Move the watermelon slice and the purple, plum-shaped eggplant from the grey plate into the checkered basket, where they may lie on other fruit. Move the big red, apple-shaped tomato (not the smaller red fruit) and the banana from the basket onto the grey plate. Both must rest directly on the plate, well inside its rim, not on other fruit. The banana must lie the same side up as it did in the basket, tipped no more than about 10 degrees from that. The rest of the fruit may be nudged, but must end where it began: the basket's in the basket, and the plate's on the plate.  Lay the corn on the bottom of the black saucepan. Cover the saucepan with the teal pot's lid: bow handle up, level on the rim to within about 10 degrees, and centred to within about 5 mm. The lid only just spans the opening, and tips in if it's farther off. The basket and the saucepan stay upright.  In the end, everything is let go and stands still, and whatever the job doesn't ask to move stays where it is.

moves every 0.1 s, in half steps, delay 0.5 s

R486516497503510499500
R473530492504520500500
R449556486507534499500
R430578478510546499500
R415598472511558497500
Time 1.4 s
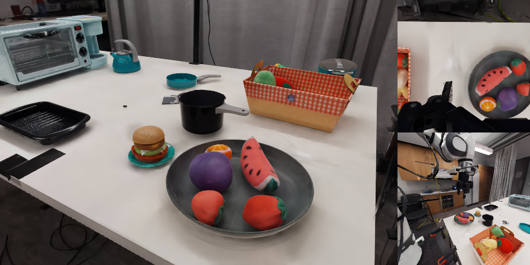C529 R558503360505598482450487414088e658403321

R403610470511566497500
R397618471512572495500
R394620472512574495500
R395616475511572497500
R394610481514570496500
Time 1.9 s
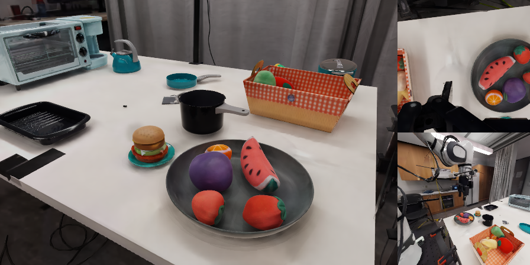C529 R553508359503599485440490421088e654403321

R404594489513560498500
R411582492511552497500
R436552500505536498500
R457528504503522499500
R472510505502512501500
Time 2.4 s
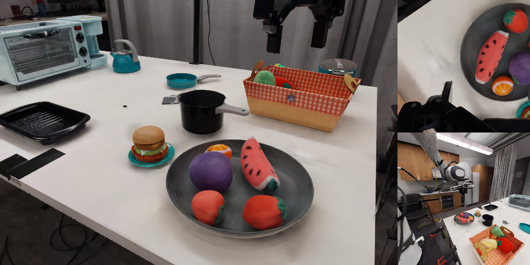C529 R535531351500600494410497457088e632402327

R481498506504506502500
R485496506
R488496505
R489498503
R493500501
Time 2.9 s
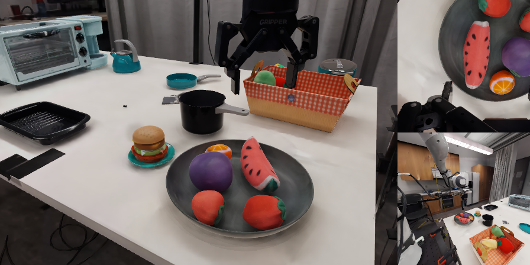C529 R524543349501600499402501481088e616405333

R497502501
hold
hold
hold
hold
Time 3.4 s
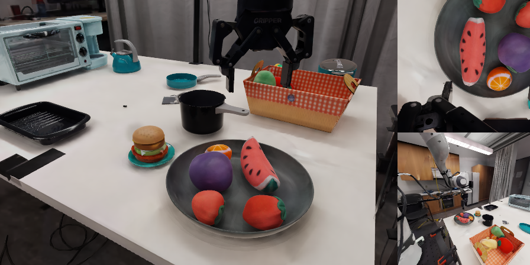C529 R522542350500600500402500483088e615406333

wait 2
R505524512500500500478
R511548522500500500478
R516580529500500500480
R521604532498502499490
R521614525
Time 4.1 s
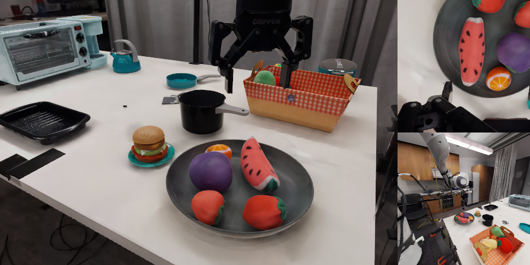C529 R522543350500600500401500483088e614406334

R516614516
R512604507
R508594502
R504580502
R499572502
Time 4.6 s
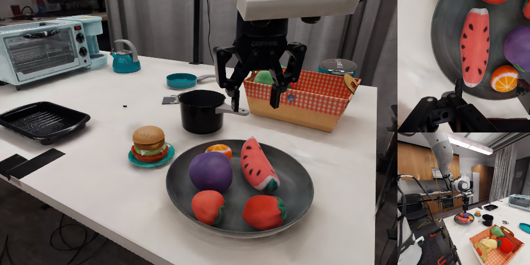C529 R523553354500600500401500483066e608409337

R496560503
R495552504
R495534504
R497518505
R497506505
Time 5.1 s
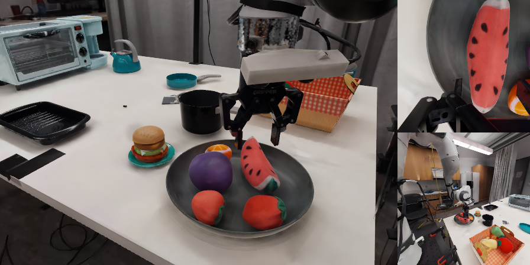C529 R525572355500600499401500484066e596417343

R499500506
R501498507
R502498508
R502498505
hold
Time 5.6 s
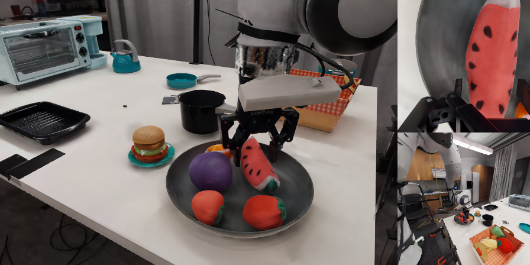C529 R525580354500600498401500484066e590422345

hold
hold
hold
hold
hold
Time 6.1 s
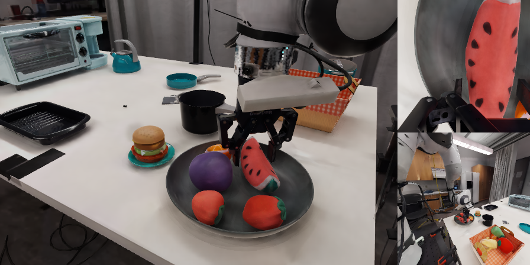C529 R524580355500600499401500484066e589422345

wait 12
R503500499500500500460
R503500499500500500460
R503500499500500500460
R503498499500500500460
R503498499500500500460
R503498499500500500460
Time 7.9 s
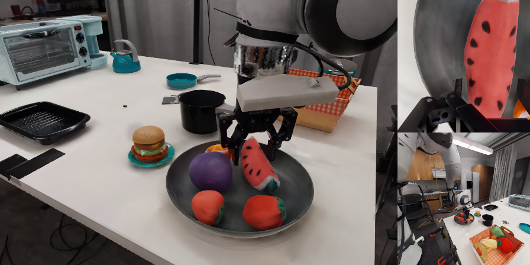C529 R524579355500600500401500484065e590422344

R503500499500500500460
R503500499500500500460
hold
hold
hold
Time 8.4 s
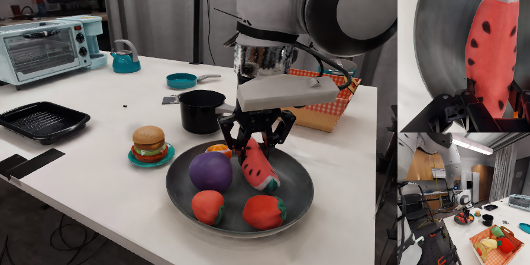C529 R524579355500600500401500484041e590421344

hold
R498478499
R498456499
R503418504501490498490
R509388505500480496490
R523362521501468494490
R536346538499460493490
R558358566499454493490
R574374586498452492490
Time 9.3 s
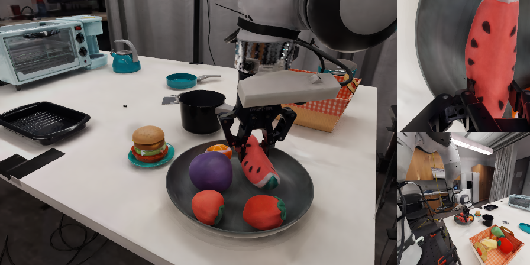C529 R524577355499600500401500483041e592419343

R587410604498452492490
R593440614498454492490
R594470620495458493490
R592488623495460493490
R590496627497460494490
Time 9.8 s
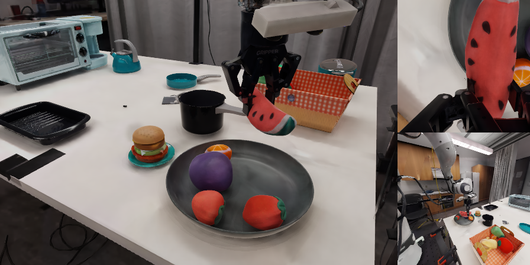C529 R527553364502600503407503464041e608409339

R588500628497460494490
R586500631499460493490
R582498634498460495490
R576500632498460495490
R569500636500460496490
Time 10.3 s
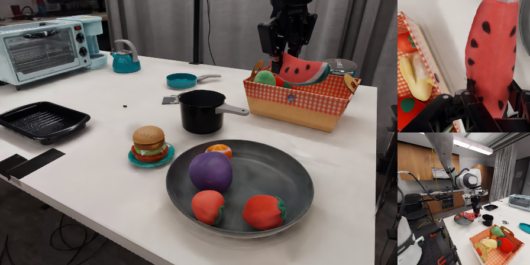C529 R545543388505600505419507442041e621404338

R555502625500464496490
R543506613500468496490
R517510578499476497490
R498512549499484497490
R485512531498490499490
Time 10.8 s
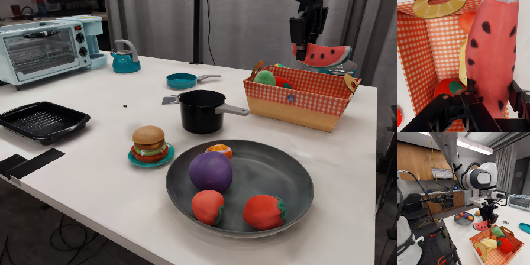C529 R563542412507600506434510426041e625404343

R481510522500492500490
R482508520500492500490
R483506518500494500490
R484506516
R489506512
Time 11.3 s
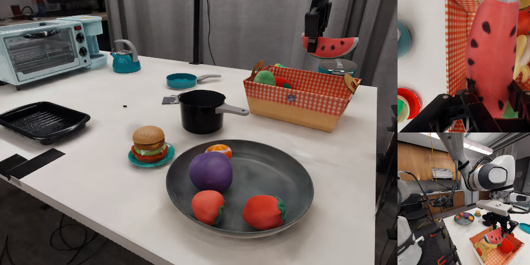C529 R573542426509599508444511418041e625405347

R493504505
R496502500
hold
R498498495
R500496496
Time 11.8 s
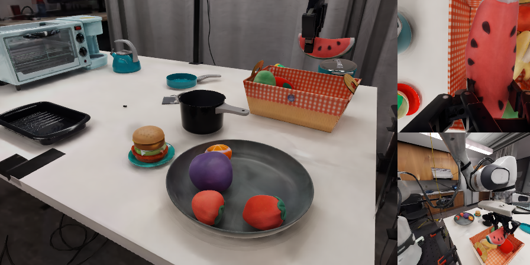C529 R571543428509599508446512416041e623406348

R500496496
R500496496
R500496496
R500496496
R502496496
R502496496
R502498496
R502498496
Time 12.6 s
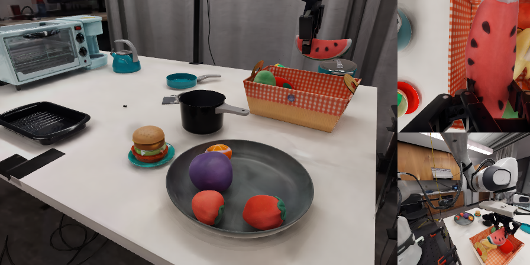C529 R570544429509599508447512416041e622407350

R502500496
R503500495
R503502495
R503502495
R502500496
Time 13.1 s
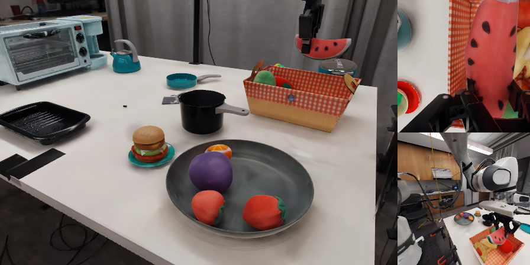C529 R570543429508599508446511416041e622407349

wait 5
R498526508
R495552513502502501490
R497578514
R502598513504504502490
R510604510
R516604509
R518598510
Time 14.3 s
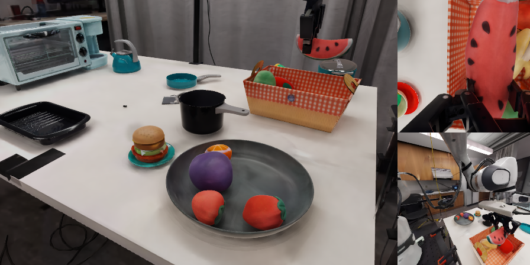C529 R570544428508599508446511416041e622407350

R518596510
R518590510
R518588510
R515576510
R513564509
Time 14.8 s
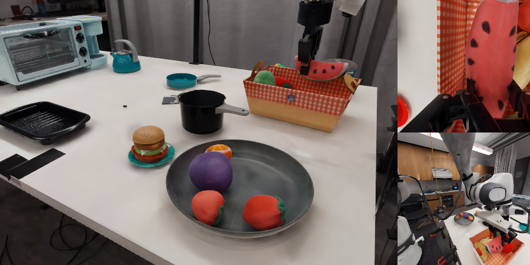C529 R571558427507599509446511416041e616411356

R509544512
R506528515
R503518515
R502512517
R501510514
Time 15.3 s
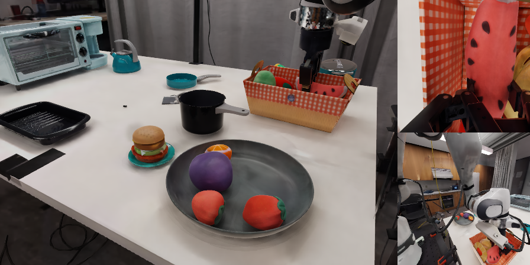C529 R574572426507599508446511417041e610417363

R500510513
R500506509
R499504506
hold
hold
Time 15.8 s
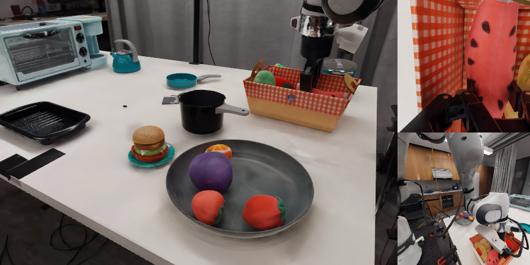C529 R575576426507599509445511417041e608419366

hold
hold
hold
hold
hold
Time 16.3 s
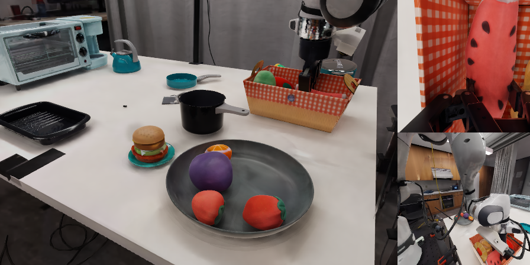C529 R575577428507599509445512417041e607420367

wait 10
R501498498500500500514
R501498498500500500510
R501498498500500500510
R501498498500500500506
hold
hold
R502500496
R502500496
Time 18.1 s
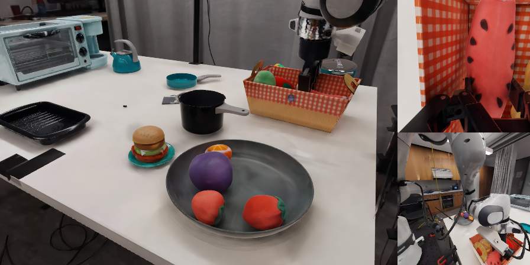C529 R575577428507599510445512417048e607420367

R502500496
hold
hold
hold
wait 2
R495476502
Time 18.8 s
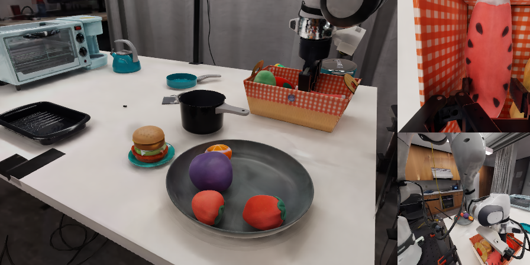C529 R575577428507599510445512417051e607420366

R489452503
R483430493489508508500
R481416481477514513500
R476408464462522523500
R477402455453528531500
R475412459455526532500
R473422462458524532500
R475452475472514521500
R476474485483506514500
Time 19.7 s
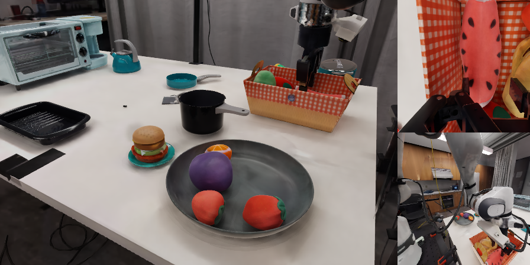C529 R572568427504600504440506420051e612416363

R477492492491500509500
R478500495492498507500
R480500498493498508500
R482500499493498508500
R485500503494498506500
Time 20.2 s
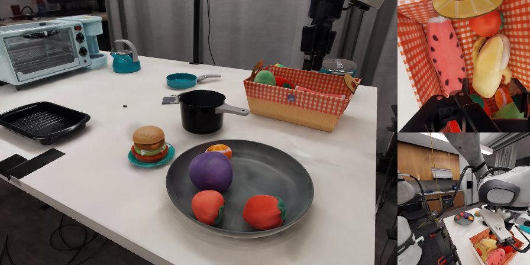C529 R571554420487598483428479434051e622409357

R488502505
R493506505
R495506504
R499506502
hold
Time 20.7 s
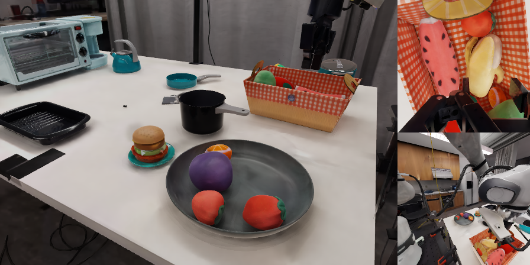C529 R570553419485597480429475434051e623409357

hold
hold
hold
hold
hold
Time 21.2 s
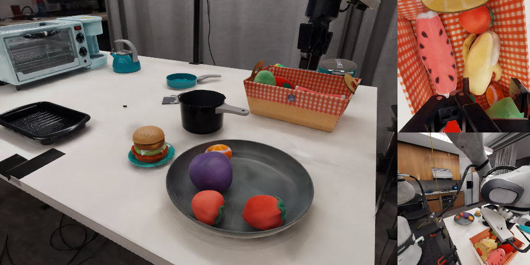C529 R568554420484596478430473434051e622410359

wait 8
R494528494497500496518
R487558491492502493518
R484586484490502493516
R478604481490502493507
R475610487494502494500
R474606488
R474592493
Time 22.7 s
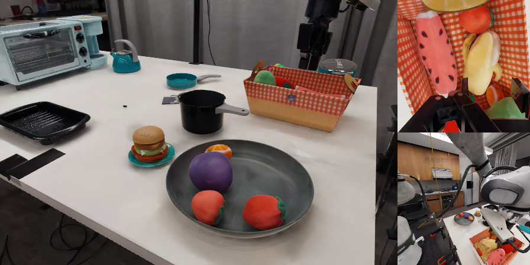C529 R568554419484596478430473434058e622411360

R478578495
R481554501
R485534506
R488522509
R488516509
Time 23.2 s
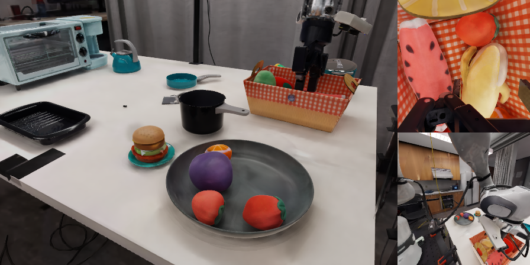C529 R567569414487595472429471435070e617416368

R491514509
R492516507
R493516505
R495512504
R499508502
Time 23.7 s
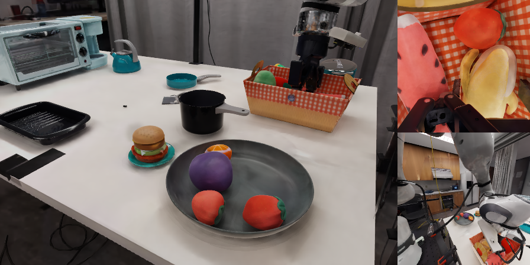C529 R566575413487595472429471436070e614420372

hold
hold
hold
hold
hold
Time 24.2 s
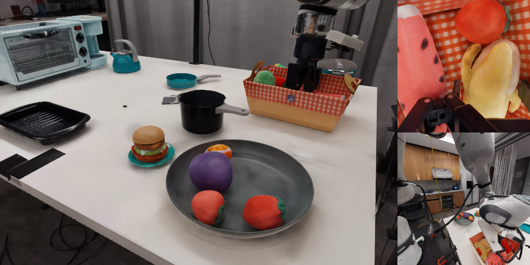C529 R564577414487595473429472436070e613421373

R500496500500502500460
R500496500500502500460
R500496500500500500460
R503496499500500500460
R503496499500500500460
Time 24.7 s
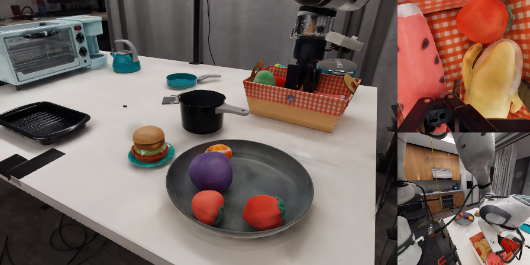C529 R564577414487595473429472436070e613422373

R503498499500500500460
R503498499500500500460
R503498499
R503498499
R503498499
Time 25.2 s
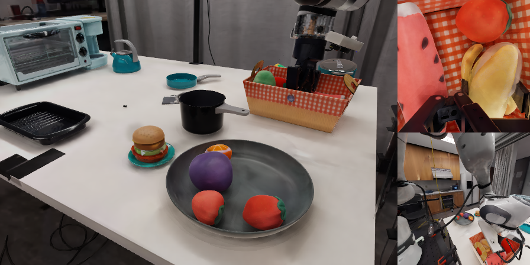C529 R564577414487595473428472436053e613422373

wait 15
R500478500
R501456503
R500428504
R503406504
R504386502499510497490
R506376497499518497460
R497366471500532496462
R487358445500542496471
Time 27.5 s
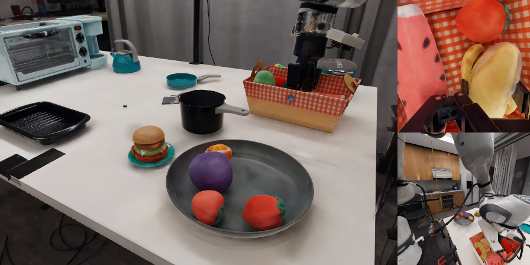C529 R564575414486595474429472436053e614420371

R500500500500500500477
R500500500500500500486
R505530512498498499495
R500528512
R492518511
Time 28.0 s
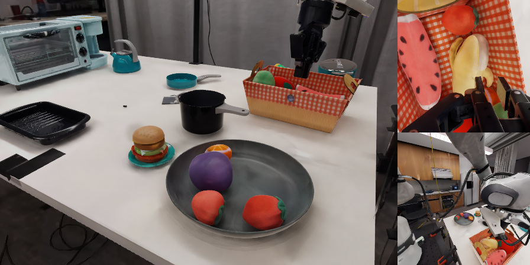C529 R563554415483595475422472444018e620411360

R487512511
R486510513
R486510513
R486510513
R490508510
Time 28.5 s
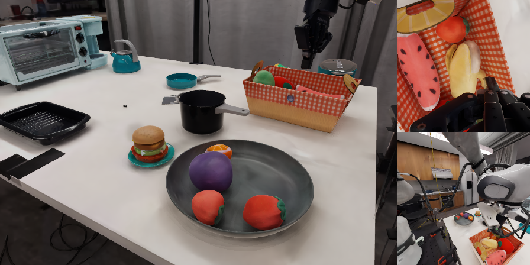C529 R565551413483596476420472447000e622408355

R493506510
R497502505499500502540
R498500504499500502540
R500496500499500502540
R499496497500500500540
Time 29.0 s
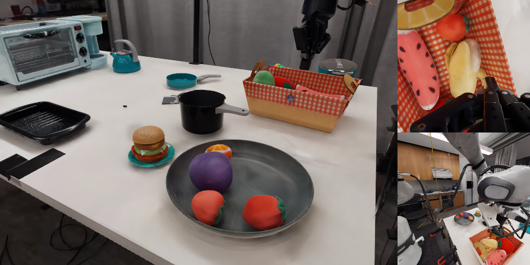C529 R564551414483596476421473446000e622409355

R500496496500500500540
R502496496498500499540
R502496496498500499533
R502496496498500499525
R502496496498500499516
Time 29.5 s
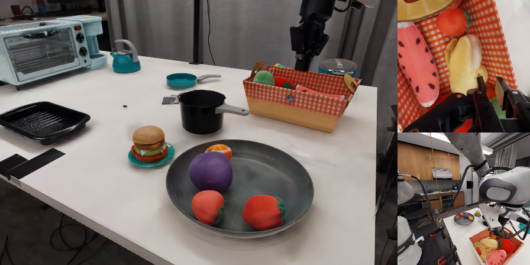C529 R563552415483596476421472446023e621410357

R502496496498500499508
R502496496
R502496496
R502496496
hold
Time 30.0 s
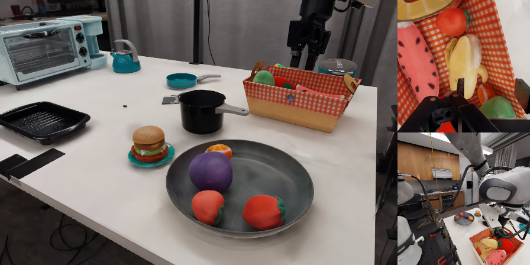C529 R563552415483596476421472446066e621410357

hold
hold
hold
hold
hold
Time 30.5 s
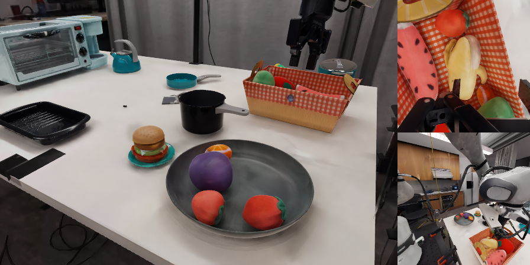C529 R563552415483595475421472446070e621410357

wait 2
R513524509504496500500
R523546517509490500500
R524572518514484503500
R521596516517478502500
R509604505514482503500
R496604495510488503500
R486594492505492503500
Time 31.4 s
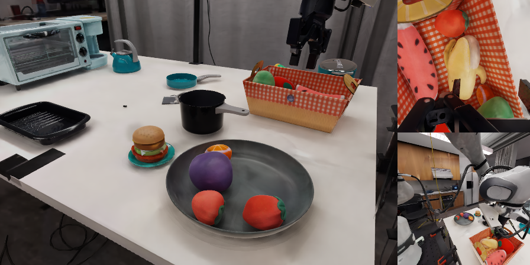C529 R563552415483595475421472445070e621410357

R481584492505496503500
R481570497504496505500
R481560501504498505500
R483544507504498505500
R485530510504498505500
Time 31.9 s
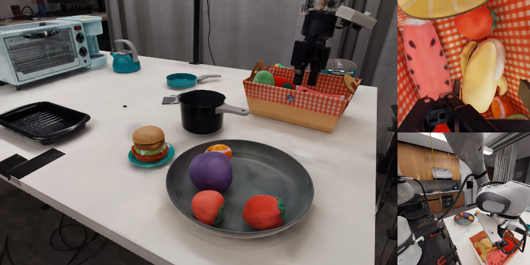C529 R566565415485597480426475438070e617414363

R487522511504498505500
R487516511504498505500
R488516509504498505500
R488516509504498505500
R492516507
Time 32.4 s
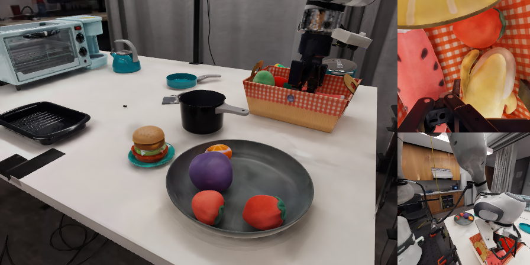C529 R565575413485597479426475437070e613418369

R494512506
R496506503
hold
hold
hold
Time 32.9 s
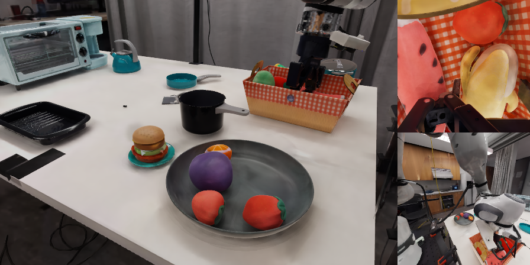C529 R564576414484597481427475437070e613419370

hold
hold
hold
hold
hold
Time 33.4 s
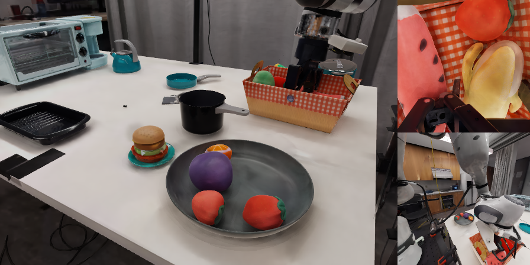C529 R563577415483597481427475436070e612421371

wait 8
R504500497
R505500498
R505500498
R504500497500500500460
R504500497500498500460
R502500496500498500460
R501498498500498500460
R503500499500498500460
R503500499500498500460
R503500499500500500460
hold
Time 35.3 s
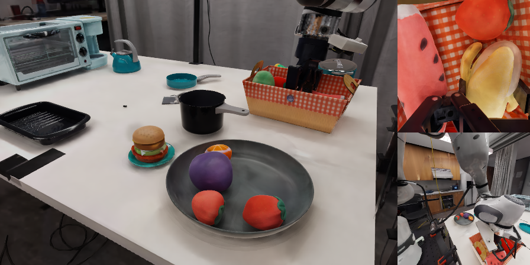C529 R563577415483597481427475436056e612420371

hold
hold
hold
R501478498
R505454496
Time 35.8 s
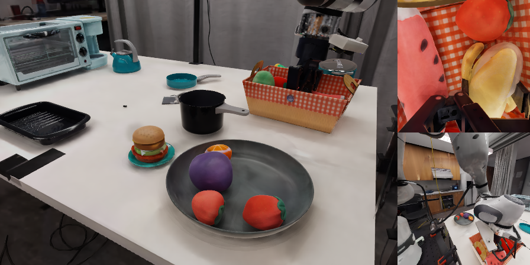C529 R564577414483597481427475436053e613420370

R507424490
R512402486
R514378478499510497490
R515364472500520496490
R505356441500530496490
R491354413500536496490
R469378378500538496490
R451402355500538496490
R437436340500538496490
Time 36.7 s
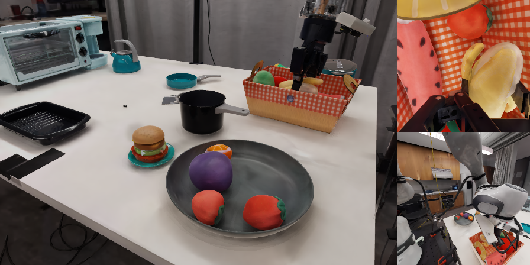C529 R564564413481596482427474437053e618413361

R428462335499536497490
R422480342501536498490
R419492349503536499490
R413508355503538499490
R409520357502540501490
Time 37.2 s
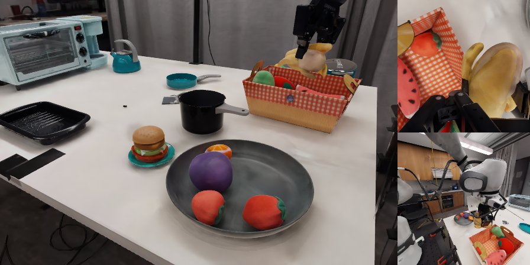C529 R558541397479597485416474453053e629403337

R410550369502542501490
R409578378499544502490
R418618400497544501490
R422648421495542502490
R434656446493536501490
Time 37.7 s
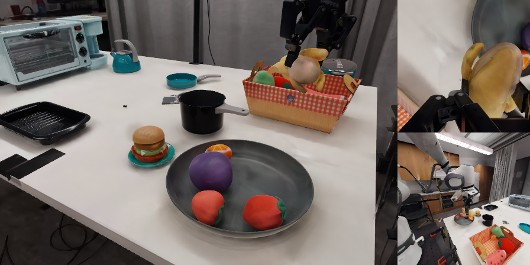C529 R544538366478597490407476471053e632402324

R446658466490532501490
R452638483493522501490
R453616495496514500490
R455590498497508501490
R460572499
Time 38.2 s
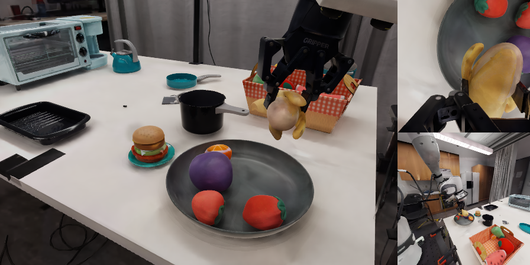C529 R532552346476597500403476493053e619405329

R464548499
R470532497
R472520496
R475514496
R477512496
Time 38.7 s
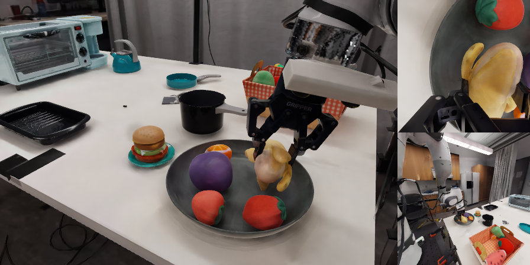C529 R529572343476597499403476503053e597415339

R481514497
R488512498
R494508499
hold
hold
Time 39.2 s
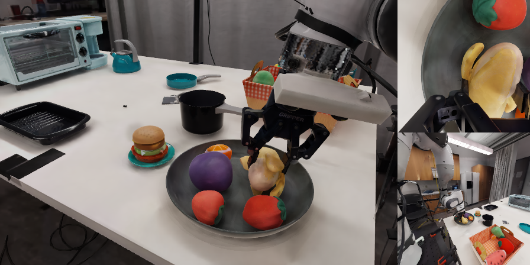C529 R527576344476597499403476504053e592418340

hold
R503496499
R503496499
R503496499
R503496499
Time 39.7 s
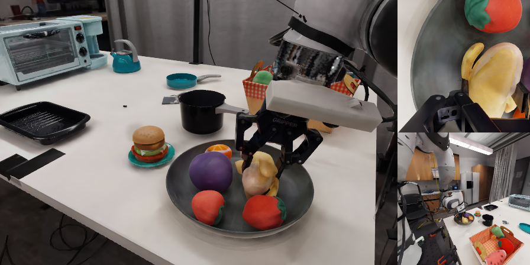C529 R525578343475597499403475505053e590420340

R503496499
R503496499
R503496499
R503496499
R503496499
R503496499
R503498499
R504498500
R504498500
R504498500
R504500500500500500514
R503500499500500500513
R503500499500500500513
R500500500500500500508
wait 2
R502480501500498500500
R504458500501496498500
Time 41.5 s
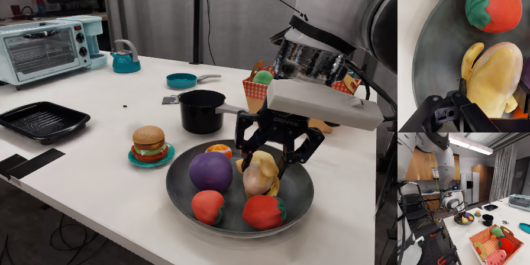C529 R525577343475597499403475505061e590420340

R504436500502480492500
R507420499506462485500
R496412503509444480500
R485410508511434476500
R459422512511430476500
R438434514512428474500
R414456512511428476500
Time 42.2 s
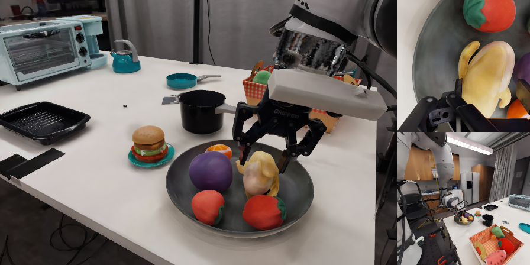C529 R525573343477597499403477501066e594417339

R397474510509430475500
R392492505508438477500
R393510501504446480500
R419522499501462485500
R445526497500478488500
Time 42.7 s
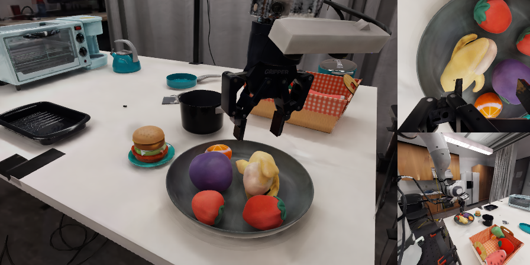C529 R521557342491600499408491461066e605410335

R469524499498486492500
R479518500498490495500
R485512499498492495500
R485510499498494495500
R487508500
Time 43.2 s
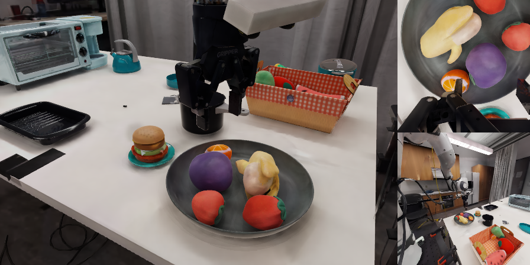C529 R507552344500600504424503435066e599413336

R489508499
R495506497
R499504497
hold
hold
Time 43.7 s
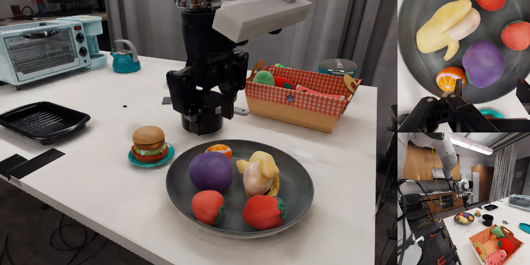C529 R504554344503600504428505431066e596416337

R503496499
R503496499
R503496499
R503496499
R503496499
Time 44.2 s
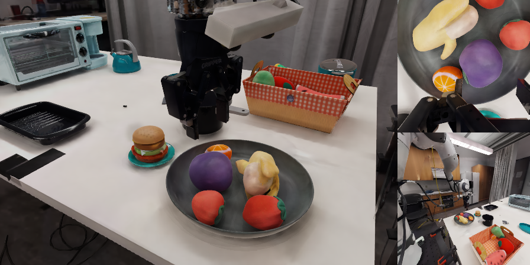C529 R503555344504600503429505430066e594417338

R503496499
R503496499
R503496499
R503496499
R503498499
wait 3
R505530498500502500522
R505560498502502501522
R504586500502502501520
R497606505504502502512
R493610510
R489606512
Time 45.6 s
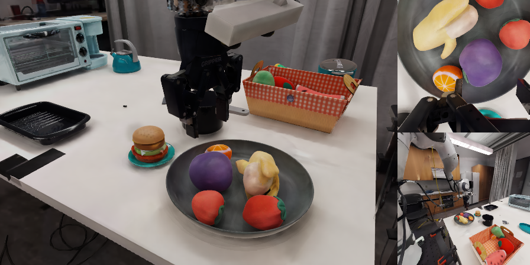C529 R503555344504600503429505430067e593417338

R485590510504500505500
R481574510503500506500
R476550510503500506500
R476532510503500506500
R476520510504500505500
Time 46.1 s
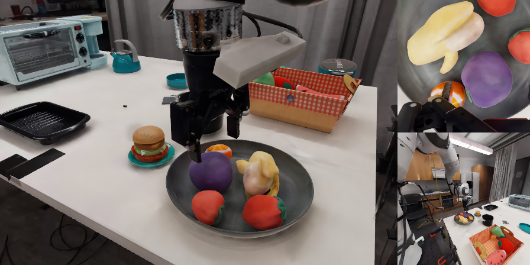C529 R506567343506600503429506430088e588421338

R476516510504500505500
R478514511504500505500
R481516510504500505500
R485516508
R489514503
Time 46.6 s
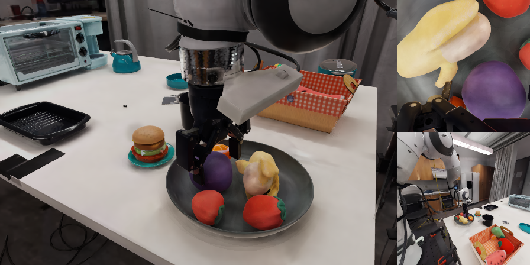C529 R507577343506600502429506430088e583426339

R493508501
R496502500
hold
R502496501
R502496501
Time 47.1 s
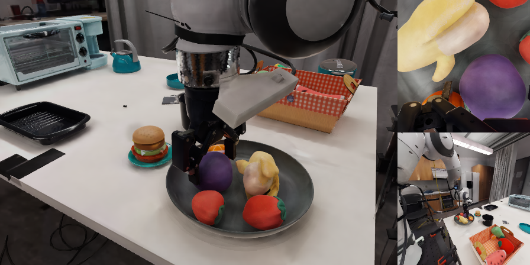C529 R505578344504600504429506430088e582427340

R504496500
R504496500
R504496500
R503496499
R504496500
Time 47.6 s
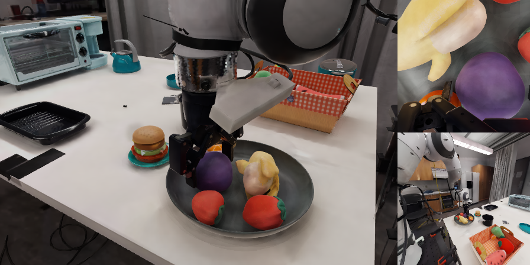C529 R504579344504600504429506430088e581429340

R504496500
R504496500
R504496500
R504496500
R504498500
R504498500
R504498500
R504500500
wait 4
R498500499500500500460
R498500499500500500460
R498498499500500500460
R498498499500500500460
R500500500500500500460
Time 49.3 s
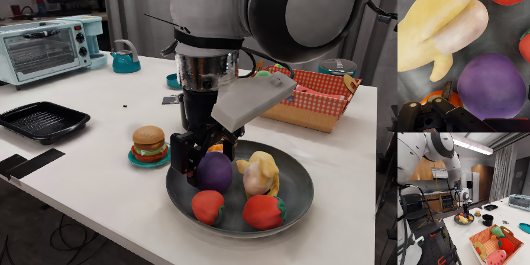C529 R504578344504600504429506430088e581428340

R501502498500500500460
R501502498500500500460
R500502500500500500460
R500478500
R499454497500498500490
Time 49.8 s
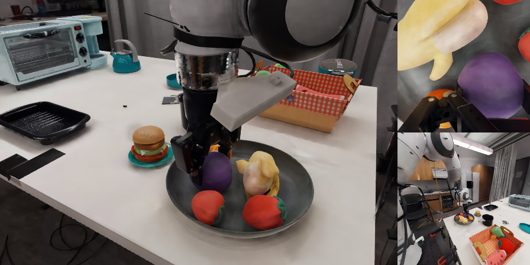C529 R504578344504600504429506430064e581428339

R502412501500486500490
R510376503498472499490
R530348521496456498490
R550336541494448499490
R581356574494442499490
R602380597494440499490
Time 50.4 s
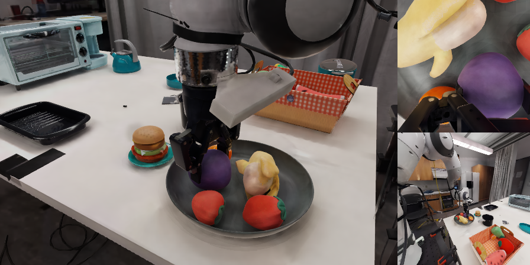C529 R503576345503600505429505430064e583426339

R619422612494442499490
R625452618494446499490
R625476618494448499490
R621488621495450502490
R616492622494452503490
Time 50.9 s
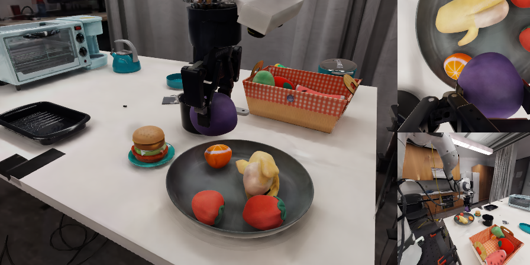C529 R507551352501600505451504413064e599414339

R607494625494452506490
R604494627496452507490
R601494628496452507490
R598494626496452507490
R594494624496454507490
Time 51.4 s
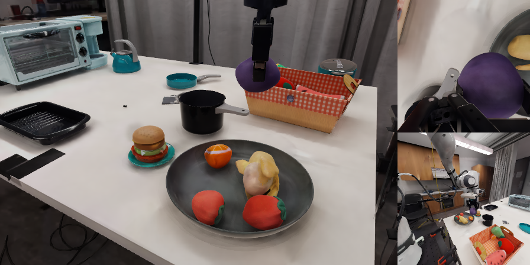C529 R530543377502600502482503402064e616406339

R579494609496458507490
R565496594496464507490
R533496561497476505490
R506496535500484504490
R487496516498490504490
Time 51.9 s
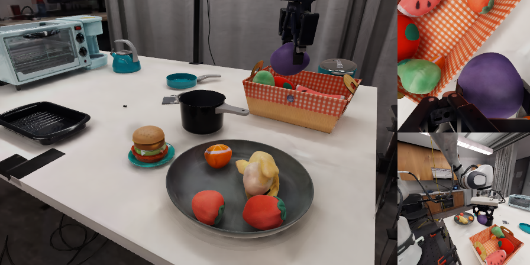C529 R553543402501600500510500401063e623405342

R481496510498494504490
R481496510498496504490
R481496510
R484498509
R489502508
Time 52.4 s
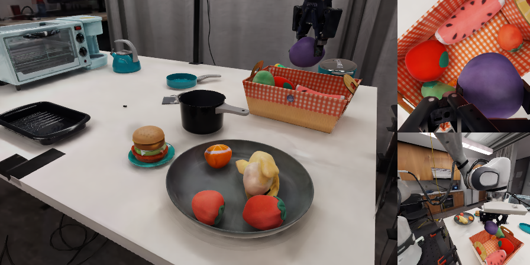C529 R565543415499600499526499403063e625405344

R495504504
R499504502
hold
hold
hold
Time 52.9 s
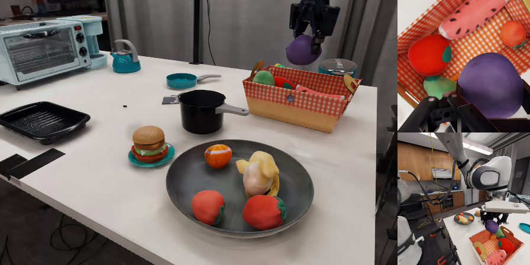C529 R563542416497600499528500404063e625405345

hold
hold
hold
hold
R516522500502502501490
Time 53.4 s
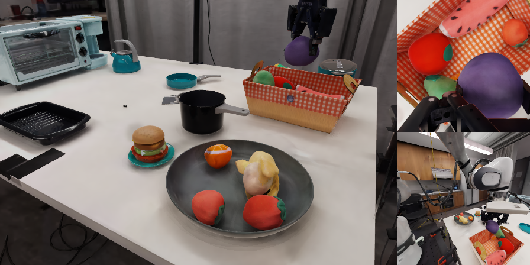C529 R563543417498600498528499404063e624405346

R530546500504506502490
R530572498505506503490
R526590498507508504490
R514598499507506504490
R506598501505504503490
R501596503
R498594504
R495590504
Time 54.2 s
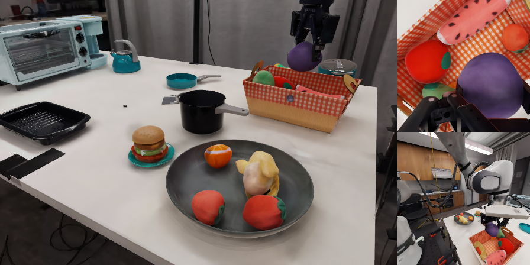C529 R565548417498600498526499403063e623406348

R493586505
R491572509
R492562511
R492540511505498503490
R493522512505498503490
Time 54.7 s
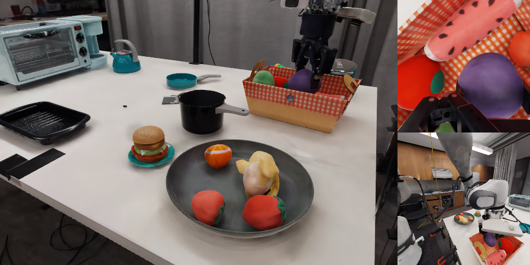C529 R567564416497600499524500403063e615412357

R494510511505500503490
R494504511504500505490
R495502509504500505490
R496502507
R500504504
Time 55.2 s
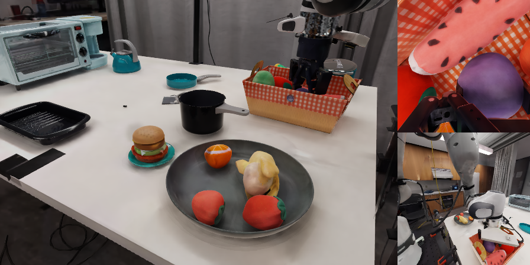C529 R567576415497600499524499403063e609417364

hold
hold
hold
hold
R502498496
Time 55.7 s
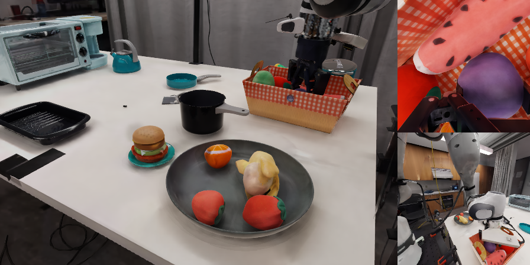C529 R566576417496600500524501403063e609418365

R502498496
R502498496
R501496498
R501496498
hold
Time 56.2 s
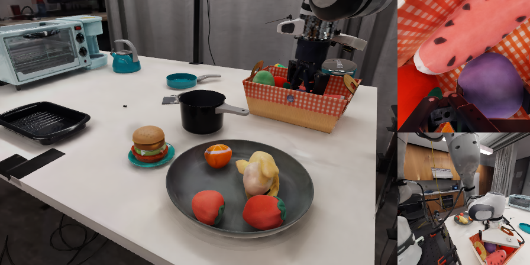C529 R566577417495600501524502403063e609419366

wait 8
R500500500501500498514
R500500500501500498513
R500500500501500498513
R500500500501500498509
hold
hold
hold
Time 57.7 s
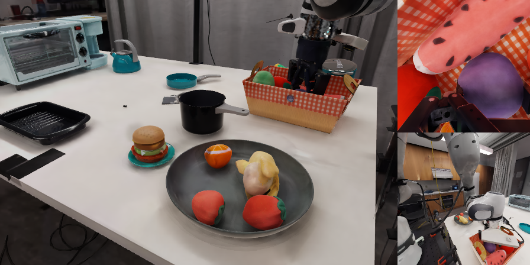C529 R566576416495600501524502403065e609418365

hold
hold
hold
hold
R503476499
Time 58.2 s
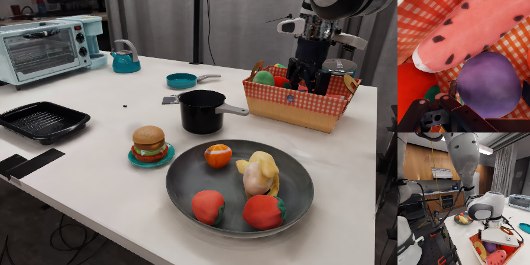C529 R566576416495600501525502403077e608418365

R503452499502502501500
R499412506512506500500
R497378510519512499500
R478368531529518497500
R462370550535522499500
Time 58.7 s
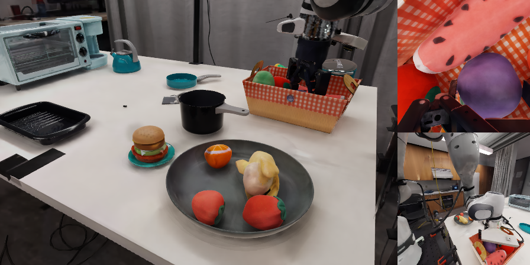C529 R566576417496600501524502403077e609418364

R454408564532522499500
R450448571528520499500
R466482559517512498500
R479502543508508498500
R488512530503504495500
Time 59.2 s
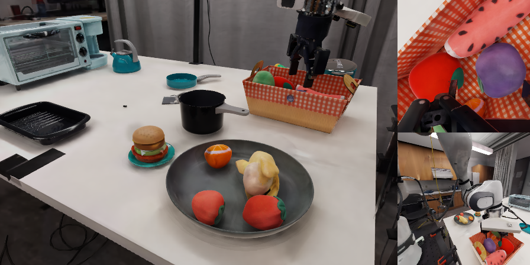C529 R564560422497599514519515403077e613411355

R492514523
R493512521
R492510519
R494508515
R496506511
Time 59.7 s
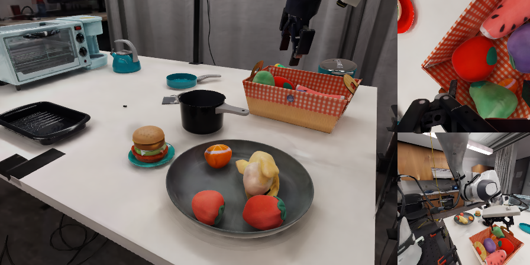C529 R558549430497596528509529405077e615409350

R497504505
hold
hold
R502498496
R502498496
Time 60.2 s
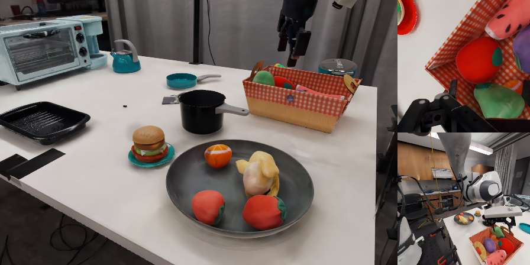C529 R557550432499596529509529405077e613410351

R502498496
R502498496
R502498496
R502498496
R502498496
R502498496
R502498496
R502498496
R502498496
R502498496
R502498496
R502498496
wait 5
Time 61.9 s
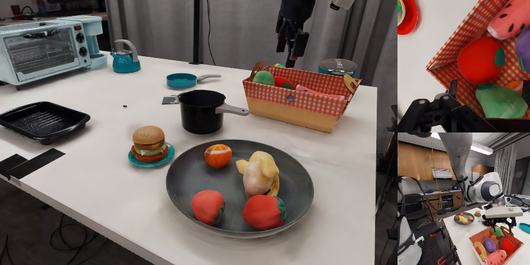C529 R556551432500596529509529405077e612411351

hold
R500524509499496497511
R498546517498494495511
R498570524498492492509
R495586534499490490500
R489592542501492494500
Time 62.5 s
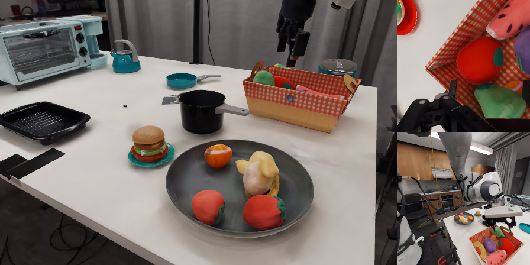C529 R557551432500596529509529405077e612411351

R484594546501492498500
R483590543502494501500
R484582542
R483570539
R482560533
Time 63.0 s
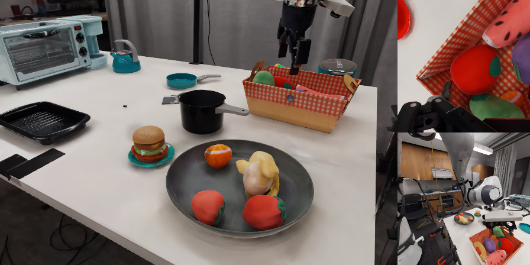C529 R559557432503596527512527404088e608413354

R480544528
R480532523
R481522519
R482518515
R483516514
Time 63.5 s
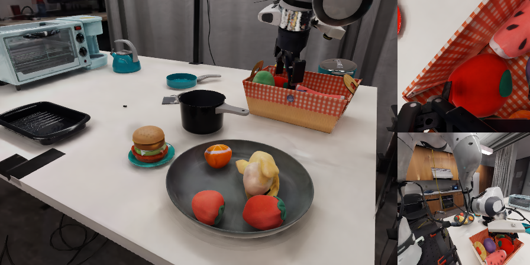C529 R559570436505596528513527405088e600421360

R485516515
R488516514
R492512511
R496508507
hold
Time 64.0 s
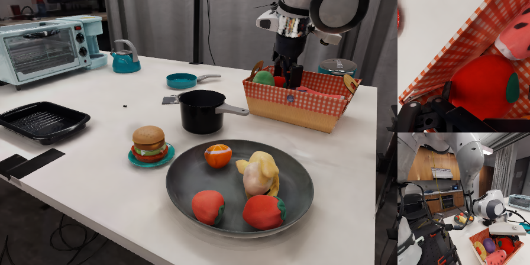C529 R559573438504596528514527405088e597423362

hold
R499496497
R502496496
R502496496
R502496496
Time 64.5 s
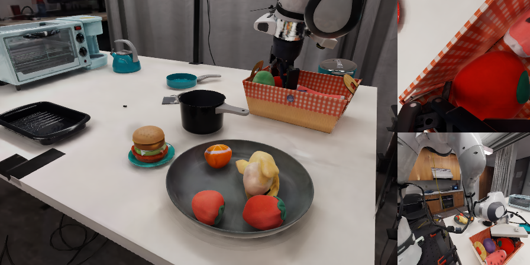C529 R557575440503596528514527405088e596426364

R502496496
R502496496
R502496496
R502496496
R502496496
R502496496
R502496496
R502496496
R503498495
R505500496
R505500496
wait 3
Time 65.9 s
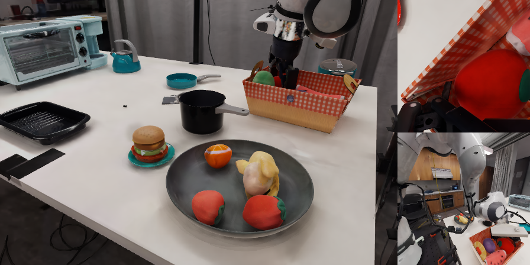C529 R557575440502596528514528405088e596426364

hold
R499500502501500498460
R499500502499500497460
R499500502499500497460
R502500501499500497460
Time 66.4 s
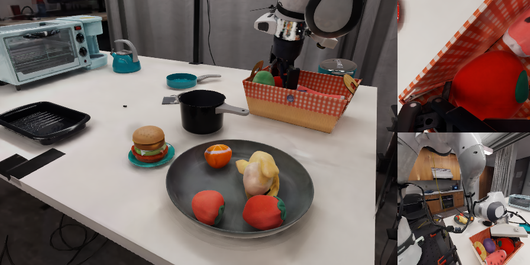C529 R557575439502596528514527405088e596425364

R502502501499500497460
R502502501499500497460
R501502503501500498460
hold
R498500504
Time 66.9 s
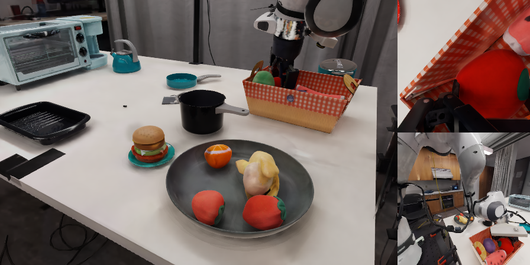C529 R557574439502596528514527405071e596425364

R498500504
R500500504
R500502504
R498502504
R498502504
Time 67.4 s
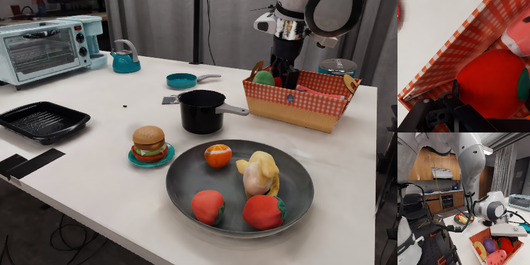C529 R557574439503596528515527405071e596425364

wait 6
R502480501
R504458500
R510428499
R517402493
R520374484497496501490
R524358472497492501490
R516348441496488500490
R507344413496484500490
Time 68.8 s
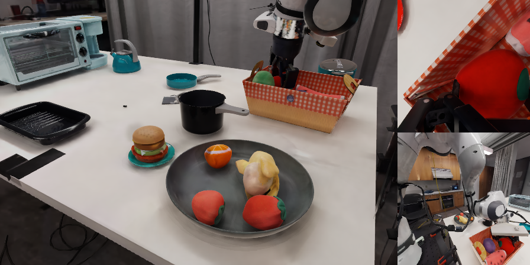C529 R557573440503596529514528405070e597424363

R483368372496482500490
R464392344495480502490
R450430325496484503490
R445458322497486501490
R441480324497488501490
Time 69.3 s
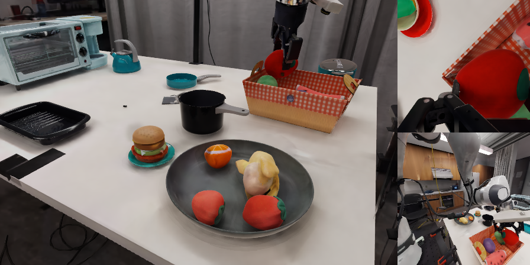C529 R557552441503595530516529406070e608414355

R440490331498490499490
R440492338498490499490
R439492344500492500490
R439492348500492500490
R438492350501490498490
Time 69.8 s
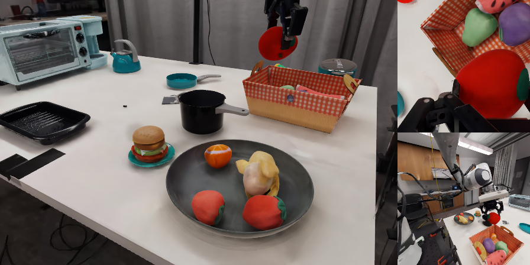C529 R545536415499596529526528408070e621405342

R435490353501490498490
R428490356501490498490
R424504359501492498490
R419520360501492498490
R421556373499490497490
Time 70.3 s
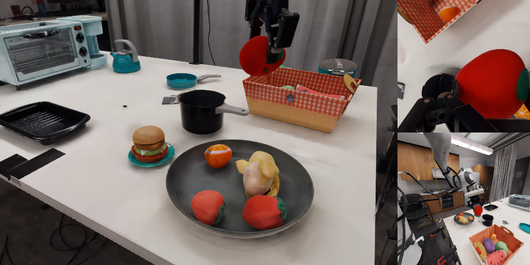C529 R529536385497596528532527409070e620404335

R421584386500488496490
R436620422502488496490
R443646451501488498490
R457646479498490499490
R470636497497492501490
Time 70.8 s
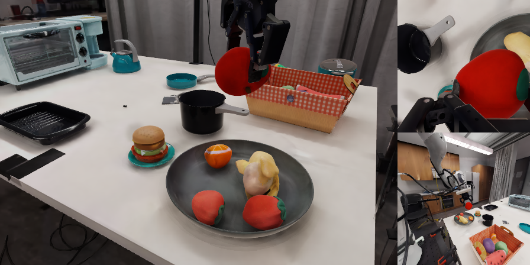C529 R515536356494596528538528412070e615406331

R476608507
R479586509
R481560506
R484546500
R486526497
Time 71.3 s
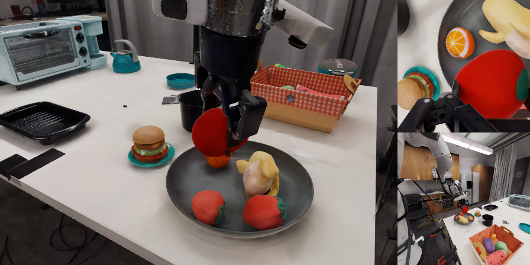C529 R507558342494596529546528416070e596415330

R489512496
R491502495
R493498496
R496498495
hold
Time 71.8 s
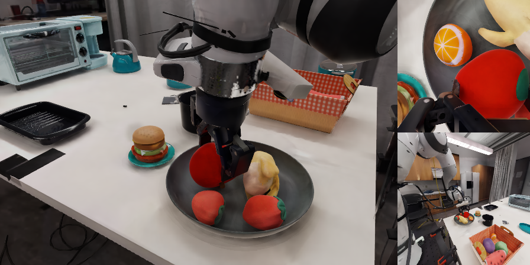C529 R505573345494596528547527416070e585423332

hold
hold
hold
hold
hold
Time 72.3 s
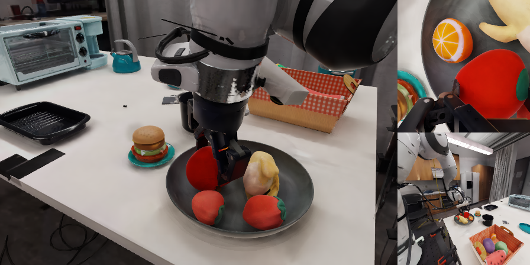C529 R504574344493596528547528416070e584425332

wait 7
R502498501500500500514
R502498501500500500514
R502498501500500500514
R502498501500500500509
hold
hold
hold
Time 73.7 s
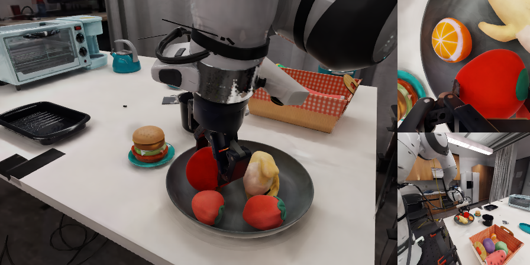C529 R504574344493596528547528416072e584425331

R502472496500502500500
R502448492500504500500
R514416508496526503500
R530390523494546503500
R555394566492558502500
R576406603490562501500
R590436631490556501500
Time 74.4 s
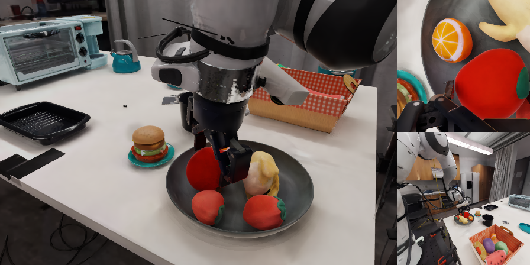C529 R503573344492596528547528416084e585424332

R594462645490552501500
R594482645490548501500
R587492641490548501500
R580496637489546503500
R575498639488546505500
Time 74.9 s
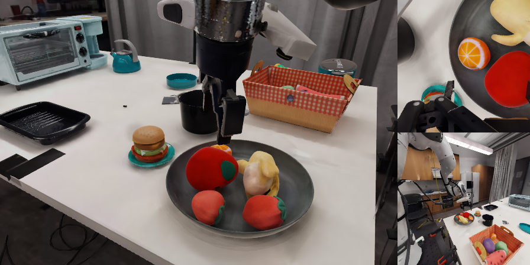C529 R507557355495596526520527406084e595416334

R570498639489544508500
R568498642489544508500
R567498641489544508500
R563500644490544506500
R557502647490544506500
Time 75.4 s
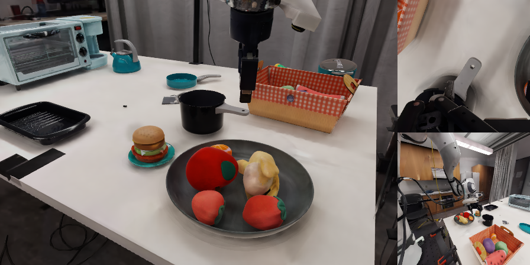C529 R524554385502597523486523404084e603412341

R554506652490544506500
R553510654488544505500
R553514654487544502500
R552514656487544502500
R549514657486544504500
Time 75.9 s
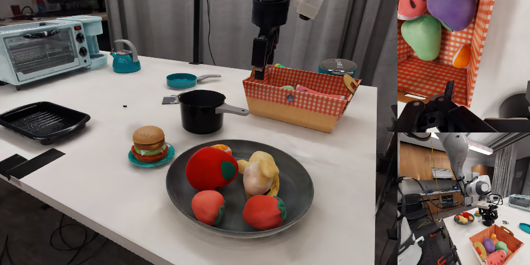C529 R540553413504598518455518412084e607412349

R547516656486544504500
R546516657485544506500
R546516657485544506500
R545518659485544506500
R542518657485544508500
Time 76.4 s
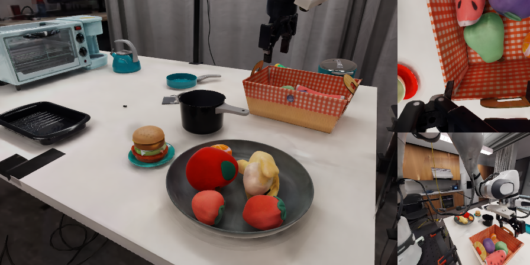C529 R553552440504599514431513429084e607415358

R538520655485544508500
R527520638487538507500
R516520621487534507500
R496522578490522506500
R481520544490512506500
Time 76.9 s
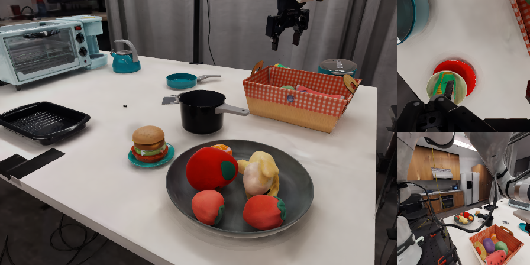C529 R568552471504600508410507456084e607425373

R473516517491504504500
R470512504493502505500
R473508499493500505500
R477508496493500505500
R480506498494500503500
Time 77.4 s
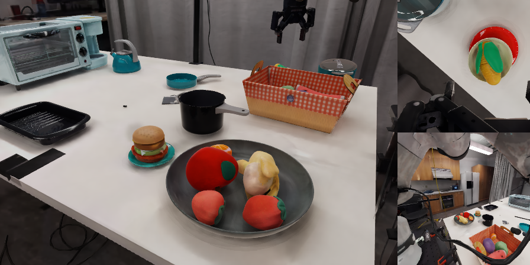C529 R578552493503600504403504477084e608437386

R487506500
R493504501
hold
hold
hold
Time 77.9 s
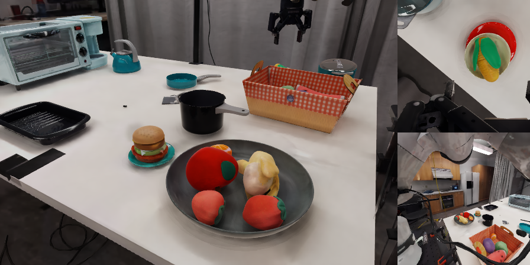C529 R576554495502600502402503479084e607441388

R503498499
hold
hold
hold
hold
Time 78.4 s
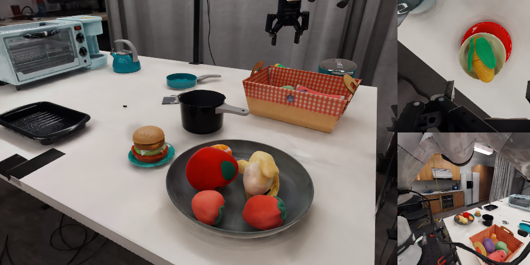C529 R575555495502600500402502479084e606443389

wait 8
R501526494500498500468
R499556490500496500468
R500584491500496500470
R501602498502498501479
R502606505504500500489
R502602508
R500586512
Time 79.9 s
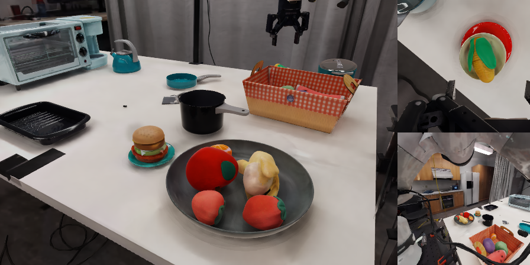C529 R575555495501600500402501478077e606443389

R498570512
R496546516
R495526518
R494514519
R494510519
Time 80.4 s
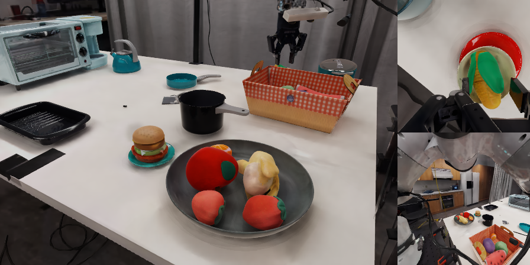C529 R575571492502600498403501477052e605449392

R495510518
R496512516
R497514514
R497512510
R499508506
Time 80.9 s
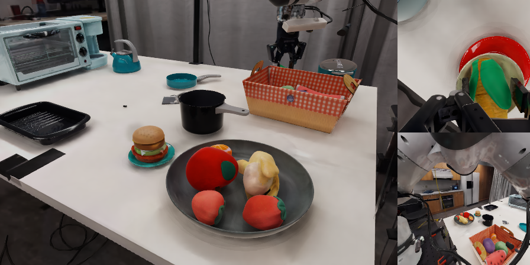C529 R575576492502600498403501477052e604452393

hold
hold
hold
hold
hold
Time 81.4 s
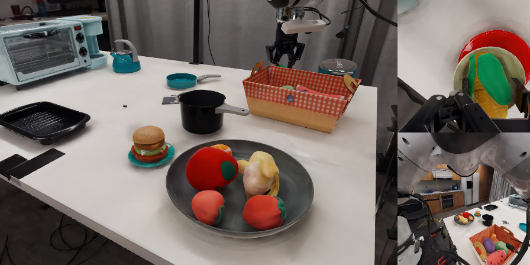C529 R575578494501600500403501477052e604454394

R501498498500500500460
R501498498500500500460
R501498498500500500460
R501498498500500500460
R501498498500500500465
R500500500500500500466
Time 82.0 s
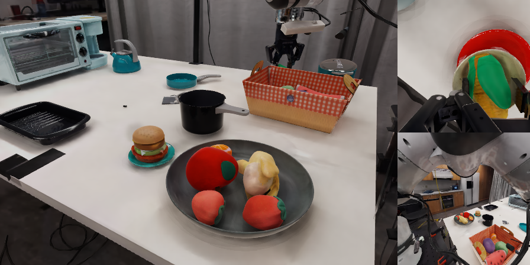C529 R575578494501600501403501477051e604454394

R500500500500500500466
hold
hold
R500476500
R500454500
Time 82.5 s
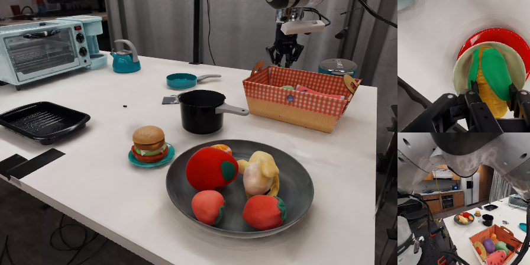C529 R575578494501600501403501477034e604454394

R496412495
R495376488
R483348461
R472334435495500497490
R452352396494500494490
R438376368494502494490
R425416345495504493490
R423448333495504493490
R424472331496504491490
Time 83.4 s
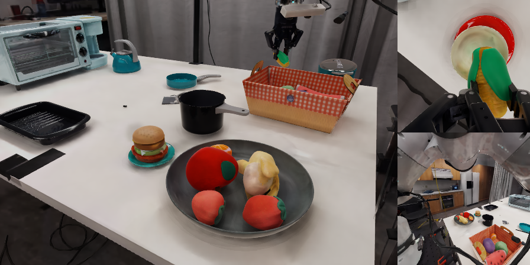C529 R571562496499600503403499476034e605447390

R425486336498506492490
R424492342501506494490
R423492349501506494490
R420492350503504495490
R418490353502504496490
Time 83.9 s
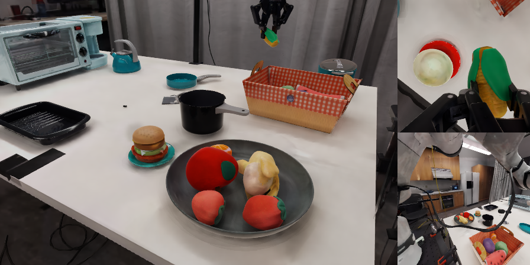C529 R553543476497600500403498475034e603431377

R417490355502504496490
R419490356502506496490
R417492359505506496490
R416496361505506496490
R418508366505504496490
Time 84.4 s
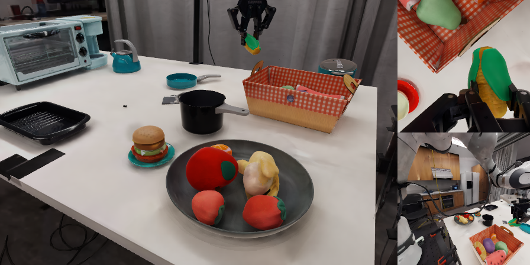C529 R533543449499600499403499475034e599424364

R421518373504504497490
R442538402504504497490
R459558432505506496490
R483550468505506496490
R498536492505506496490
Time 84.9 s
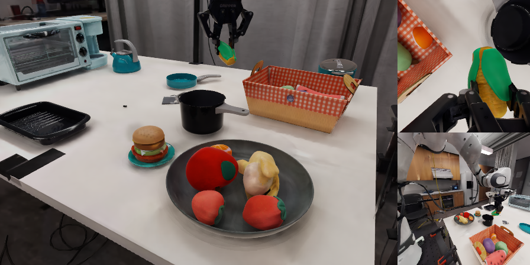C529 R513543421499600498403499475034e594422355

R505516503505504496490
R504502505504504497490
R504496505504504497490
R504496505504504497490
R504496505
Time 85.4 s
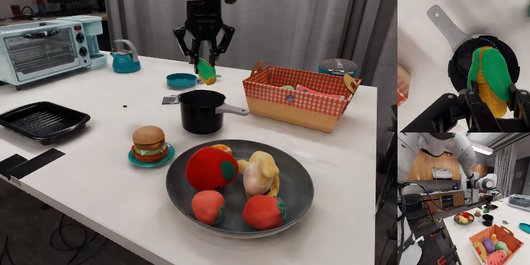C529 R502550404499600498403499475033e589424350

R503496504
R502496501
R500496500
R501496498
hold
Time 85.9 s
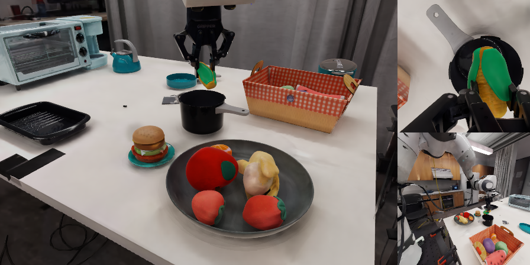C529 R502551405500600499403500476033e589425350

hold
hold
hold
hold
hold
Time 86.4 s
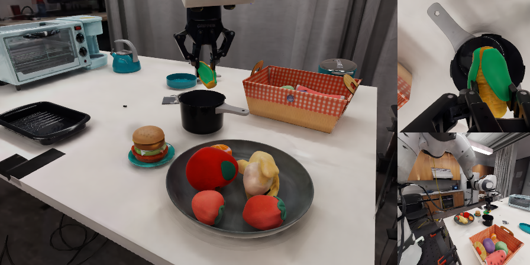C529 R502551405500600500403500477033e589425351

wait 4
R495524502
R487548507
R487574507
R484592509
R480598512
R477598513
R475590512
R475584512
R475570512
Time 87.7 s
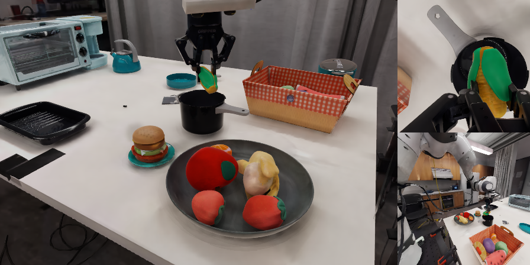C529 R503555404502600499403501477033e587426351

R475560512
R475540512502502505490
R476526510501502507490
R477516508501502507490
R477512508
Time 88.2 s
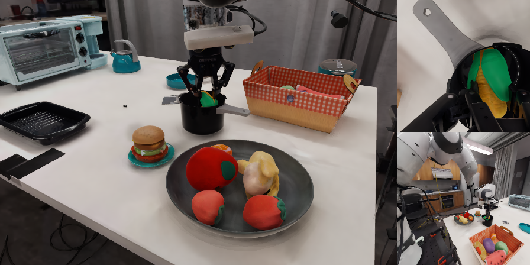C529 R504570404503600499403503476033e582433354

R480512507
R480512507
R484512505
R488512505
R494508503
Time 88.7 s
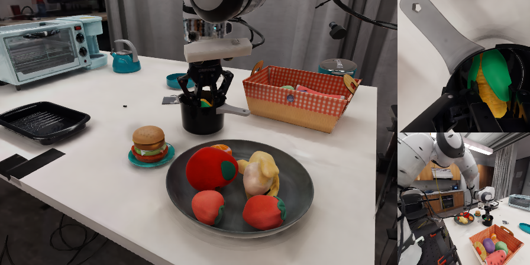C529 R503575405502600500403502477033e580437355

R497504501
hold
hold
R502496501
R503496499
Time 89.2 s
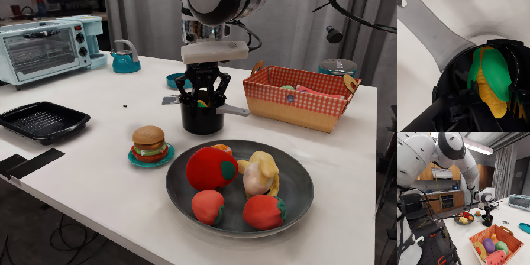C529 R501576406500600500402500478033e579438355

R503496499
R503498499
R503498499
R503498499
R503498499
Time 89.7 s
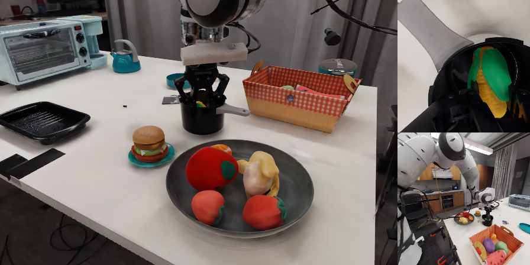C529 R500577406500600500403500477033e578439356

R503498499
R503498499
R503498499
R503498499
R503498499
R503498499
R504498497498500499514
R504498497498500499510
R504498497498500499510
R504498497499500497505
R504498497
R504498497
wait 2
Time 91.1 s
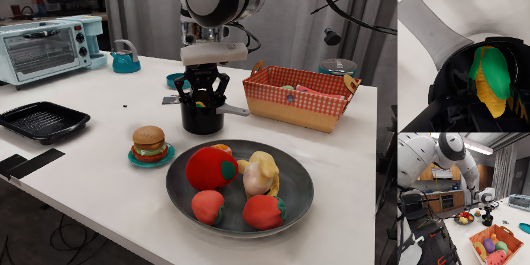C529 R500577406500600500403500477040e578439355

hold
hold
hold
hold
R499476502
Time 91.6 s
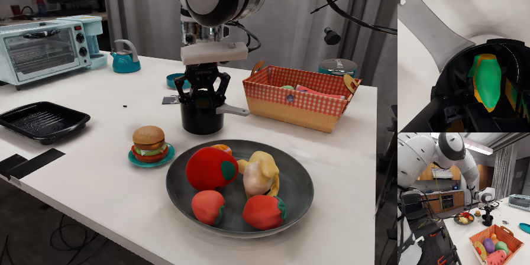C529 R500577406500600499403500477043e578438355

R499450502
R499422502
R500402500
R513382505
R528370511
R569376528
R603386545
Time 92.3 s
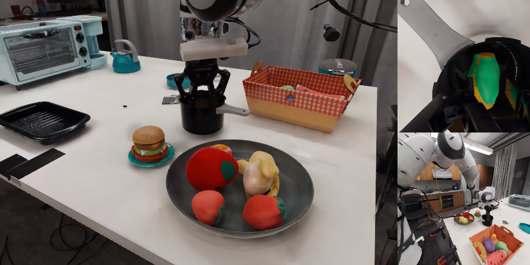C529 R500573406501600499403501477043e579437355

R638418559
R659444568
R668472571
R669488570500498500500
R664498571
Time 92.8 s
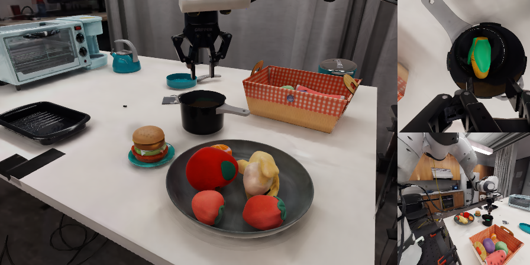C529 R502551409500600499402500478043e588426352

R657502572
R652502576504498505500
R649502577506498506500
R648502579506498506500
R648500579506498506500
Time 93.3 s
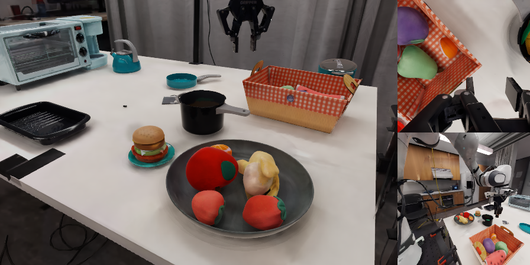C529 R531541424502600498402502479043e602416353

R646500579504498505500
R645500581504498505500
R641502584506498506500
R641504584504498505500
R637504584504498505500
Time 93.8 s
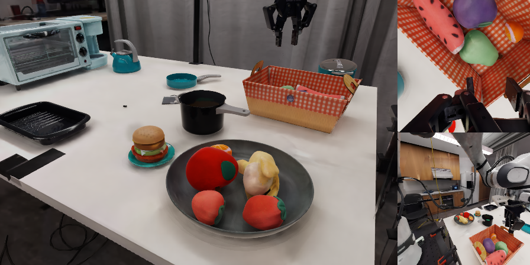C529 R561541439502600497402502480043e612412356

R635506587505498503500
R614508583
R596510579
R554512559
R523514542
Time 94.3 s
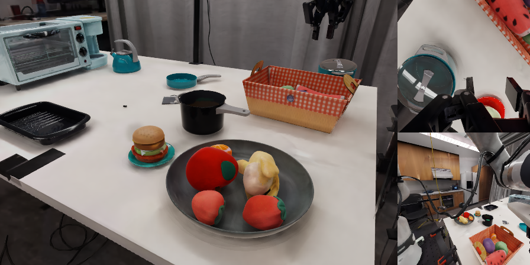C529 R591541454502600497402501480043e619411360

R501514528
R492512523
R493510521
R495510518
R498508512
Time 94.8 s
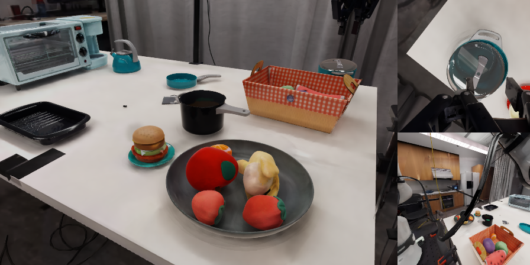C529 R612540464501600499402500480043e623412364

R501504507
R503500504
R504498502
hold
hold
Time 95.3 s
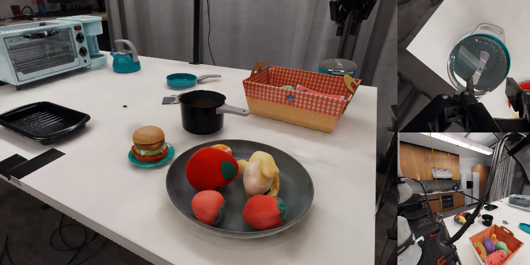C529 R612541467501600499402501479043e622414366

hold
hold
hold
hold
hold
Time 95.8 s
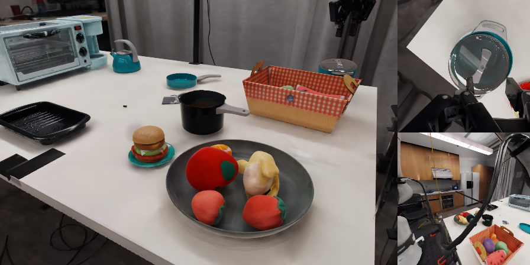C529 R612542468501600499402501479043e622414367

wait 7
R500500496
R500502496
R498510495504512500495
R497518494508522498495
R494530490513538493500
R492538489516550491500
R496540491519554490500
R502538496518554487500
R510548503513540489500
R514560512508526489500
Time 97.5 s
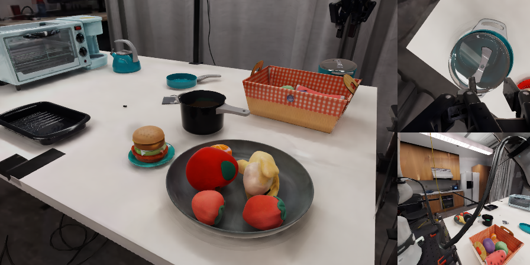C529 R612543468500600502401501485037e622414366

R518568517505514491500
R518572521502508492500
R512566520501506494500
R507558520502504496500
R502540522
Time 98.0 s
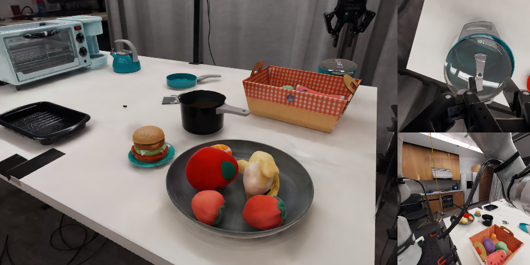C529 R610550466505599511401503514037e618415366

R500526521
R500514521
R497508521
R497508521
R498508520
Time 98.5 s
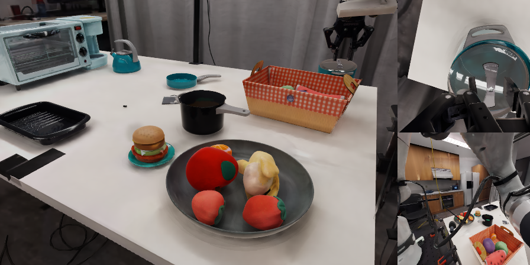C529 R612560466508599513402506519037e614419370

R500510516
R500510512
R500506504
hold
hold
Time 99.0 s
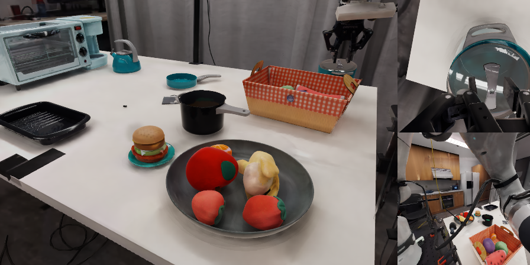C529 R612561467508599513402505519037e613420372

R500496496
R500496496
R500496496
R500496496
R500496496
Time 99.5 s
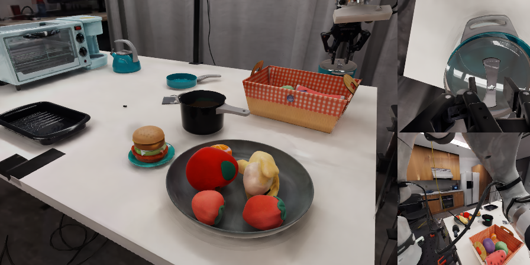C529 R612563469509599514402506519037e612422373

R499496497
R499496497
R499496497
R501496498
R501496498
hold
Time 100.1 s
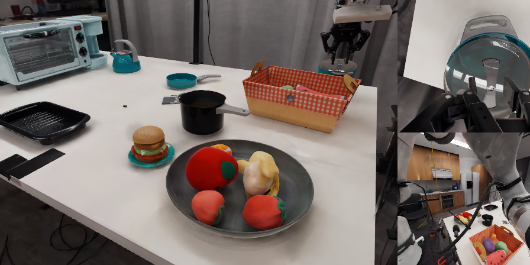C529 R612563469509599513402506519037e612422373

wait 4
R502500496498500499462
R502500496498500499462
R501500498501500498465
R500498500501500498474
R500498500501500498483
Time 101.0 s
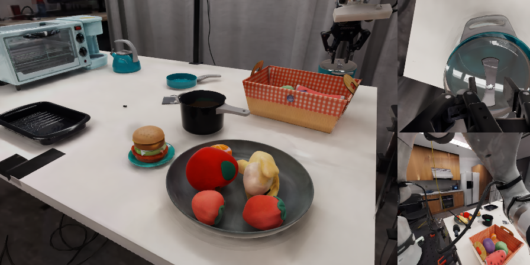C529 R612562469509599513402506519037e613422373

R500500500501500498488
R500500500501500498488
R498500499501500498488
hold
hold
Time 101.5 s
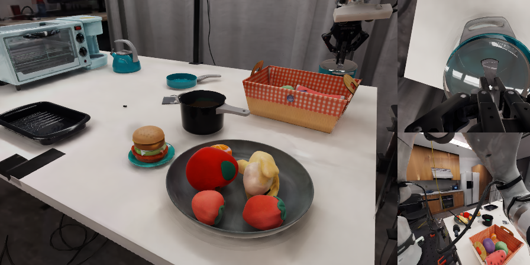C529 R612562468509599512402506519012e613422373

R499480497
R498460495
R479428480499502502490
R459402466495502504490
R418400442494502506490
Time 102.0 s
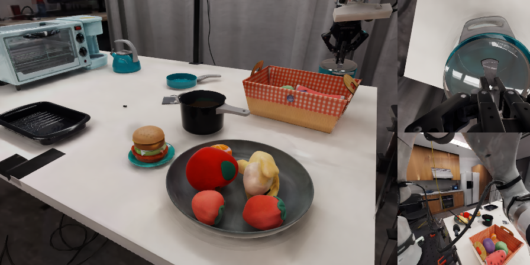C529 R612562468509599513402507519012e612421372

R389408424493502508490
R365434408494502506490
R357458404495502504490
R356480405494504503490
R356492410495504502490
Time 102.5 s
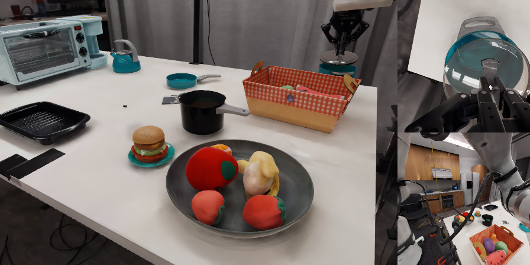C529 R609553467510599512402507518012e613418367

R357498415495504502490
R357500420
R355498423496504503490
R351494426
R347494430496504503490
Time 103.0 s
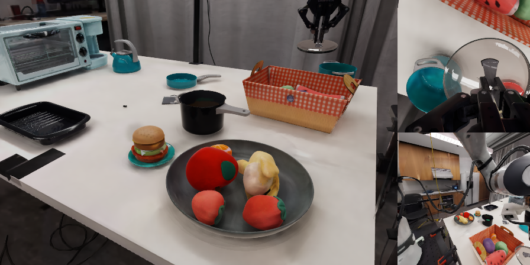C529 R582542451506599509402504517012e615411355

R344498431495504502490
R340504433495504502490
R338510434495506502490
R335516435495506502490
R333520434495506502490
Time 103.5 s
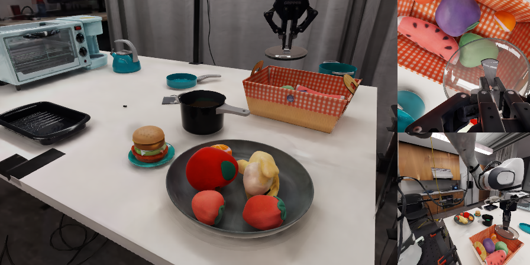C529 R555542433504600506401503517012e610411350

R337532436493506501490
R340544438493506501490
R370562454492504502490
R398578470492504502490
R437564491493506501490
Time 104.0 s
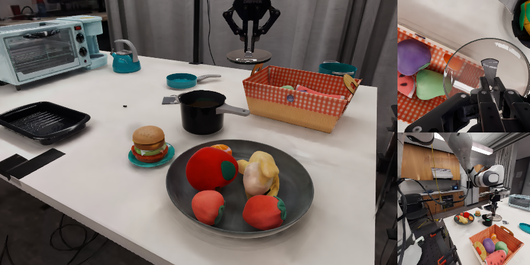C529 R527540417502600505401501516012e602414346

R459544505495506502490
R468524508496506503490
R473510508497506505490
R477506505497506505490
R479508505495506504490
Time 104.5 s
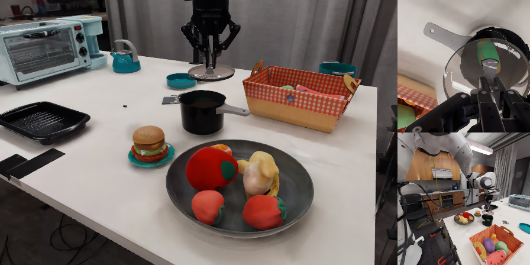C529 R505547405501600502401501516012e590421346

R482510504
R487510502
R491508500
R496504498
hold
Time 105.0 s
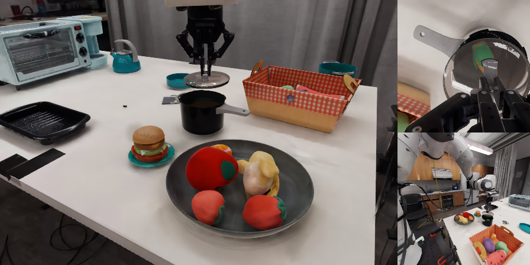C529 R503550405501600501401501517012e587425347

R501498498
R504496497
R504496497
R504496497
R504498497
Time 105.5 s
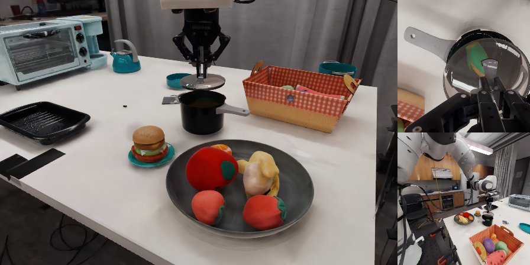C529 R500552406500600500402500519012e586426348

R504496497
R504496497
R503496499
R503496499
R503496499
R503496499
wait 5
R501514498
R501526498
R500538496499500502490
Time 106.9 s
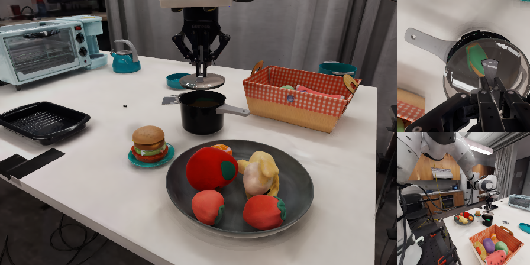C529 R500551405500600499402500519012e586426348

R496546495
R492540498
R489538503
R488536505502498505490
R487530507502498505490
R489530508503496506490
R489530508503496506490
R487530507503496504490
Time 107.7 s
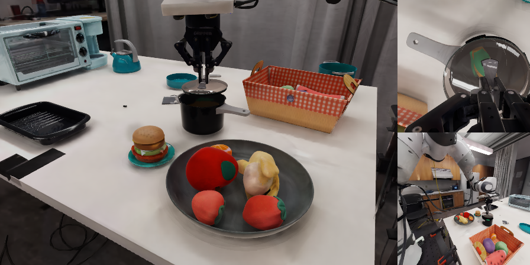C529 R502555404501600498402502520012e585427348

R490532506503496504490
R487532507503496504490
R486526508502496505490
R486522508502496505490
R486518508503496506490
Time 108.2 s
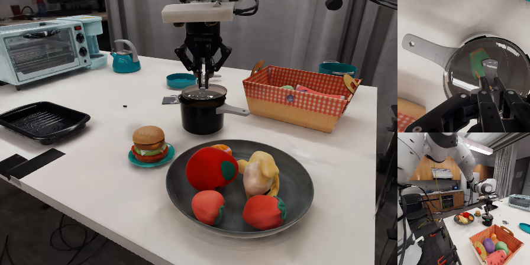C529 R502558404501600498402501520012e584428349

R486514508503496506490
R486514508502496505490
R490514506
R493510505
R495508504
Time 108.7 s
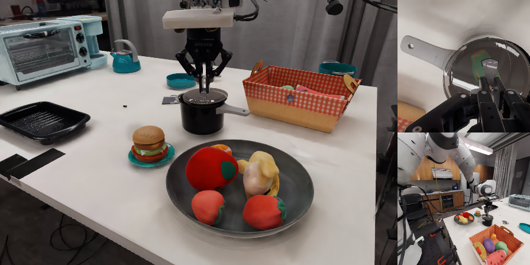C529 R502561404501600497402502520012e583430349

R495508504
R496508503
R497502501
R501494498
R502488496
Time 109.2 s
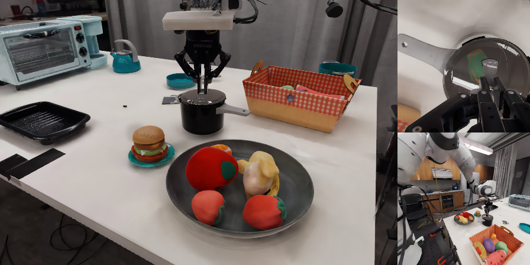C529 R501562404499600498402499519012e583430349

R499488497
R499492497
R499494497
R499496497
R499500497
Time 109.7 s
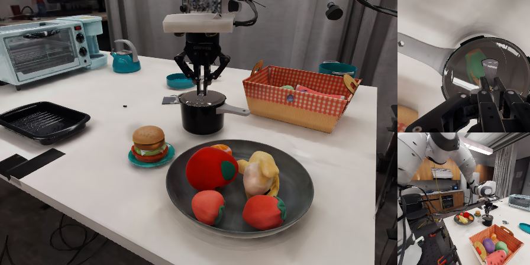C529 R500563405498600498402499519012e582431350

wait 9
R501498498501500498524
R501498498501500498524
R501498498501500498524
R500496500501500498516
R501492503500500500508
R503492504
R504494502
R505494503
R506494501
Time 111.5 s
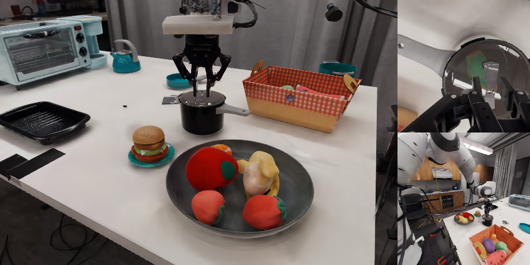C529 R500563404499600498402499518032e582431350

R506494501
R504496500
R504496497
R504496497
R504496497
R503496499
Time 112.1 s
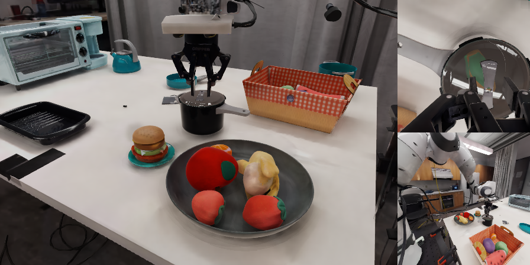C529 R500563405499600499402499518036e582431350

hold
hold
hold
hold
hold
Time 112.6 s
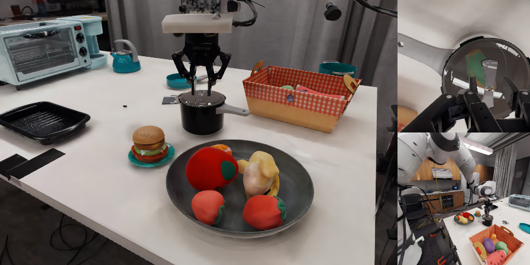C529 R500563405499600498402499518036e582431350

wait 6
R501478498502500501540
R498458499502500501540
R501422498502500501540
R503396499501500498540
R504388497501500498532
R505392496501500498524
R503430495504502497515
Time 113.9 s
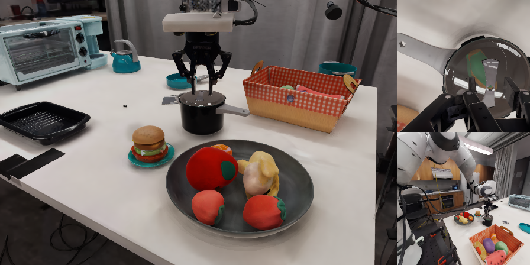C529 R500562405499600498402499519042e583430349

R502466496504502497507
R502494496504504497500
R501508498502504496500
R501510498503504495500
R499506502504504497500
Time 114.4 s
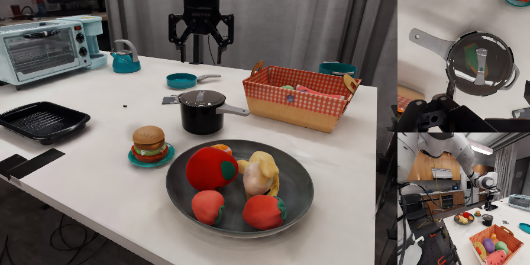C529 R500544405498600497401498517084e589423347

R496506503
R496504503
R495504504
R495504504
R495504504
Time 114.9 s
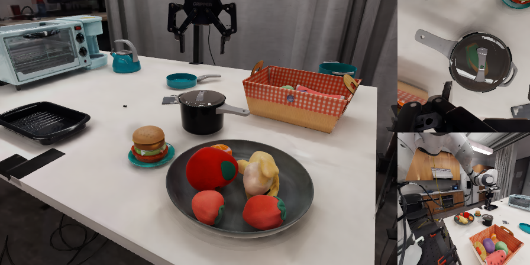C529 R501541404498600497402499517088e591421347

R495502504
R494500503
R494500503
R494498503
R494500503
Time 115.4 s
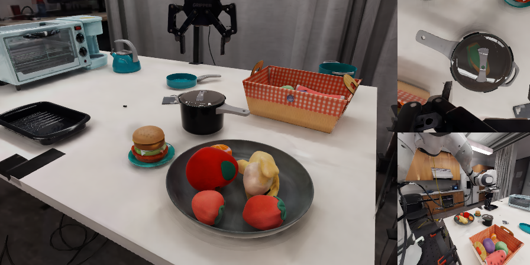C529 R501541404499600498402499519088e591421346

R495500502
hold
hold
hold
hold
hold
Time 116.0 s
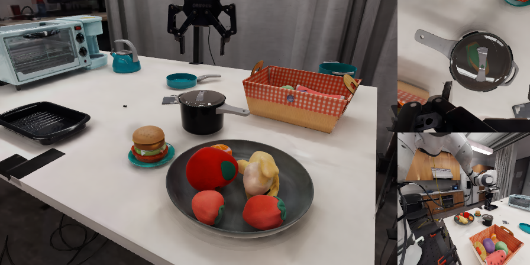C529 R501541404499600499402499519088e590421346

hold
hold
hold
hold
hold
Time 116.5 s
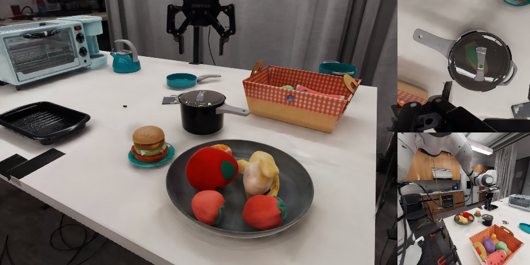C529 R500541404499600499402499518088e590422346

hold
hold
hold
hold
hold
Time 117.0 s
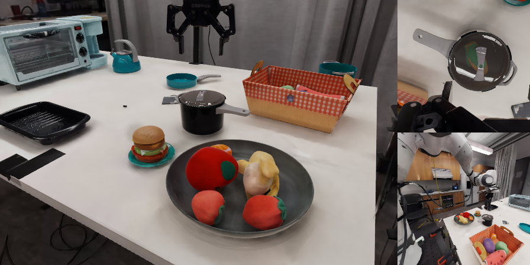C529 R500541405499600499402499518088e590422346

hold
hold
hold
hold
hold
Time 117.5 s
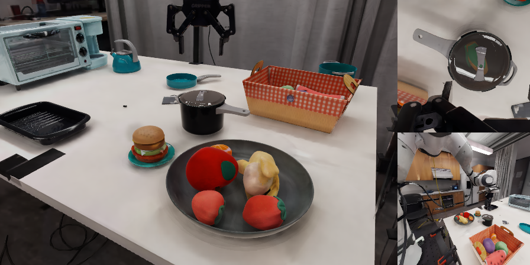C529 R500541405499600499402499518088e590422346

done
